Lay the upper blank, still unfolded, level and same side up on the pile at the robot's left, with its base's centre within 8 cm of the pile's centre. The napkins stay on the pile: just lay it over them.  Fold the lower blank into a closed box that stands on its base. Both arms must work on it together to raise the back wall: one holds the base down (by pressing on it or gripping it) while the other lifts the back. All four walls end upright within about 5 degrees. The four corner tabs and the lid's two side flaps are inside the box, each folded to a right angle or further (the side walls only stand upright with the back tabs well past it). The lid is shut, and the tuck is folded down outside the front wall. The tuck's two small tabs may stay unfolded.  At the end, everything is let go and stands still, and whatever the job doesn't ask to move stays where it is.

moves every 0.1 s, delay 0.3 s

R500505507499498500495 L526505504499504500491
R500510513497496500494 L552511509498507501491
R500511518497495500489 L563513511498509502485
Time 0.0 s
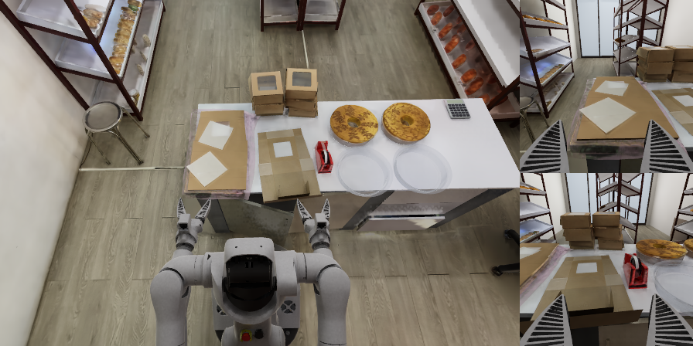C563 R559800368500539592600500500118e541749208 L430795367503534594600500497119e428747205

R499509519498495500493 L562512512498509502491
R499509519498495500490 L562513512498509502486
R499510519497495500493 L562512513498509502491
R499510520497495500489 L562512514498509502485
R499510520498494500493 L561511514499509502491
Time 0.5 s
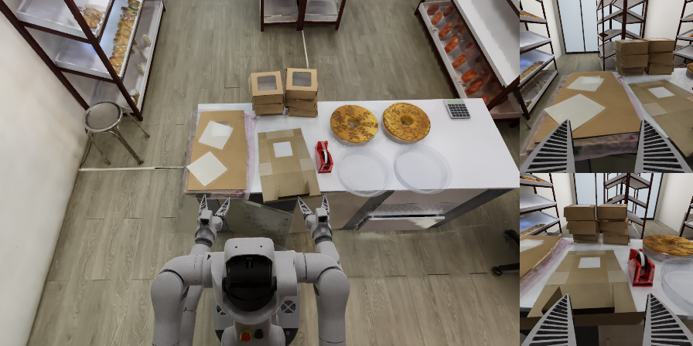C563 R560806375493544590600499508102e547762215 L459802372515539591599500483094e425760213

R500510519498494500490 L560511515499509502486
R500510519497495500494 L560512515499509502491
R499510519497495500489 L557512516499508501486
R500509519497495500493 L555512516499507501492
R501510519497495500490 L551512517499506502500
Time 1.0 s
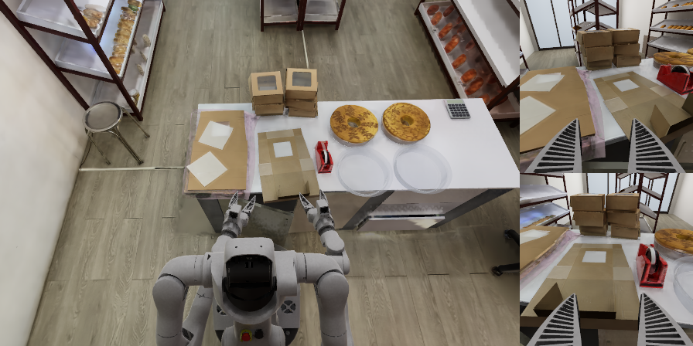C563 R560813383486549586599499517084e556775227 L492809377529543586594501467068e428780231

R500509519498495500494e525515528 L547513518499505502500
R500510519498495500489e524512527 L544514519499505501500
R502511519497495500493 L543514519499505501500
R501507515497496500493 L534510514499504500500
R501503512499497500500 L525507510
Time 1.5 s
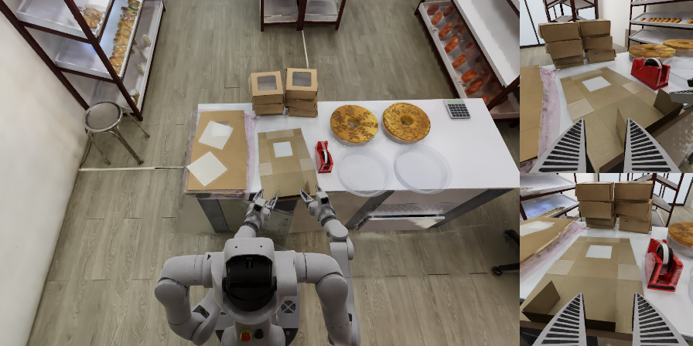C563 R560818391479553582597500525067e565784239 L517817384537546580590502457059e438791249

R500501506 L514503505
R500500503 L506500502
R499499501 L502498501
hold
hold
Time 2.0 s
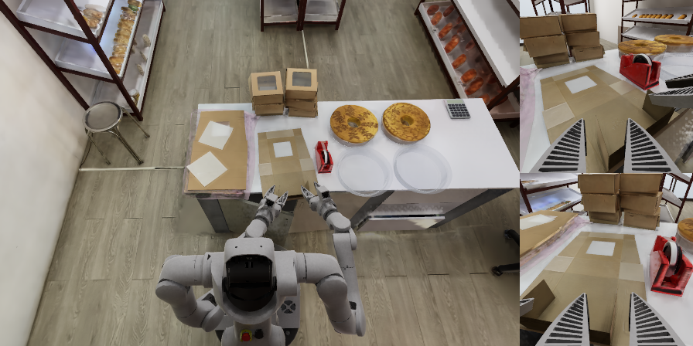C563 R560821395475556579596501529060e570787247 L527820388540547579589502454059e444794258

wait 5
R499508506 L503508505
R498516510 L506516510
R498519513500500499490 L505518513501500501491
R500518513500500499490 L506516514501500501491
R500516513500500499488 L505515514500500500487
R500515513500501499493 L504513514500500500493
R501508509500501499476 L502508508500500500477
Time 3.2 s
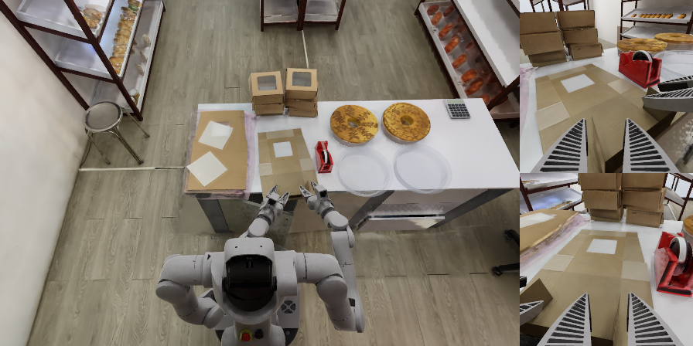C563 R558827399474555579595502530049e570788249 L531827392540547579588502453049e445794261

R502502504500500499480 L500503504500500500481
R502501501500500499492 L498500502500500500492
L498500501
hold
hold
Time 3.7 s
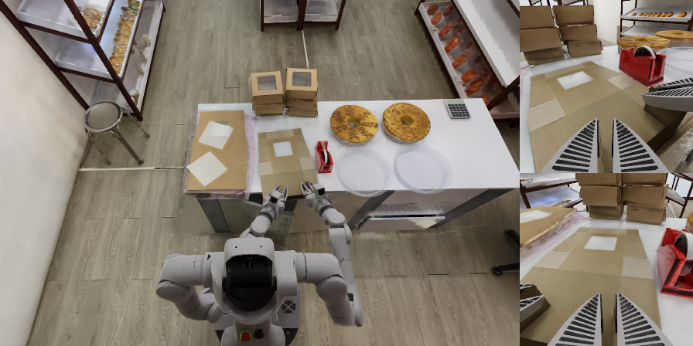C563 R557831403474555579595502530020e570789252 L532830396541547578588502453021e446795264

hold
R500500500500500500480 L499500500500500500479
R500500500500500500480 L500501500500500500479
R500500500500500500495 L500501500500500500495
hold
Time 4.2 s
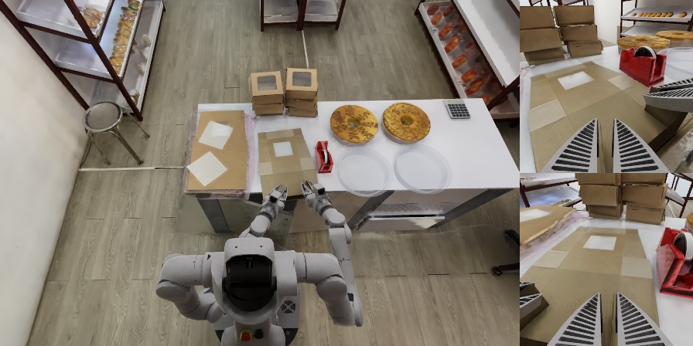C563 R558831403475556579595501530006e570789252 L532830396541547579588502453005e446795264

hold
hold
R499493501 L499493501
R499486503 L498486503
R500480503501501502500 L500478505500501502500
R501479503501503504500 L501475506501502504500e500503522
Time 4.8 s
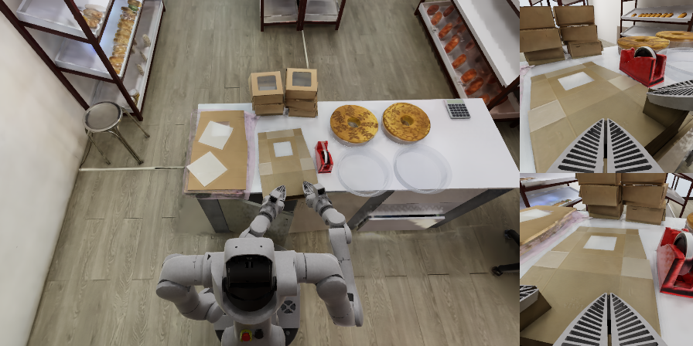C563 R558831403475556579595501530001e570790253 L532830396541547578588502453001e446795266

R502480501500504507500 L501473507501503507500e501504533
R502481501500505509500 L502471508501505509500
R502481500500505510500 L502470509501506510500
R501481500500506511500 L502470510501505511500
R501481500500506511500 L502469510501505511500
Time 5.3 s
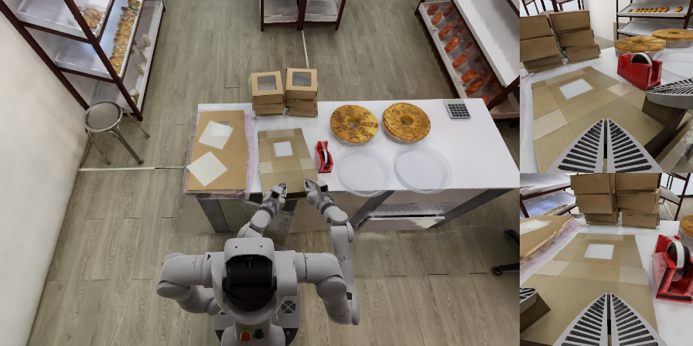C563 R559822404475554580597509525001e567791256 L533819397541551576585508448001e447796276

R501481500500506511500 L502469510501505510500
R499487500501503507500 L501479507501503505500
R501494501 L502491501e519496499
R501498500 L502497499
R501499499
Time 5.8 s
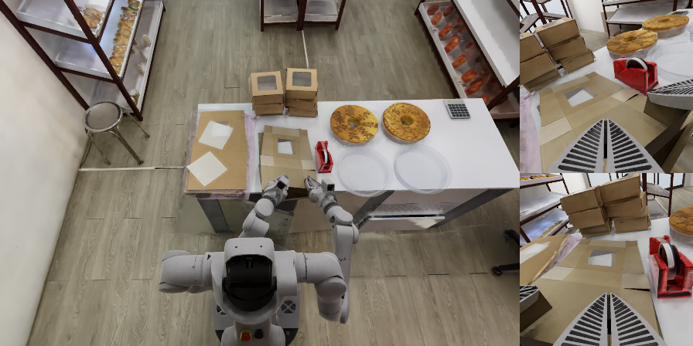C563 R559815403473551582596525516001e560793260 L534807401539557573578522441001e452794293

hold
hold
hold
hold
hold
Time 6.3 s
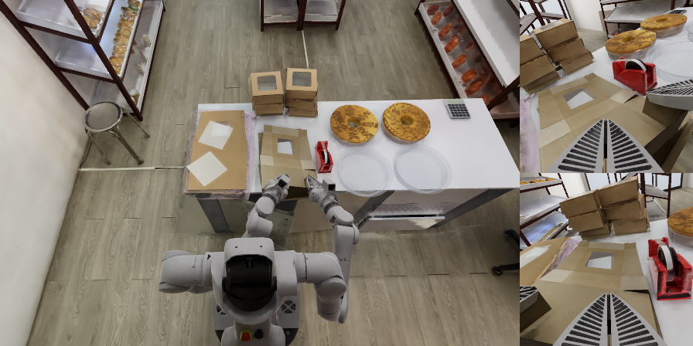C563 R560814404473550582596525516001e559794260 L534807400539557572578521441001e455793292

hold
R486498502 L486497502
R472495504 L471495503
R464494504 L463494505e486504496
R466494505 L465494503e486504495
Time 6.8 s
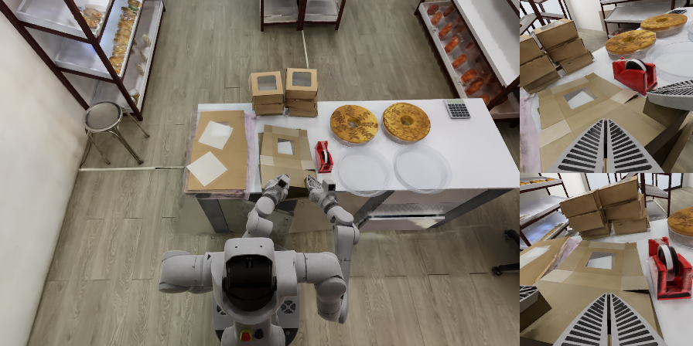C563 R558814404474550583596525516001e558794260 L533806400539557572578522441001e454794292

R466494505 L466495503
R465494505 L465495504
R479496503e496501503 L478496503
R478496504e497501503 L478496503e495502492
R470496505 L469497505e493502488
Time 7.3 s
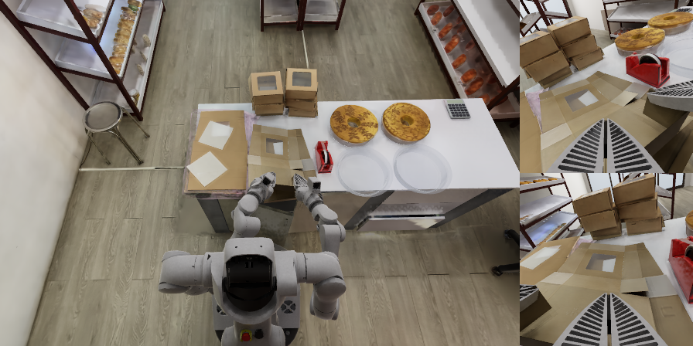C563 R540812405473550582596525516001e550794261 L515804402539557572578521441001e446795290

R476496505 L475498503
R477497505500501499500 L477498502
R469497506 L469498504500501500500e491501490
R474497505 L473498504e497501487
R475497505500502500500 L475499502
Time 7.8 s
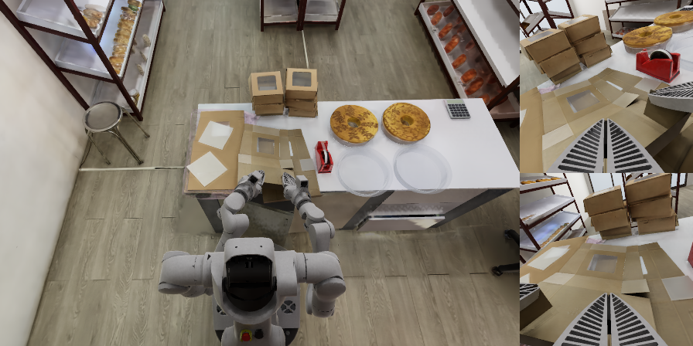C563 R528811406474550582596525516001e545794261 L502803404538557572578522441001e440796288

R469498506 L469499503500501500500
R474498506e495500503 L474498503
R475498507e498501504 L474498503e487500496
R468498507 L468498504500502500500e483499496
R473498506 L473498503
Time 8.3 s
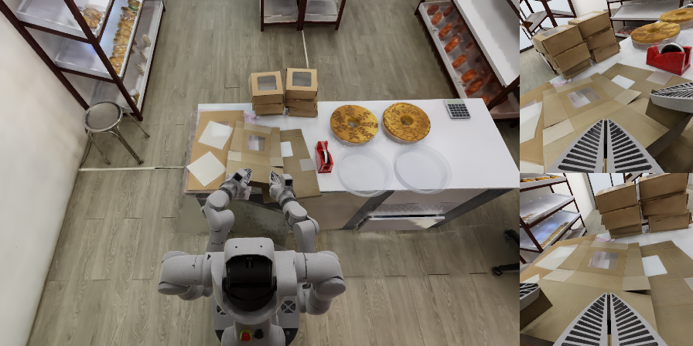C563 R513810408475551582596525514001e537793262 L487802406539557572577522440001e434797284

R475497506501502499500 L474497503
R470497507 L469497504
R474498506 L474497504e471495501
R476498507 L475497504e467493502
R467497506 L467497505500502500500
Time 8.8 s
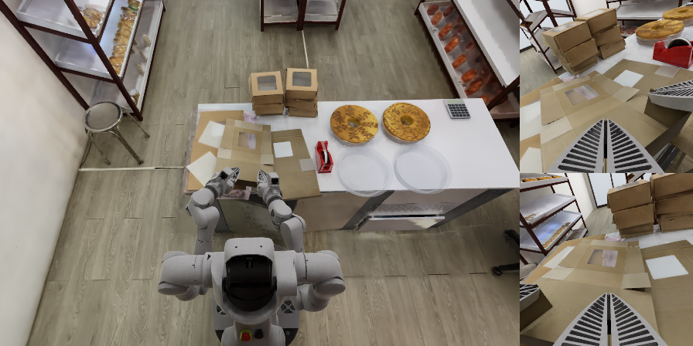C563 R497810409475551583596525513001e533792264 L471802408540558571577522440001e426796283

R472497506500501500500 L472496505
R475498507 L474497505
R470497507e492499510 L469497506e470489496
R474498506e497500510 L473498505e467487496
R474498510501501500500 L472499509
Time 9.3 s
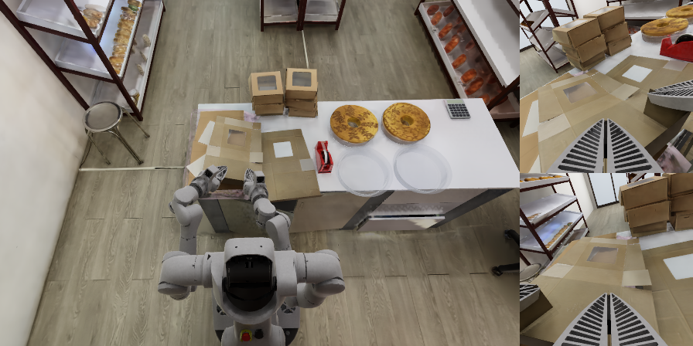C563 R483809411476551583596525512001e526791266 L458801409542558570576521438001e414793282

R471499515 L470500515500501501500
R477498527 L477499526
R487497535e494500537 L486499533e478486524
R496496540e500501542 L495498538e477483529
R497497540 L496499538
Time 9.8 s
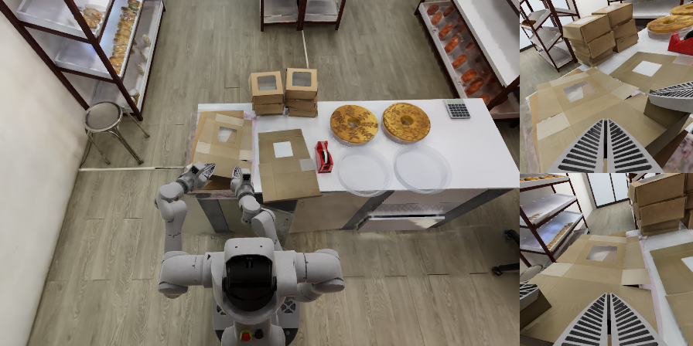C563 R469810417477551583596525511001e521789274 L444802416542558570575521437001e404788284

R499497532 L498498530
R499496532 L499496532
R500498536e506498536 L500498536e493487528
R500497531e509499533 L500497531e491486524
R499497530501500498500 L498499528501500499500
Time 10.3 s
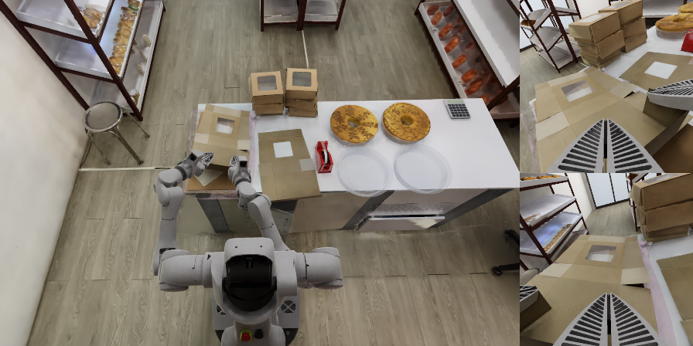C563 R468811433478551583596525511001e520789289 L443803431542558570575521437001e399784297

R499500532500500496500 L497503531501500497500
R494503522500500492500 L492510522500500492500
R491504510500500488500e497492520 L488515509500500488500
R493502503500500491500e501496513 L491511502500500492500
R496503502500500492500 L494513498499500493500e497500494
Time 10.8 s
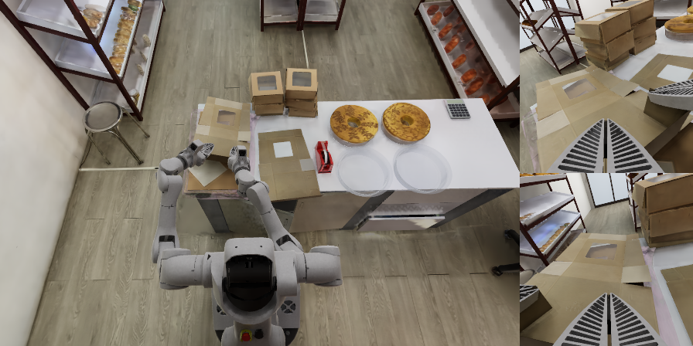C563 R467812447480552583597521511001e520786302 L441806445545556570576518437001e398780305

R495503501500500492500 L493512498499500492500e496499494
R492504500500500492500 L490513499499500493500
R494503501500500493500 L493510499500500494500
R497503501501500495500 L496508499500500496500
R500503501501500497500 L499507499
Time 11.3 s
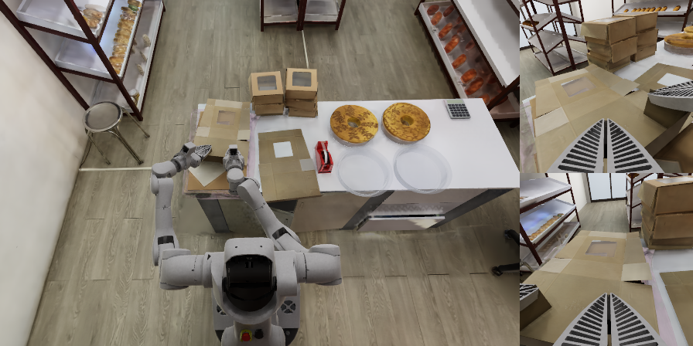C563 R463815446488555582599507510001e518784307 L436812445552549569577506437001e399782303

R500503502 L500505500
R500503502 L499505500500500498500
R500502501 L499504500
R500502501501500498500 L499504500
R500502501 L499504500500500498500e495497499
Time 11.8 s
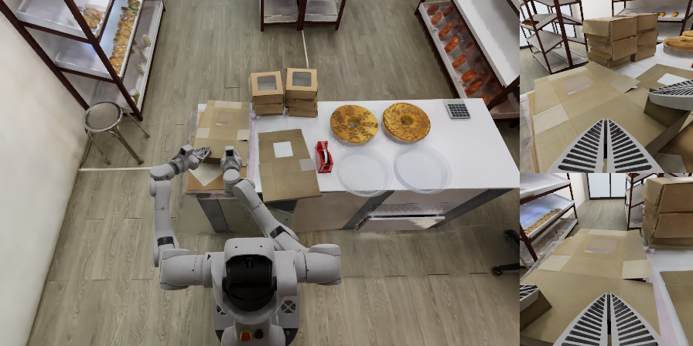C563 R462818446490556582599503510001e517783308 L435816445554548569577504437001e399782302

R500501501501500498540 L499502500500500498540e495497499
R500499501500500498540 L499501500500500500540
R500499501500500499528 L500499500500500500528
R500498502501500499505 L500499500500500500505
R501499502
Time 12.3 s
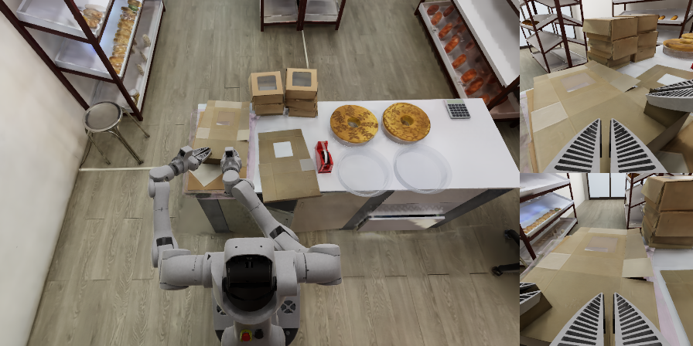C563 R462819446491556582599502510035e517783308 L435818445555547569578502437035e398782301

hold
hold
hold
hold
hold
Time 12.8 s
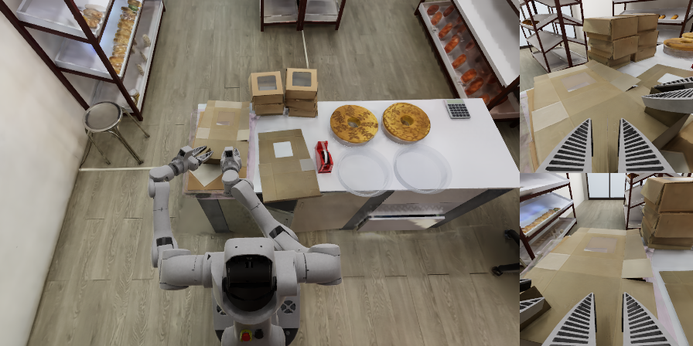C563 R462819447491555583599501510038e517783307 L435818445555547569578502437039e397781300

hold
R501486490 L494489492
R502473479 L488478484
R505471472499498501500 L486474480
R508476470499497501500 L490476479
R529490469499495501500 L507487473
R545503467499491501500 L523496468e500506472
R556511467500490500493 L535505463498500499493e505509468
R557511466500490499493e559523473 L538509461498500500493
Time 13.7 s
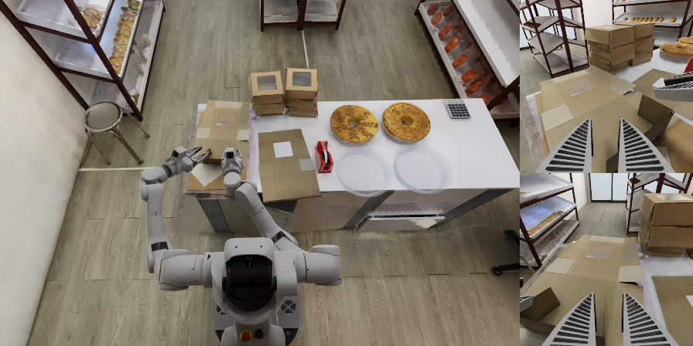C563 R467806436487554583599501514038e522787301 L432807436555547570578503437039e395782293

R557511465500489499492e565517473 L541509460498500500493
R555511464499488499500 L540509461
R555512463499489499494 L539508462499500500494
R554512463500489499500 L539508462
R553512463500489499494e590479455 L538508462499500500494
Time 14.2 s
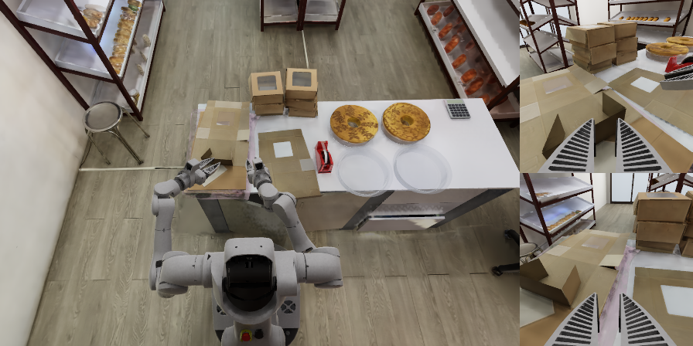C563 R495808421472553580595502532028e551794289 L451809418555548569577501437029e400786278

R553513462499488499500e584467450 L538508461
R553513462499488499494 L537507462499499500494
R550515459499488499500 L537507462
R552518459498489499494 L537508462498499500494
R552519459497489500500 L537508462
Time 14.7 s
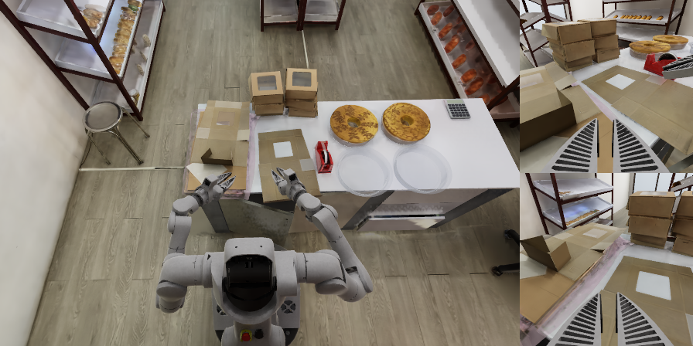C563 R524809407457551574587502549019e586786271 L472812400555548568577501436018e408789264

R553518461498489500495 L536507463499499500495
R554516462498489500500 L536506464
R555514464498490500500 L536506464499500500500
R556512466499490500500 L536506464
R554512469500491500500 L532510469499499501492
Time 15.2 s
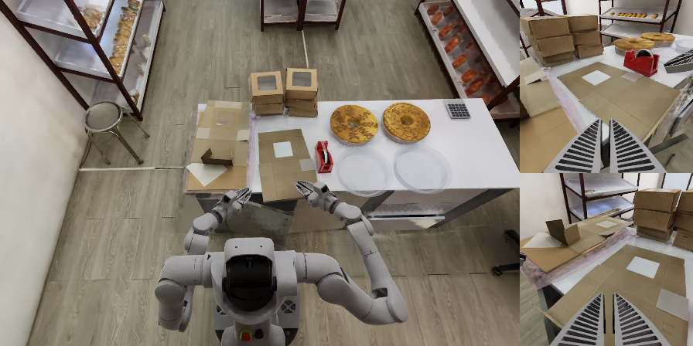C563 R550813390443551564575501566010e602769252 L493815381555549567577500437008e415787250

R552512472500491500500 L528514473499499501492
R538517480500493500490 L520521484
R528522490501496500490 L515527491
R510530499 L510533500
R501534506e501506513 L507536505
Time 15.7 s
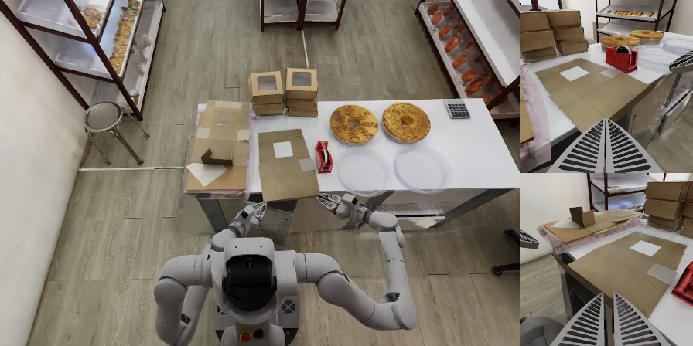C563 R575820375433552553563502578000e604765250 L510820367555550567578498437000e419785241

R497527509e502503511 L503528507
R499517508 L501519507
R500505506 L500509505
R501500504 L499503504
R501499502 L499499503
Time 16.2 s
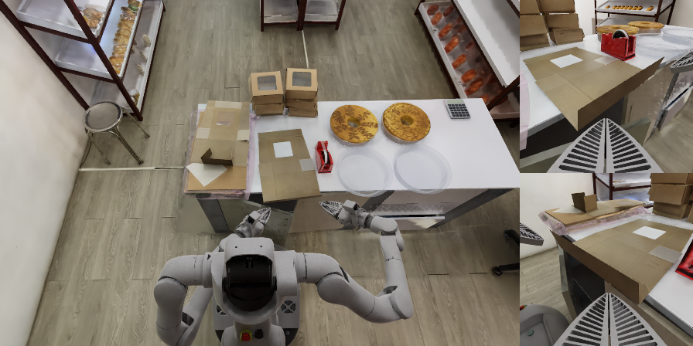C563 R576835375432551552561502579000e604768255 L514834367555551566578499437000e421785241

L499499503
L499499503
L499500503
L499500502
hold
hold
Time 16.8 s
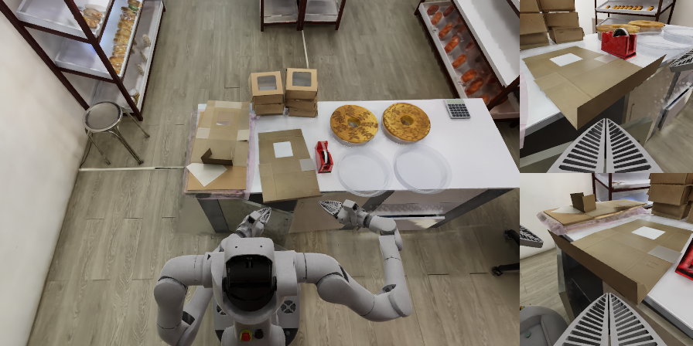C563 R576835376432551552562502579000e604769256 L514835368555551567578499437000e421785242

hold
R504498509 L494497509
R507495519 L489495517
R505492525 L491493521
R501490527 L495492523
R496490526 L500492524
R493490526e508496519 L503492525
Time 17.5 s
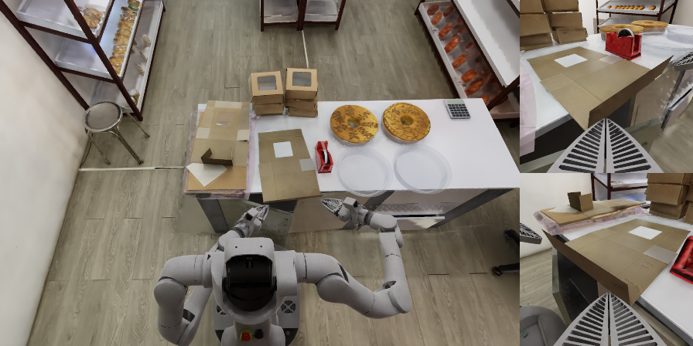C563 R578835381432552552562501579000e605769260 L510834373554551567578499437000e421787245

R488491524e508495516 L508494523
R486492522 L512494522
R480492518 L517495519
R477491515 L519495518
R474493509 L521496515
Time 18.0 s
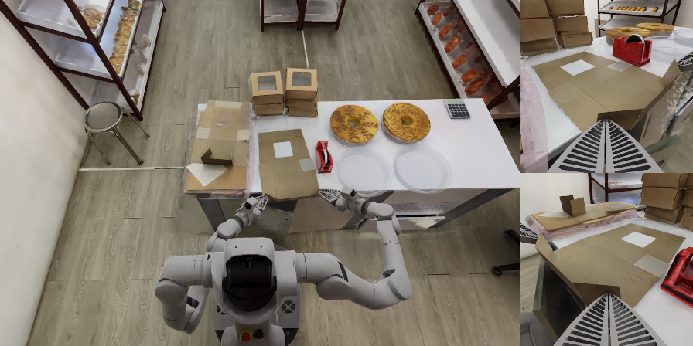C563 R574832393432552552562502579000e608769268 L511831385554551567578499437000e424792256

R473495506 L522497512
R477497502 L518499507
R483498499 L513500504
R494490495 L501492495
R503483491 L492482487
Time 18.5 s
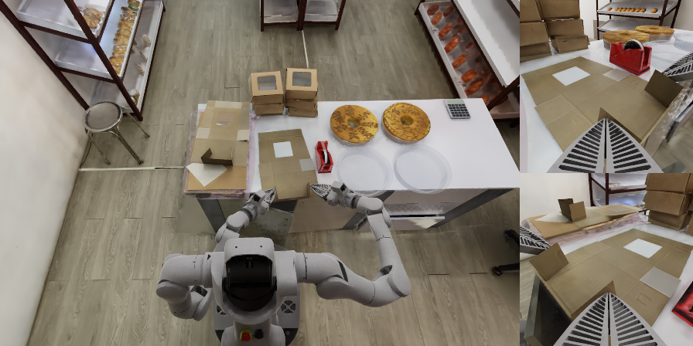C563 R563830397432551553562501579000e608769269 L521829392555550567578499437000e430795265

R506481490499501500514 L485480493500502500500
R503485488498503500506 L482484503500504500500
R497494491497510500515 L475489525501507500500
R492502493497516499510 L474491540501509499500
R488506493496519499522 L471493549502509499500
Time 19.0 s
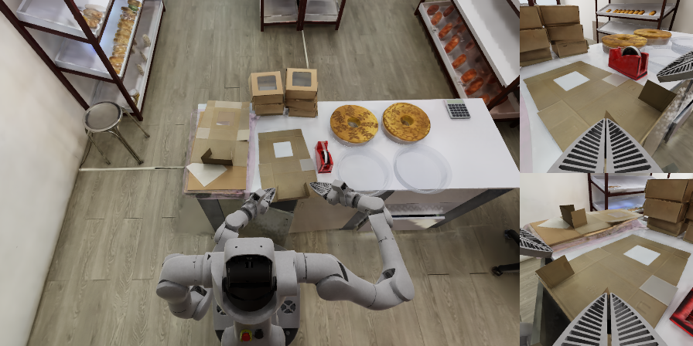C563 R565822396434552555564500577007e608767264 L517822391556550566577499436000e427795269

R488505493496520499516 L473491550502510499500
R488504494496520498522 L472492550502510499500
R488503495497519498516 L471491551503510499500
R488503495497514499515 L477493540502507500500
R491501497498510500509e482515495 L482494529502505501500
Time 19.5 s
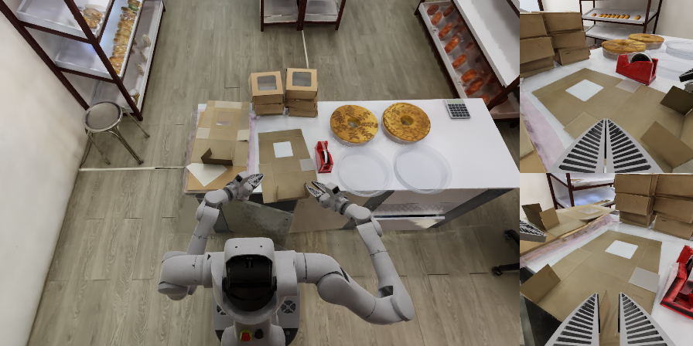C563 R562822396458556571586499551034e603767252 L503819412568547556565497424000e415793287

R494499499499505501505e488510498 L492497514501503500500
R496498500 L496499505
R498499500
R498499499
R498499499
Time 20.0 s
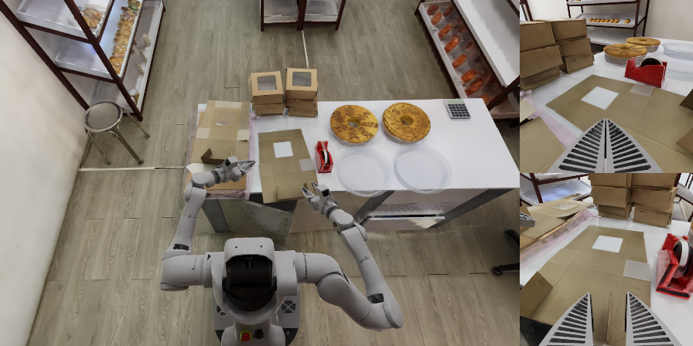C563 R560823395471559575593499537048e597772248 L495817425572546552559499419000e409788300

R497499499
R498499499
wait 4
R498509503506500500495
R497517507512500501495
R498522507508500501479
R499519510502501500483
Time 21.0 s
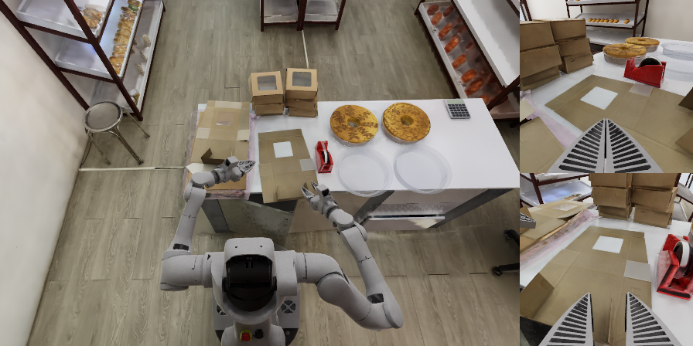C563 R558823396470556577593498538047e596773248 L495817424572546552559499419000e409788300

R499509509501500499467
R502501505501500499476
R501500501500500499493
hold
hold
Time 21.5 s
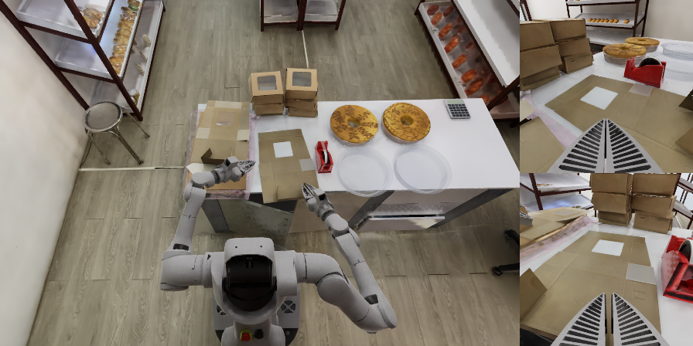C563 R557830399470550581593497537001e592775246 L495817424572546552559499419000e409788300

hold
R498500508500502505500
R495499515500504509500
R492499518500505512500
R492499518499505512500
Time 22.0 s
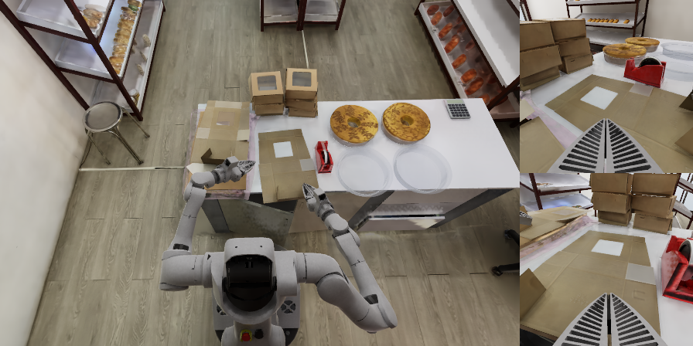C563 R557830400470550581593498536001e591776247 L495817424572546552559499419000e409788300

R494499517499504512500
R495499517499504512500
R499500511500503515500
R503501505500502517500 L501500500
R510502502500501517500
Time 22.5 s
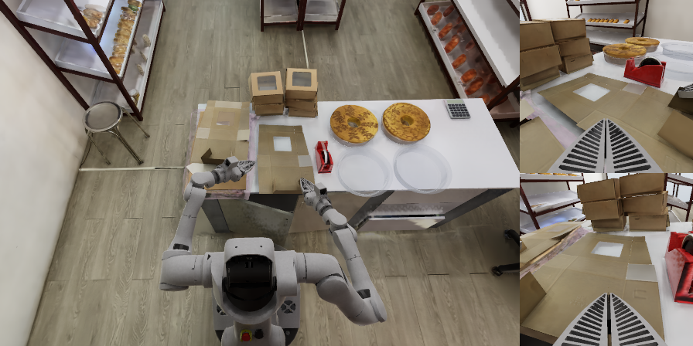C563 R554829409466545583594517529001e587782252 L495817424572546552559499419000e409788300

R510502501499500517500
R511503501499501517500
R511504501500501517500
R511504501500501517500 L501501500
R511505500500501517500
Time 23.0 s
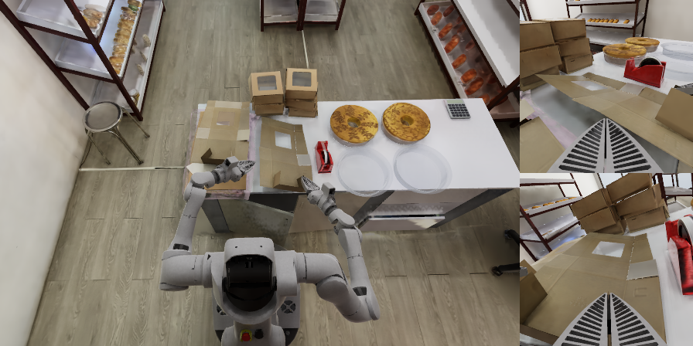C563 R556829410455534583585545528001e583786256 L495817424572546552559499419000e409788300

R510506500499501517500 L512497501
R510506501499500518500 L522493502
R508506501499500514500 L527488504
R506505501500501510500 L526487505
R501502501500500505500 L527486505
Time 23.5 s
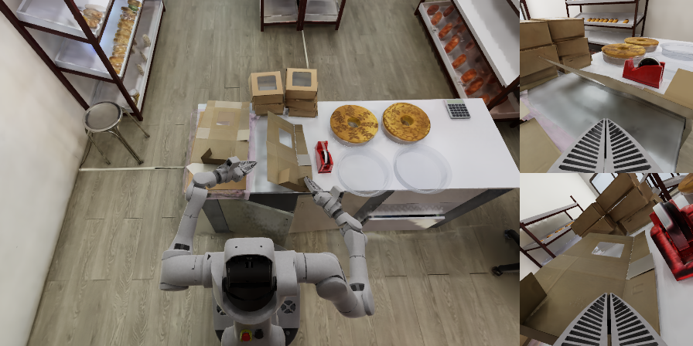C563 R560830410447519583568568527001e581788261 L500816424572546551559498419000e411788302

R500502500 L527487505
L521489504
L514491504
L506495504
L501497503
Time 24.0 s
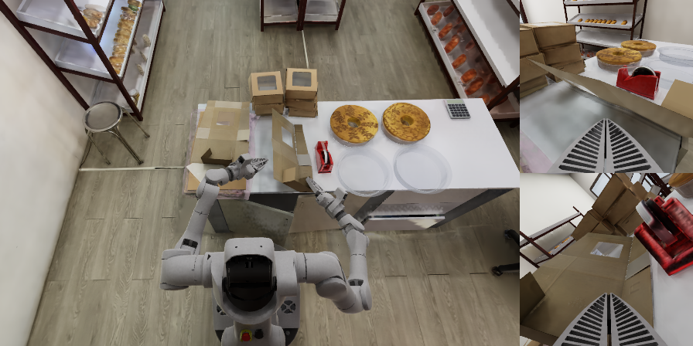C563 R562831410446515583562573527001e580789265 L513811425572546551559498419000e417789307

L499500502
L499500502
L499500502
L499500502
hold
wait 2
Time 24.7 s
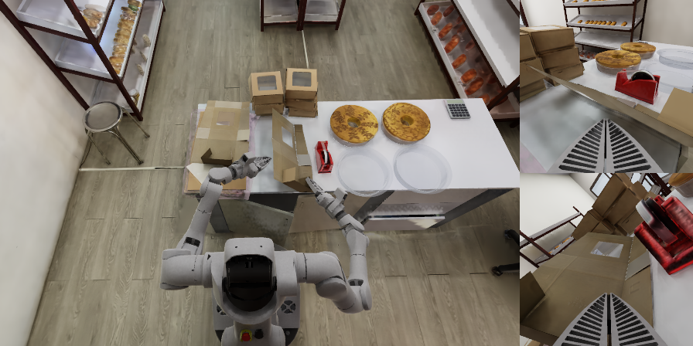C563 R562831410446515583562574527001e580789265 L515810426572546552559499419000e419789309

hold
L504491496500501500500
L509482491500503500500
L516476493
L518477498
L523480500
L526484500
L522490500
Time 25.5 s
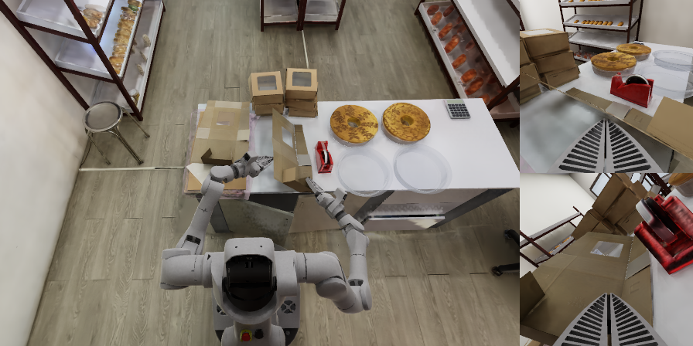C563 R562831410446515583562574527001e580789265 L520803424573546550557499418000e421788312

L516495500
L486507501
L459516501
L460526506
L476531508
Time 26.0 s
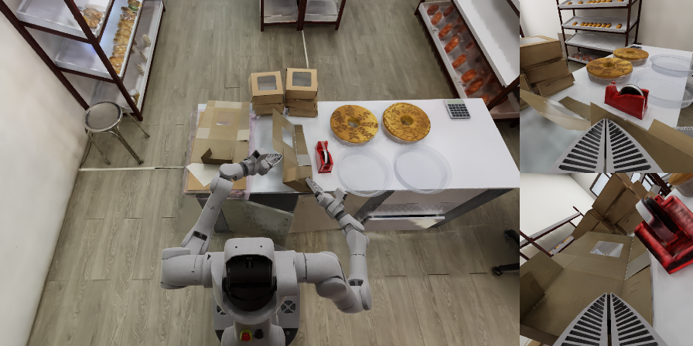C563 R562831410446515583562574527001e580789265 L527800424573546550557499418000e424787315

L490518519
L497504528
L501492534
L502490534
L505486529
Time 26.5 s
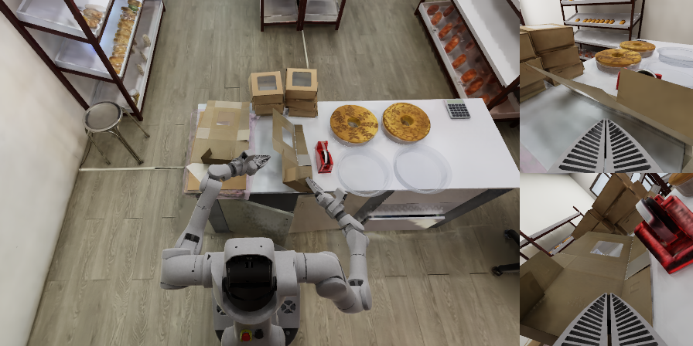C563 R562831410446515583562574527001e580789265 L514810432573547550557499418000e419786315

L508483524
L518478514
L525474506
L530480502
L531485503
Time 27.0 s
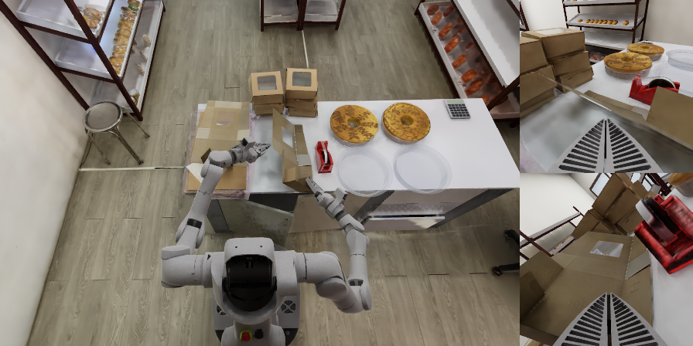C563 R562831410446515583562574527001e580789265 L517805445573546550557499418000e422780326

L533495502
L533502502
L531511501
L529516501
L520516500
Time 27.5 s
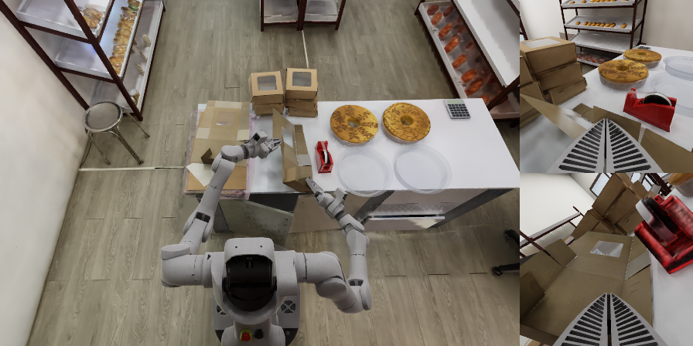C563 R562831410446515583562574527001e580789265 L532801446573546550557499418000e430777331

L512513500
L487493499
L466475498
L448482499
L444500497
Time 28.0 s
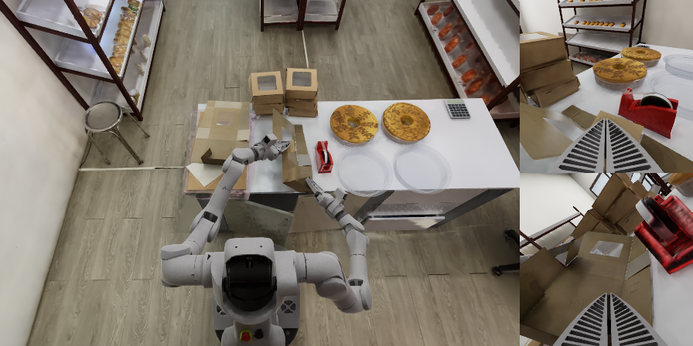C563 R562831410446515583562574527001e580789265 L539805446574546550556499417000e433778331

L452522497
L464533499
L483525511
L495511524
L504497533
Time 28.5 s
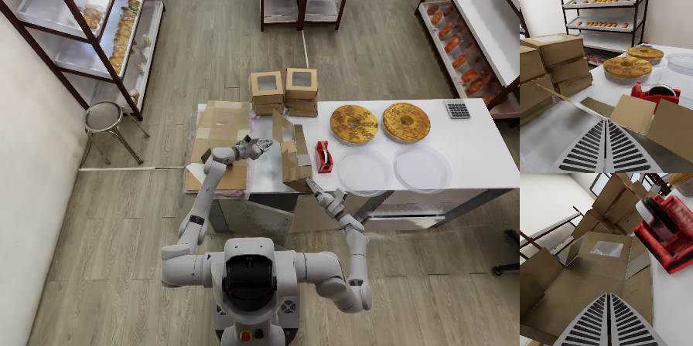C563 R562831410446515583562574527001e580789265 L516806446573546551557500418000e423778329

L507493534
L512484523
L516475513
L523475505
L527480502
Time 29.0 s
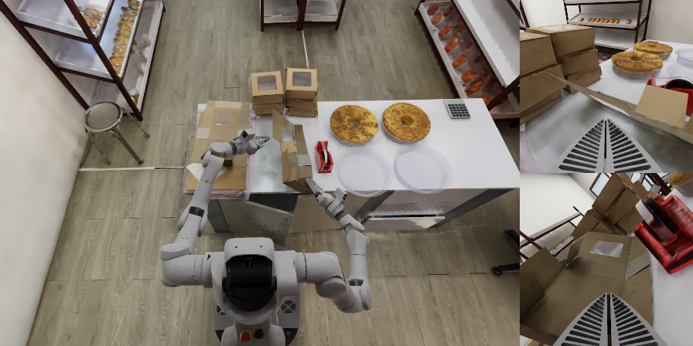C563 R562831410446515583562574527001e580789265 L515809459573547550557499418000e425772336

L532489501
L534495501
L533505500
L532511500
L523514499
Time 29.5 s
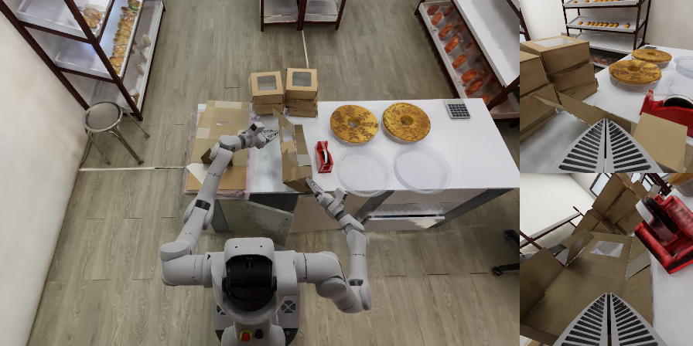C563 R562831410446515583562574527001e580789265 L528802461573546550557499418000e431768341

L515511499
L501495497
L491479493
L491484494
L495496498
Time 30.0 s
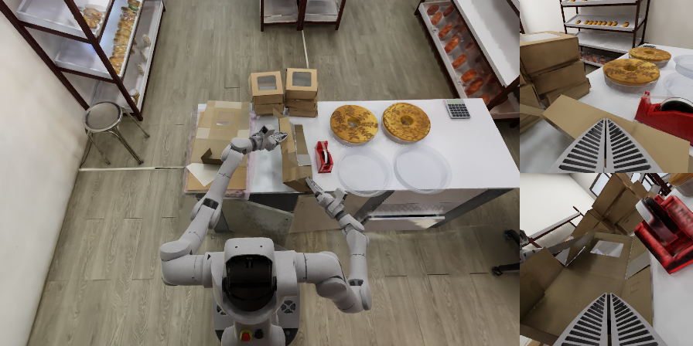C563 R562831410446515583562574527001e580789265 L538806461573546550557499418000e437767342

L498501499
hold
hold
hold
hold
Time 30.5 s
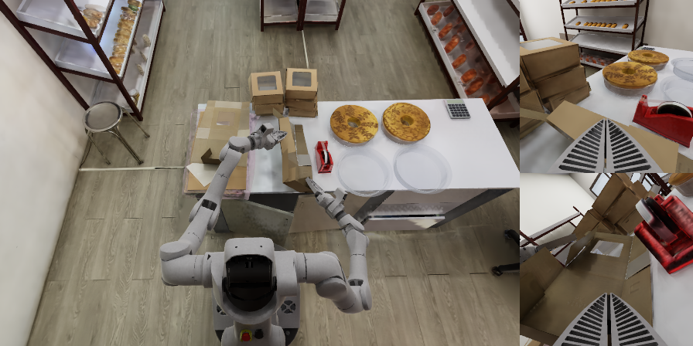C563 R562831410446515583562574527001e581789264 L536802459573546550557499418000e435769341

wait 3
R496497502498500492500 L494493496
R492494503495499483500 L488485492
R489492500496498479500 L485486491500500501500
R487494498497498478500 L484491491500500503500
R488496499497499478500 L483501491501500505500
R488496500497498479500 L483508490501501507500
R487498499498498479500 L483516490501501509500
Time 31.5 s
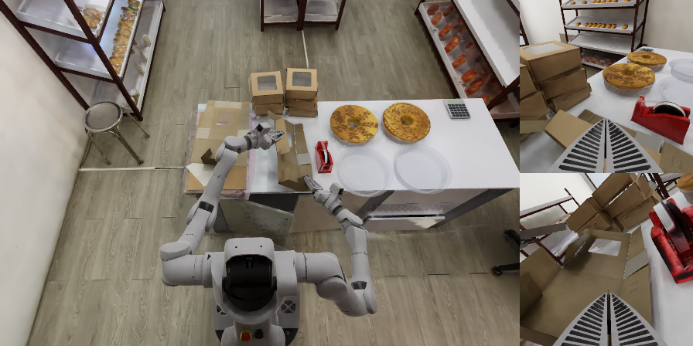C563 R558830411452533581579557524001e584787261 L530797456573547550557500418000e432770339

R486499499498498478500 L482517492501501510500
R487500500497499479500 L482518491501501510500
R488499501497499479500 L481518492502501510500
R490498503499499482500 L482518491502501510500
R492497504500499484500 L482519491501501510500
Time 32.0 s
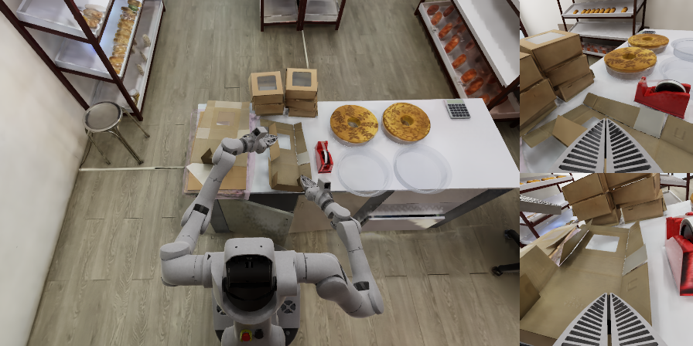C563 R553831411467552578594525523001e588784261 L522803451566556550555510417000e427771338

R495498503500499489500 L482518491501501509500
R497496503500499492500 L481518492501501510500
R500497503500500496500 L486515493501501508500
R500497503 L490510496501501505500
R500498502501500500530 L495504498
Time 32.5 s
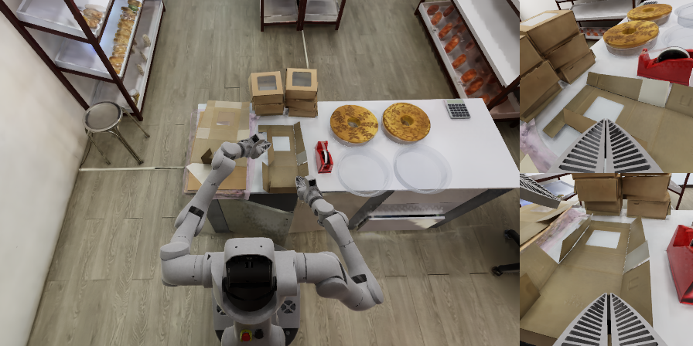C563 R550832411479561577597503524001e589785266 L513812447556566550551521416000e422770337

R500498501500500500530 L499502498
R500499500500500499521 L502501499
L502501499
L502501499
hold
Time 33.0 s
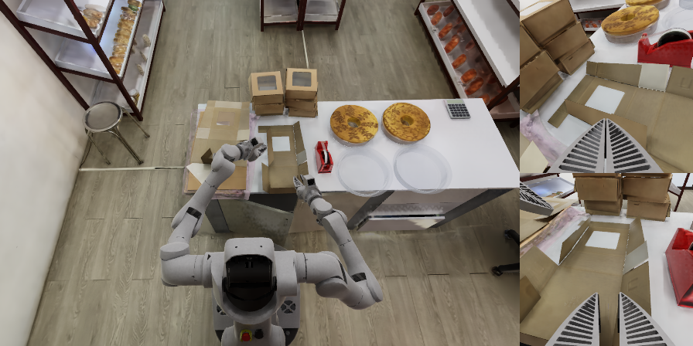C563 R550832412480561577597501524028e589785267 L510814446553568551549524416000e420770336

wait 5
R501483500504500501500 L502522498
R502467499508500502500 L505545496500499500500
R509475515504497501506 L510545494499497500500
R514492530497495500506 L514530496499495500500
R522497549494495498510 L521517498500497500500
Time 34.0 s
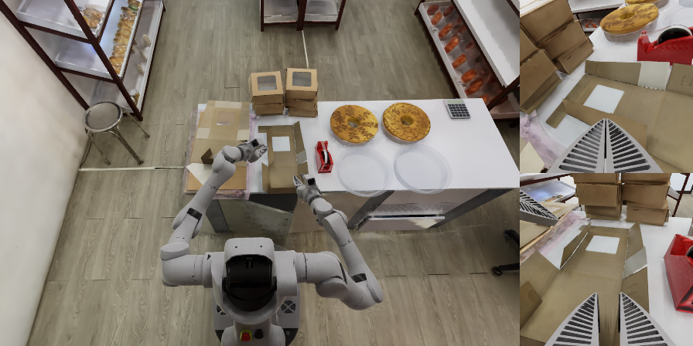C563 R550824413480556581597501524028e590785270 L511822446553567551550524417000e421772335

R524497557494494498508 L524513498
R524498557494494498510 L524513499
R525498555494495498507 L522514501
R518508542497497498505 L516513501
R515516532 L510510501
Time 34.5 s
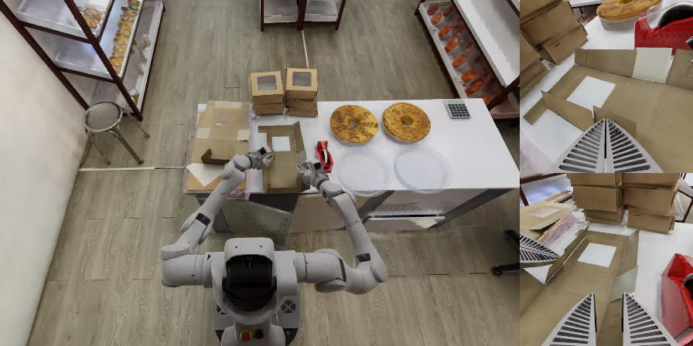C563 R557826432472564572594502534041e595782289 L520833445551568553553524419000e429776332

R505520518 L501485495499501500500
R503517511 L495462488498503500500
R491504505 L497466469494508502500
R481495502 L503484449491513504500
R474488500 L506493441489515504500
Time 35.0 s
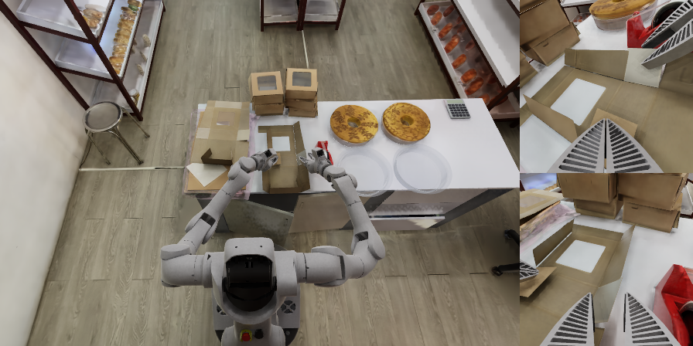C563 R561834445472567569593501537045e595779304 L524830442552569551551522417000e431775334

R472487499 L507493441489516503500
R471490500499499501494 L507500457492512502500
R470494500499500501494 L507508473495507502500
R470500500500500502491e482510505 L510518488497503501500
R469505499 L511523499
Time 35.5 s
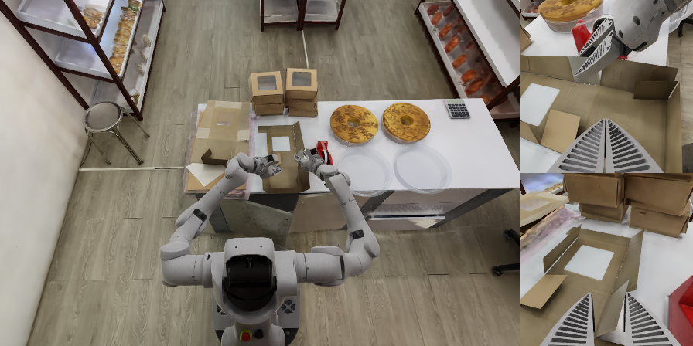C563 R551830445472567569593500537043e590781306 L528827416557578524528509404000e425771338

R474513499500500501495 L510520501
R477517499 L508515498
R485514501 L505507498
R492513501 L503503497
R501489503 L502501498
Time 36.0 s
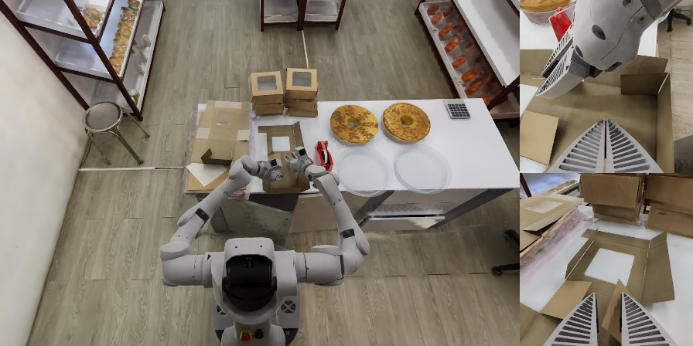C563 R538834445471566569593502537032e584784309 L532836414557580521526508404000e427771338

R506466504498502501500 L501500498
R520467515496506506506 L501500498
R532483524494509510506 L501500498
R542494529492511512512
R542495531492511513510
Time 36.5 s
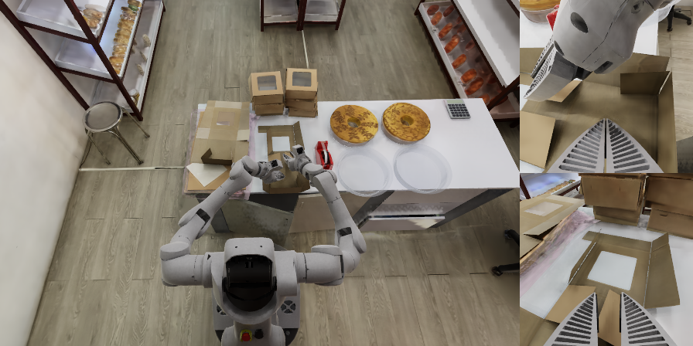C563 R539827448472567569594505533033e581783314 L533836414557580521525507404000e428771338

R535499527492512513513
R528502522491513514509e496479531
R511506512492511512508e496486521
R505507507495509508500
R498505502498504505500
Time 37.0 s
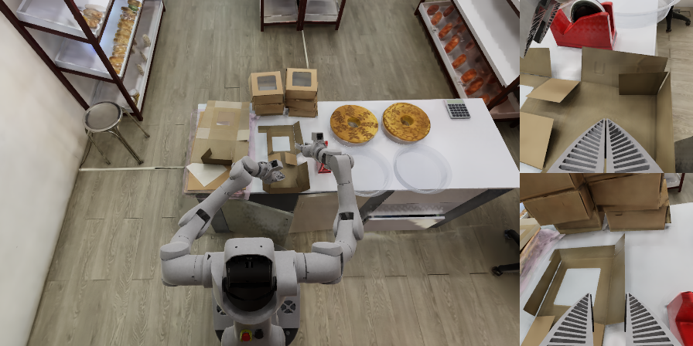C563 R558827461471572564595529511050e578777327 L533836414557579521525507404000e428771338

R497501501499501503500
R498499501
R498499500
R498500499
R498500499
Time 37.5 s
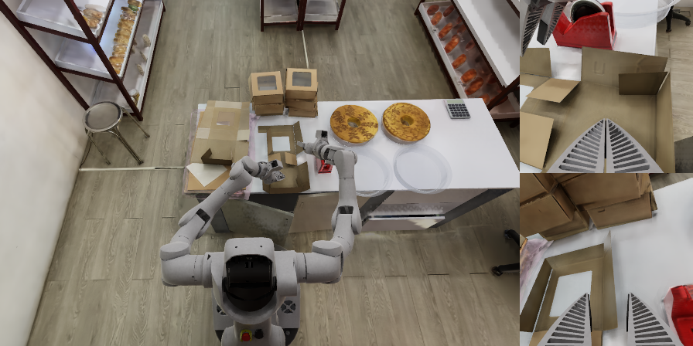C563 R560829463472573563594535502054e577774332 L533836413557579521525507403000e428771338

hold
hold
hold
hold
R498509505500500500496 L500505500
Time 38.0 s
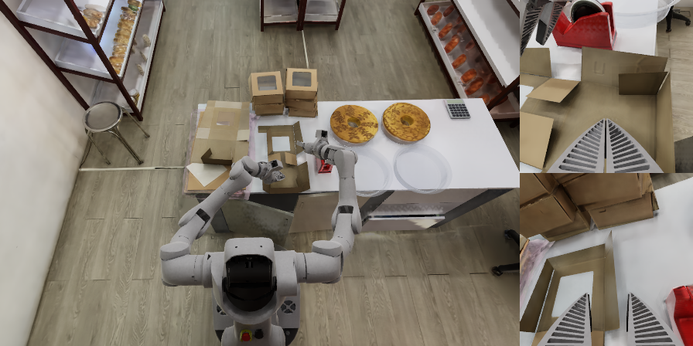C563 R559829463471573562593536502054e576773332 L533836413557579521525507403000e428771337

R495517510 L500510500
R496519515501501499492 L500514500
R496516517501501499495 L500514500
R493506511501500500473 L501511500
R491495505501500500475 L501509500
R494494502501500499470 L501505500
R496498500500500499483 L500502500
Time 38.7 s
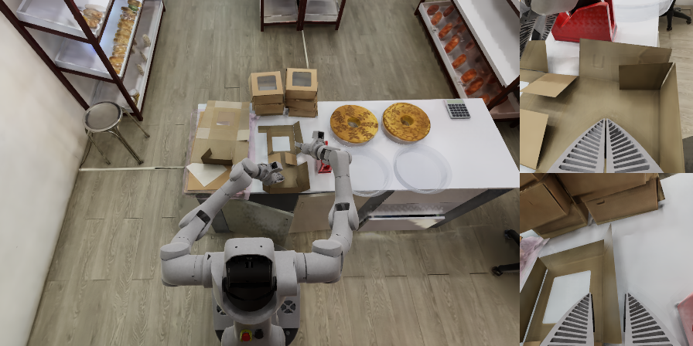C563 R556837467470572562593536502030e574773334 L533842414557580521525507404000e428772336

L500502499
L500502499
L500502499
L500502499
L500502499
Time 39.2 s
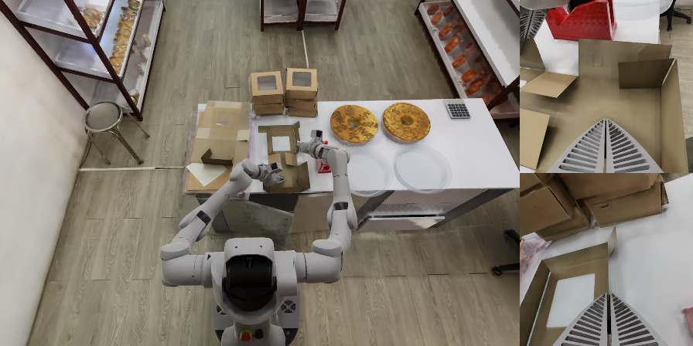C563 R555835468471572563594535502001e574774332 L533842414557579521525507404000e428773336

L500502499
L500502499
L500502499
L500502499
L500502499
L500502499
L500502499
R499490496507499502499 L500502499
R500479493514499504499 L500502499
R501478488517499504499 L500502499
R502482485517500504499 L500502499
R502483483517499504499 L500502499
R502483481517499504499 L500502498
R503485478517499503499 L500502498
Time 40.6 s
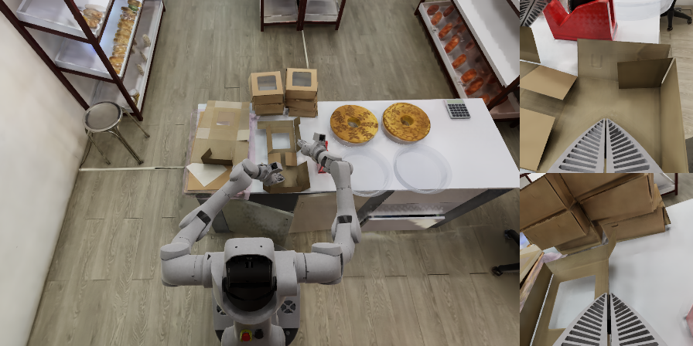C563 R554825465466555577591540511001e578782318 L533842414557579521525508404000e428773336

R503486477517499503499 L500502498
R503488476517498502499 L500502498
R503489476517498502499 L500502498
R503491475516498503499 L500502498
R504492474516498503499 L500502498
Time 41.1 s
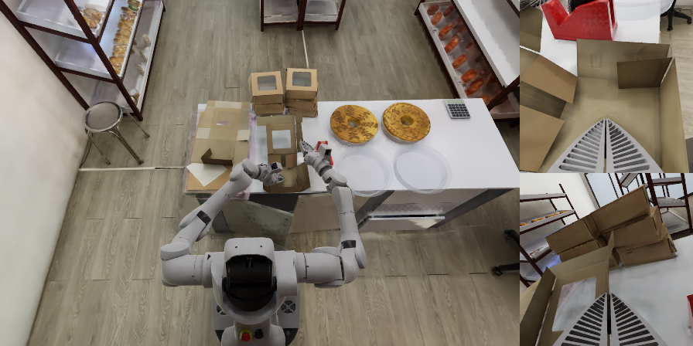C563 R555815456461526588587541527001e580789297 L533842414557579521525508404000e428773336

R503494473517498503499 L500502499
R503495473517498502499 L500502499
R503498476515498502499 L500502498
R502500479513498501499 L500502498
R502500486509499501499 L500502499
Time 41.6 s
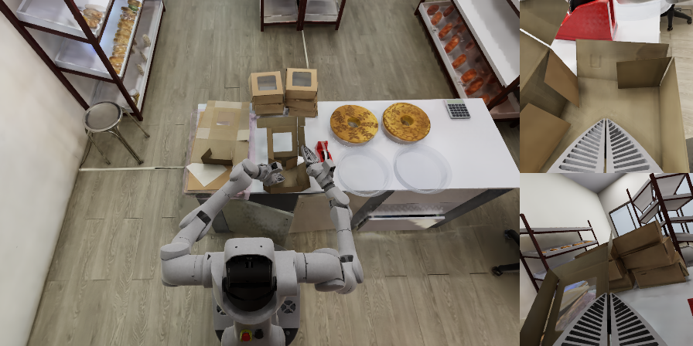C563 R556809443456497590583537542001e576793286 L533842414557579521525508404000e428773336

R501500491506500500500 L499502499
R500500496503500500499 L499502499
L499502499
R500500500501500499527 L499502499
R500500500501500499527 L499502499
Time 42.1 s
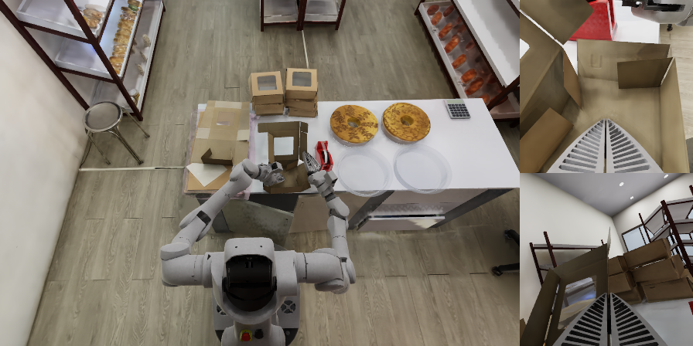C563 R557809436454483587581532549001e570794287 L533842414557579521525507404000e428773336

R499500501500500499520 L499502499
L499502499
L499502499
L499502499
L499502499
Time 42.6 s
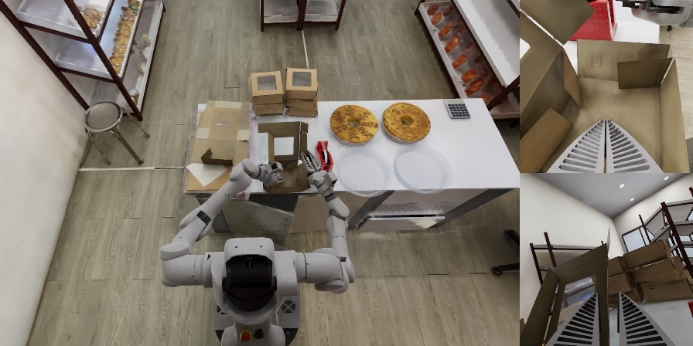C563 R557809437454483587581532549026e571794286 L533842414557579521525507404000e428773336

R500496503491496495500 L499502499
R499492506482493490500 L499502499
R498489505479491487500 L499502499
R496492504478491487500e549475508 L499502499
R498490505478491487500e543471524 L499502499
R497487507478491488500 L499502499
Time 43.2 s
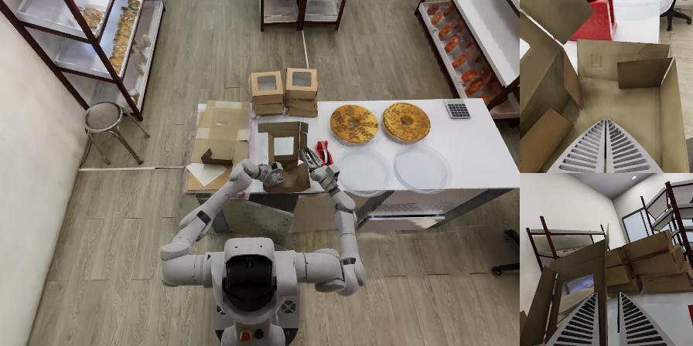C563 R557807439448505585582532548026e583789287 L533842414557579521525507404000e428773336

R499484509479491487500 L499502499
R499482510480491487500 L499502499
R503478512480492487500 L499502499
R505474514480493488500 L499502499
R506469515486495491500 L499502499
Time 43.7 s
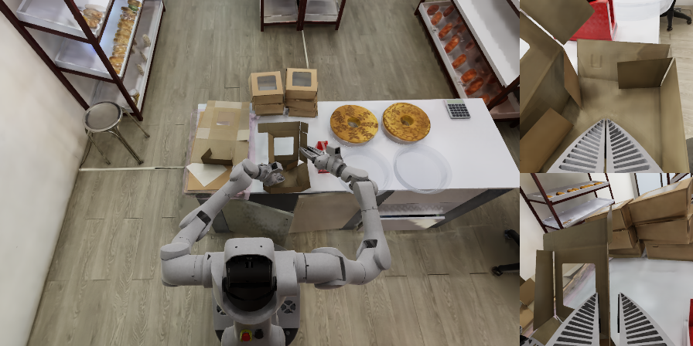C563 R555806440442549565581532549026e600773304 L533842414557579521525507404000e428773336

R506469516492497493500 L499502499
R503480511497499497474 L499502499
R500486507500500500474 L499502499
R499497501500500500490 L499502499
L499502499
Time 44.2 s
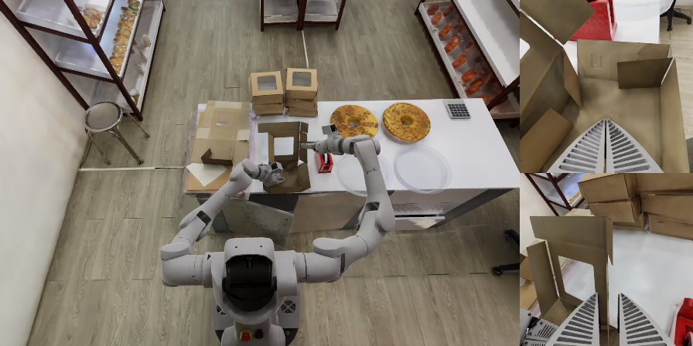C563 R556799444446571546582532548010e601756329 L533842414557579521525507404000e428773336

L499502499
L499502499
L499502499
L499502499
L499502499
L499502499
L499502499
L499502499
L499502499
L499502499
L495487489
L491472480
L484461479
L478457481
R499497489510505498500e516516461 L470458489504502501500
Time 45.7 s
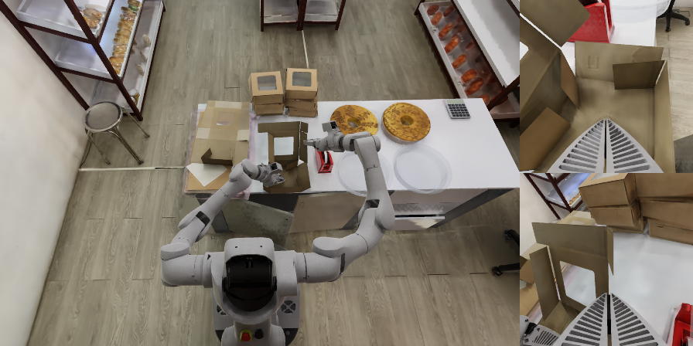C563 R556799444446571545582532548001e601755328 L532837410558579520525506403000e425773335

R498495479520510495500e523534424 L465459497508503501500
R499512463522513493500e516547400 L459471508516505502500
R495522455522514494500e501551391 L456481514523508502500
R492522453524516496500e485552381 L455489514525510503500e444495461
R491521451526517498500e470548375 L455492511524510503500e446490457
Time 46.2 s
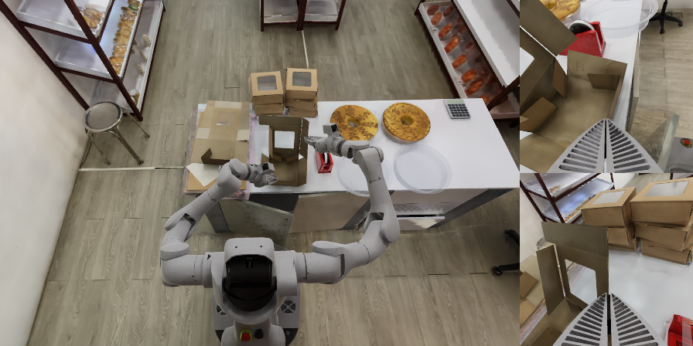C563 R557792443454560565587518545001e603763311 L519817404558577526520517404000e410770331

R494520451527518500500e457539376 L465494508518508502500
R494519453526517503500e448526390 L475499503513506502500
R493522459523515505500 L488501500506503501500
R497519468523515505500 L496502499
R501519474523515506500
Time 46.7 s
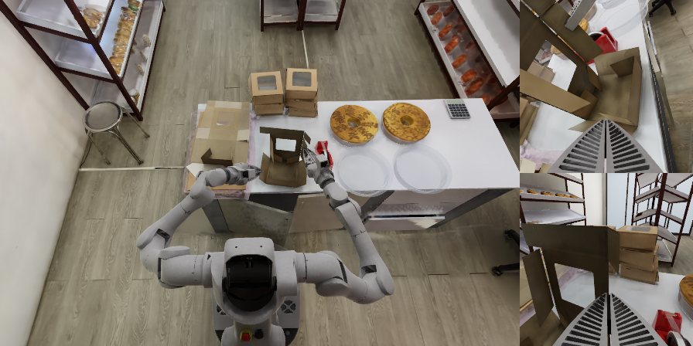C563 R554797427476526594597499525001e593781269 L500811410561566544506551414000e390767316

R501518477523514507500
R501518481524514508500
R501516486523513508500
R499510492515508506500
R497506495510505505500
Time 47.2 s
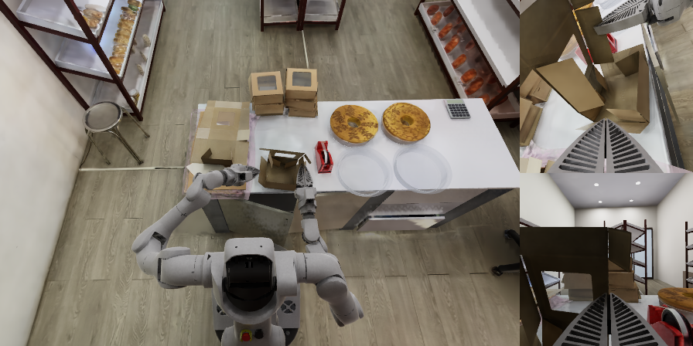C563 R552806415499485599600503501001e566790253 L500812410561566544505552415000e388767313

R497506495510505504500
R496505497507503503500
R497500501503501501500
R499499500500500500526
R499501499500500500526
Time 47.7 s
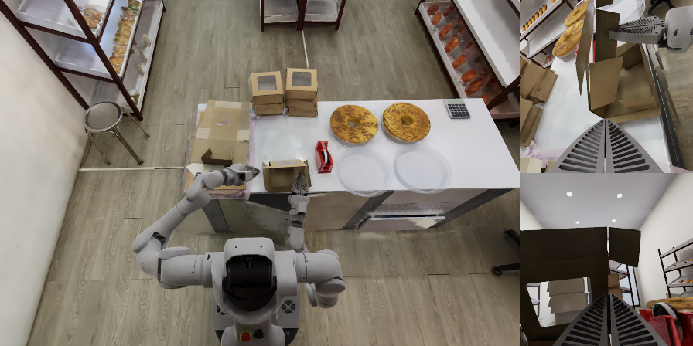C563 R552810411512466593599513492001e548796267 L499812410561566544505552415000e388767313

R500502499500500500519
R500502499
hold
hold
hold
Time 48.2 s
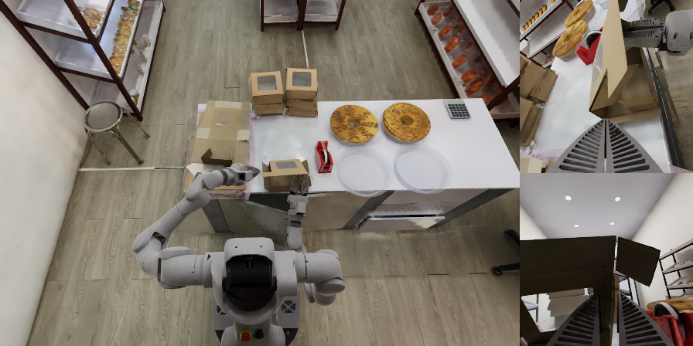C563 R552810411512465593599513492024e547796270 L499812410561566544505552415000e388767313

R498505484495495498500
R497510468491491496500
R498517456487488495500
R496519454486487495500
R495519452485486495500e545466442
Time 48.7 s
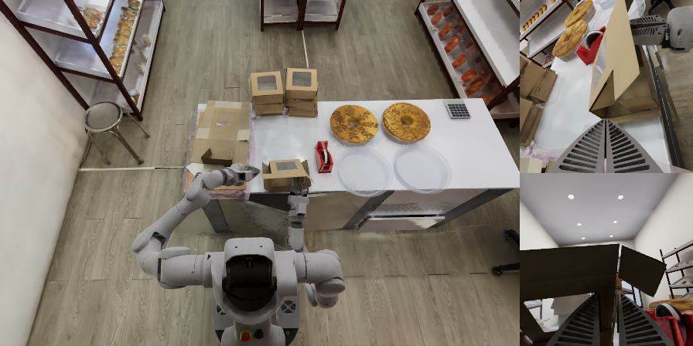C563 R551810406506469595599510497024e553793261 L499812410561566544505552415000e388767313

R497518452485486494500e546460449
R497514456483484493494
R498509460481482493494
R497506469484484494492
R494507475488488496500
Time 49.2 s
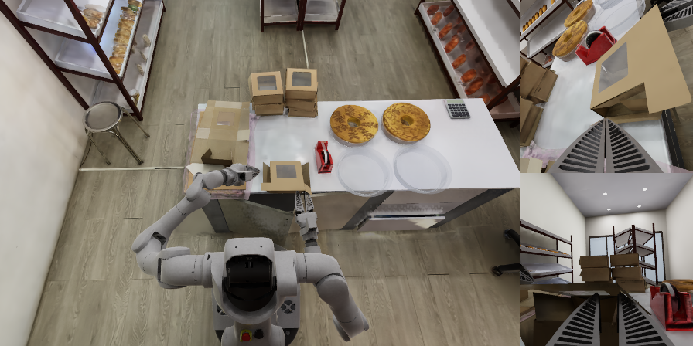C563 R550817385481493598598502519023e576778237 L499812410561566544505552415000e388767313

R497506486493494498500
R498504493497498499500
R500502498
hold
hold
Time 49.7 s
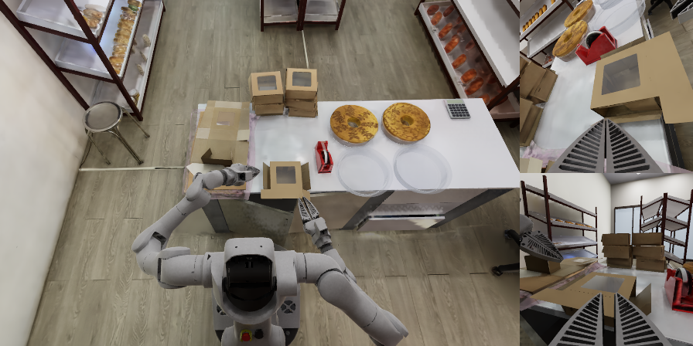C563 R549818376465511593594501535015e596760231 L499812410561566544505552415000e389767314

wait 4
R486500508494496498492 L513505508500501500500
R472500514488492496492 L527511516500502500500
R469504518488492497491 L534511523501502500500
R473510518491493497500 L534508526502502500500
R487512512496496498500 L532509524502502500500
R495513503 L529510522501502500500
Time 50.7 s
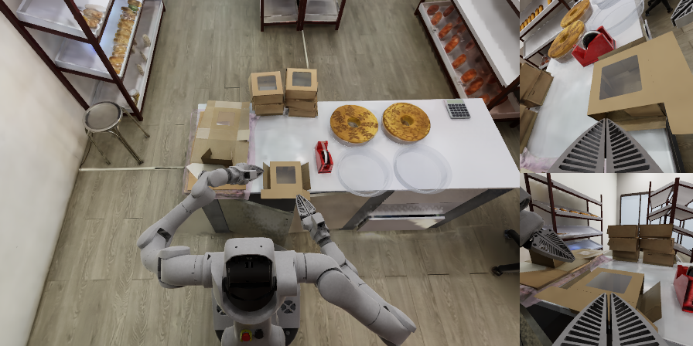C563 R542819380459523588591501541000e600757235 L508816414562566542503551414000e394768319

R499519498 L517512514
R500518499 L507514507
R501517503 L501514502
R501516507 L500513499
R500514512 L500508499
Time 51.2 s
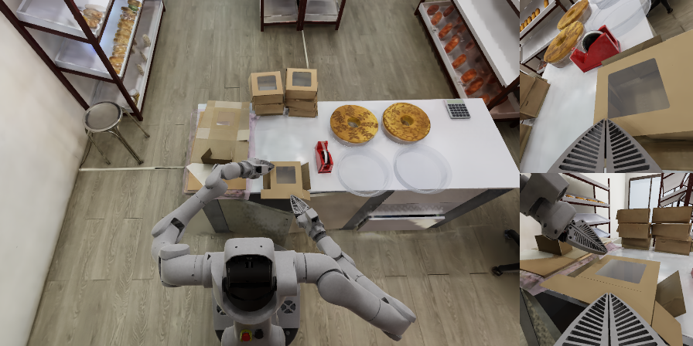C563 R539827382457528586590502544000e602761240 L518822423563566541501552415000e403770328

R500513515e489519508 L500506499
R500509518e490518510 L499505498
R500509519 L499505498
R500505516 L499505498
R500502513 L499505498
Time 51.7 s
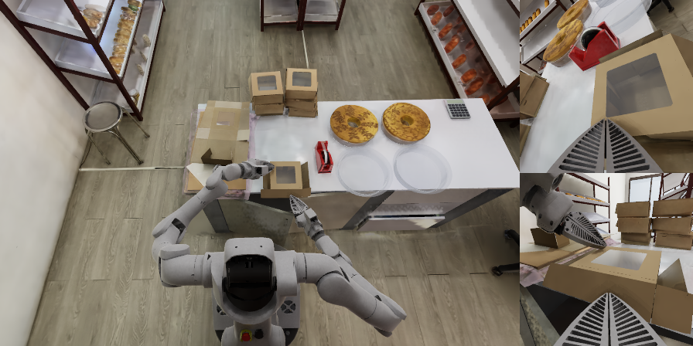C563 R539834387457527586590502544000e598767243 L519824423563565541501553415000e404770328

R500501507 L499505499
R500501502 L499505501
L499505502
L499505503
L499505501
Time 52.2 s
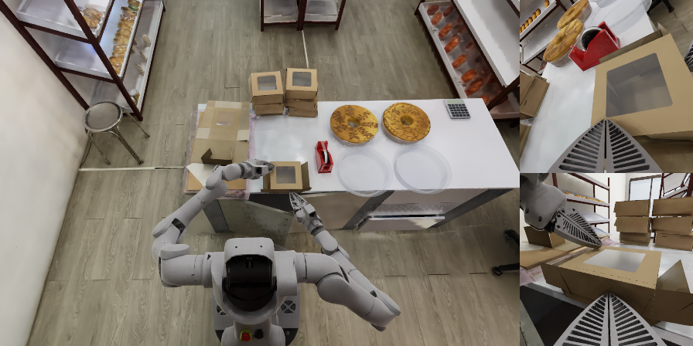C563 R539835391457527586590501544000e597771246 L519824423564565541501553415000e404770328

L499505499
L499505498
L499505498
L499505498
L499505498
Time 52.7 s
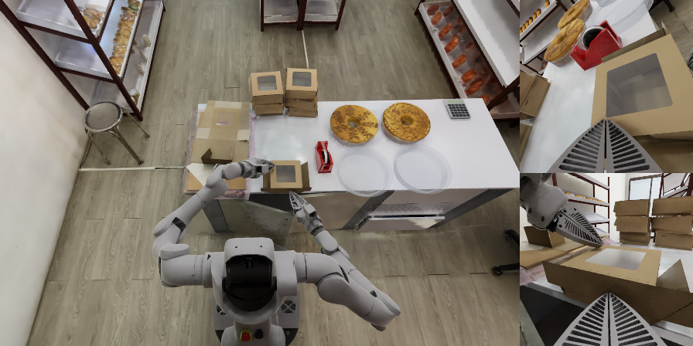C563 R539836391457527586590501544000e597770245 L519824425563565542501553415000e404770328

L499505498
L499505498
R503493493 L499504498
R507486485 L499504498
R509472483 L498495497
R509464485 L497487497499499500500
R523471495496495498500 L487488495498492496500
R539483503493491497500 L478494492496485492500
R546492511492489496500 L472506484493482490500
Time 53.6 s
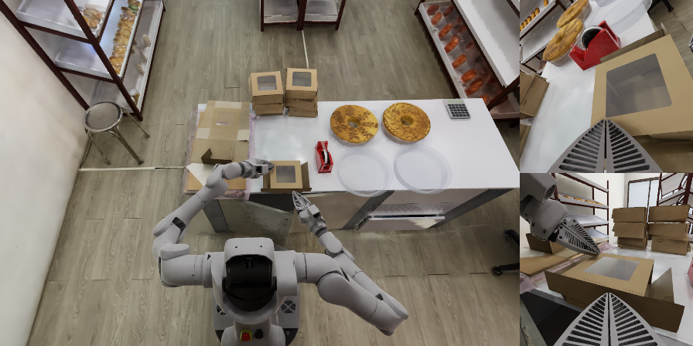C563 R544824388457526587590501544000e603763244 L518822424563566541501552415000e404771326

R549499515492489495500e519487526 L470510482492481489500
R540507530493490495500e516500541 L471513481493481489500
R531512543494491495500 L473514480493482489500
R519513556496491495500 L483522483494487492500
R513512564498492495500 L492528487496491495500
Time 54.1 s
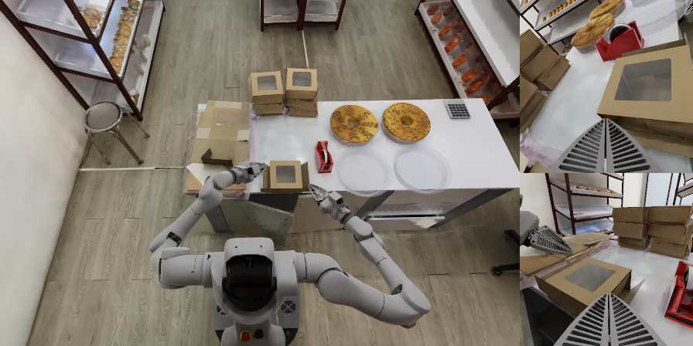C563 R565820396445538575581503558000e613753255 L504820420559559555536542417000e400778312

R508512553501495496500e487538550 L500530493498496497500
R503515541503497498500e477546532 L505530496
R492509524503500500500 L510516498
R487498513 L514503498
R483496503 L514494502
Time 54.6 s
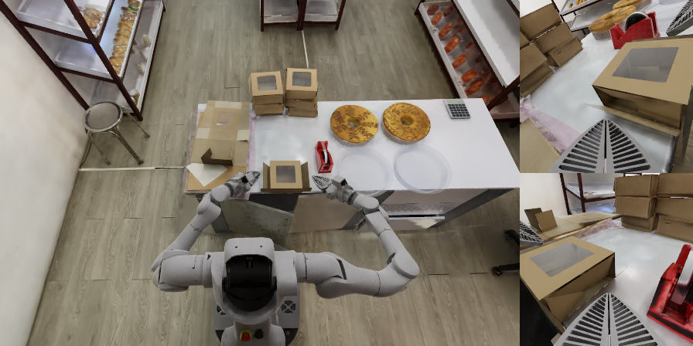C563 R569835413439546564574503567000e614760277 L501833416556557560550534421000e403785298

R482495500 L513491503
R482495499 L513490502
R483494499 L513490502
R485495499 L511492502
R488497499e497504497 L509494503
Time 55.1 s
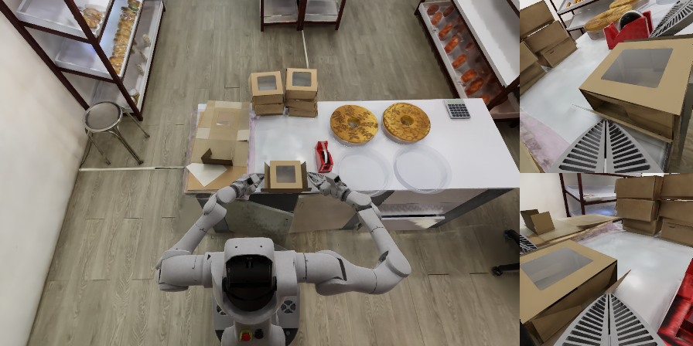C563 R561832417440545566574502567000e611766279 L508832415557558559550533420000e406787300

R492499500e496505498 L506496503
R494502498 L503497502
R497501499 L500499502
R498502498 L500499502
R499502498
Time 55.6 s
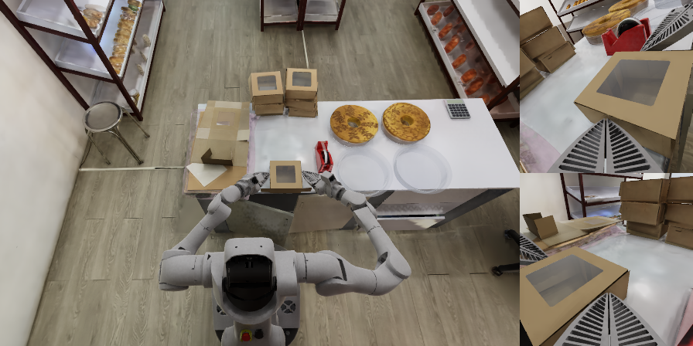C563 R556830417440544566575502567000e611766278 L512831415557557559550533420000e409787302

R499502498
R499502498
R499502498
hold
hold
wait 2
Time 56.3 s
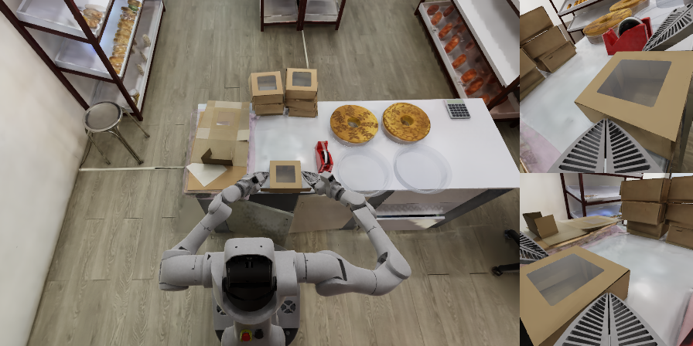C563 R556830417440545566574502567000e611766278 L512830415556557560550534420000e409787302

R508499499 L492498499
R515498497 L484496498
R522488491 L479487490
R523479484 L480478482
R520477475499500500521 L479471478499500500521
R518478470498500501521e504484472 L479469477499500500521
R518477466497499501540e500490468 L478465476499500500540
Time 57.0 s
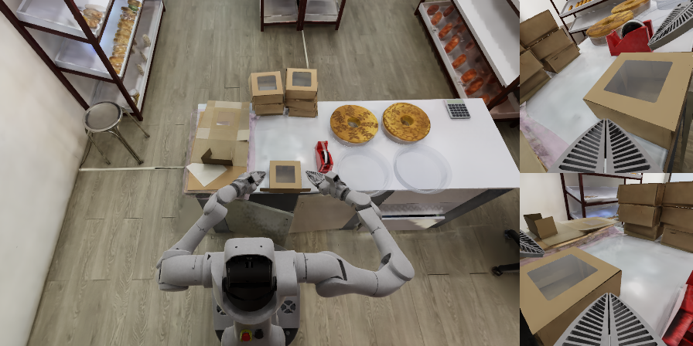C563 R563824415440544567575500567000e613762275 L506824413556556560550535421000e404786299

R521477465497500501540 L478462475499500500540
R516483471497500500540 L483469479499500500540
R511491478497500500532 L488479484499500501532
R506497489499500500519 L493491491499500501519
R503501496500501500508 L496496498500500500507
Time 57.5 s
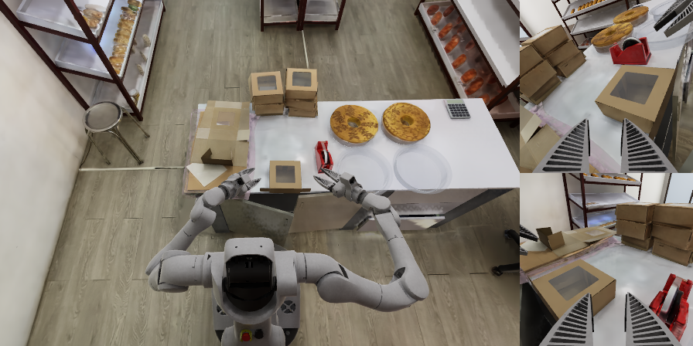C563 R573808402439544566574501567061e615755264 L496806402556557560551534421062e397782295

hold
hold
L500502498
L500501499
hold
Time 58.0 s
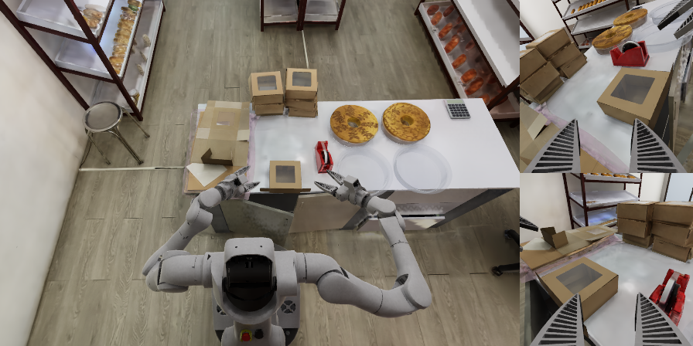C563 R574807399440545566574502567078e615753260 L494803400556557560551534421079e395781294

hold
hold
hold
hold
hold
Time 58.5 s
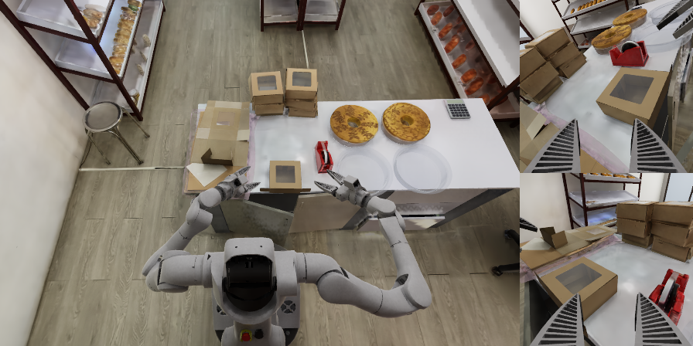C563 R574807400440545566574502567078e615753260 L494804400556557560550534421079e395781294

hold
hold
hold
hold
hold
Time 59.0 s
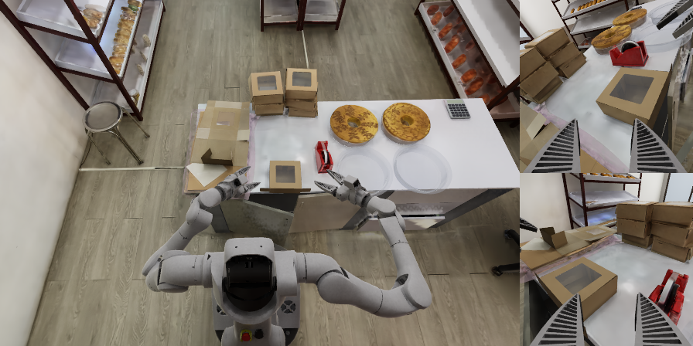C563 R574807400440545566574501567078e615753260 L494804400556557560550534420079e395781294

hold
hold
hold
hold
hold
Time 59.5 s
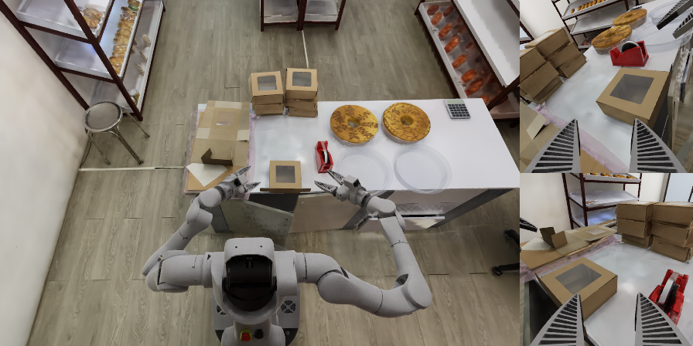C563 R575807400440545566574501567078e615753260 L494804400556557560550534420079e395781294

done
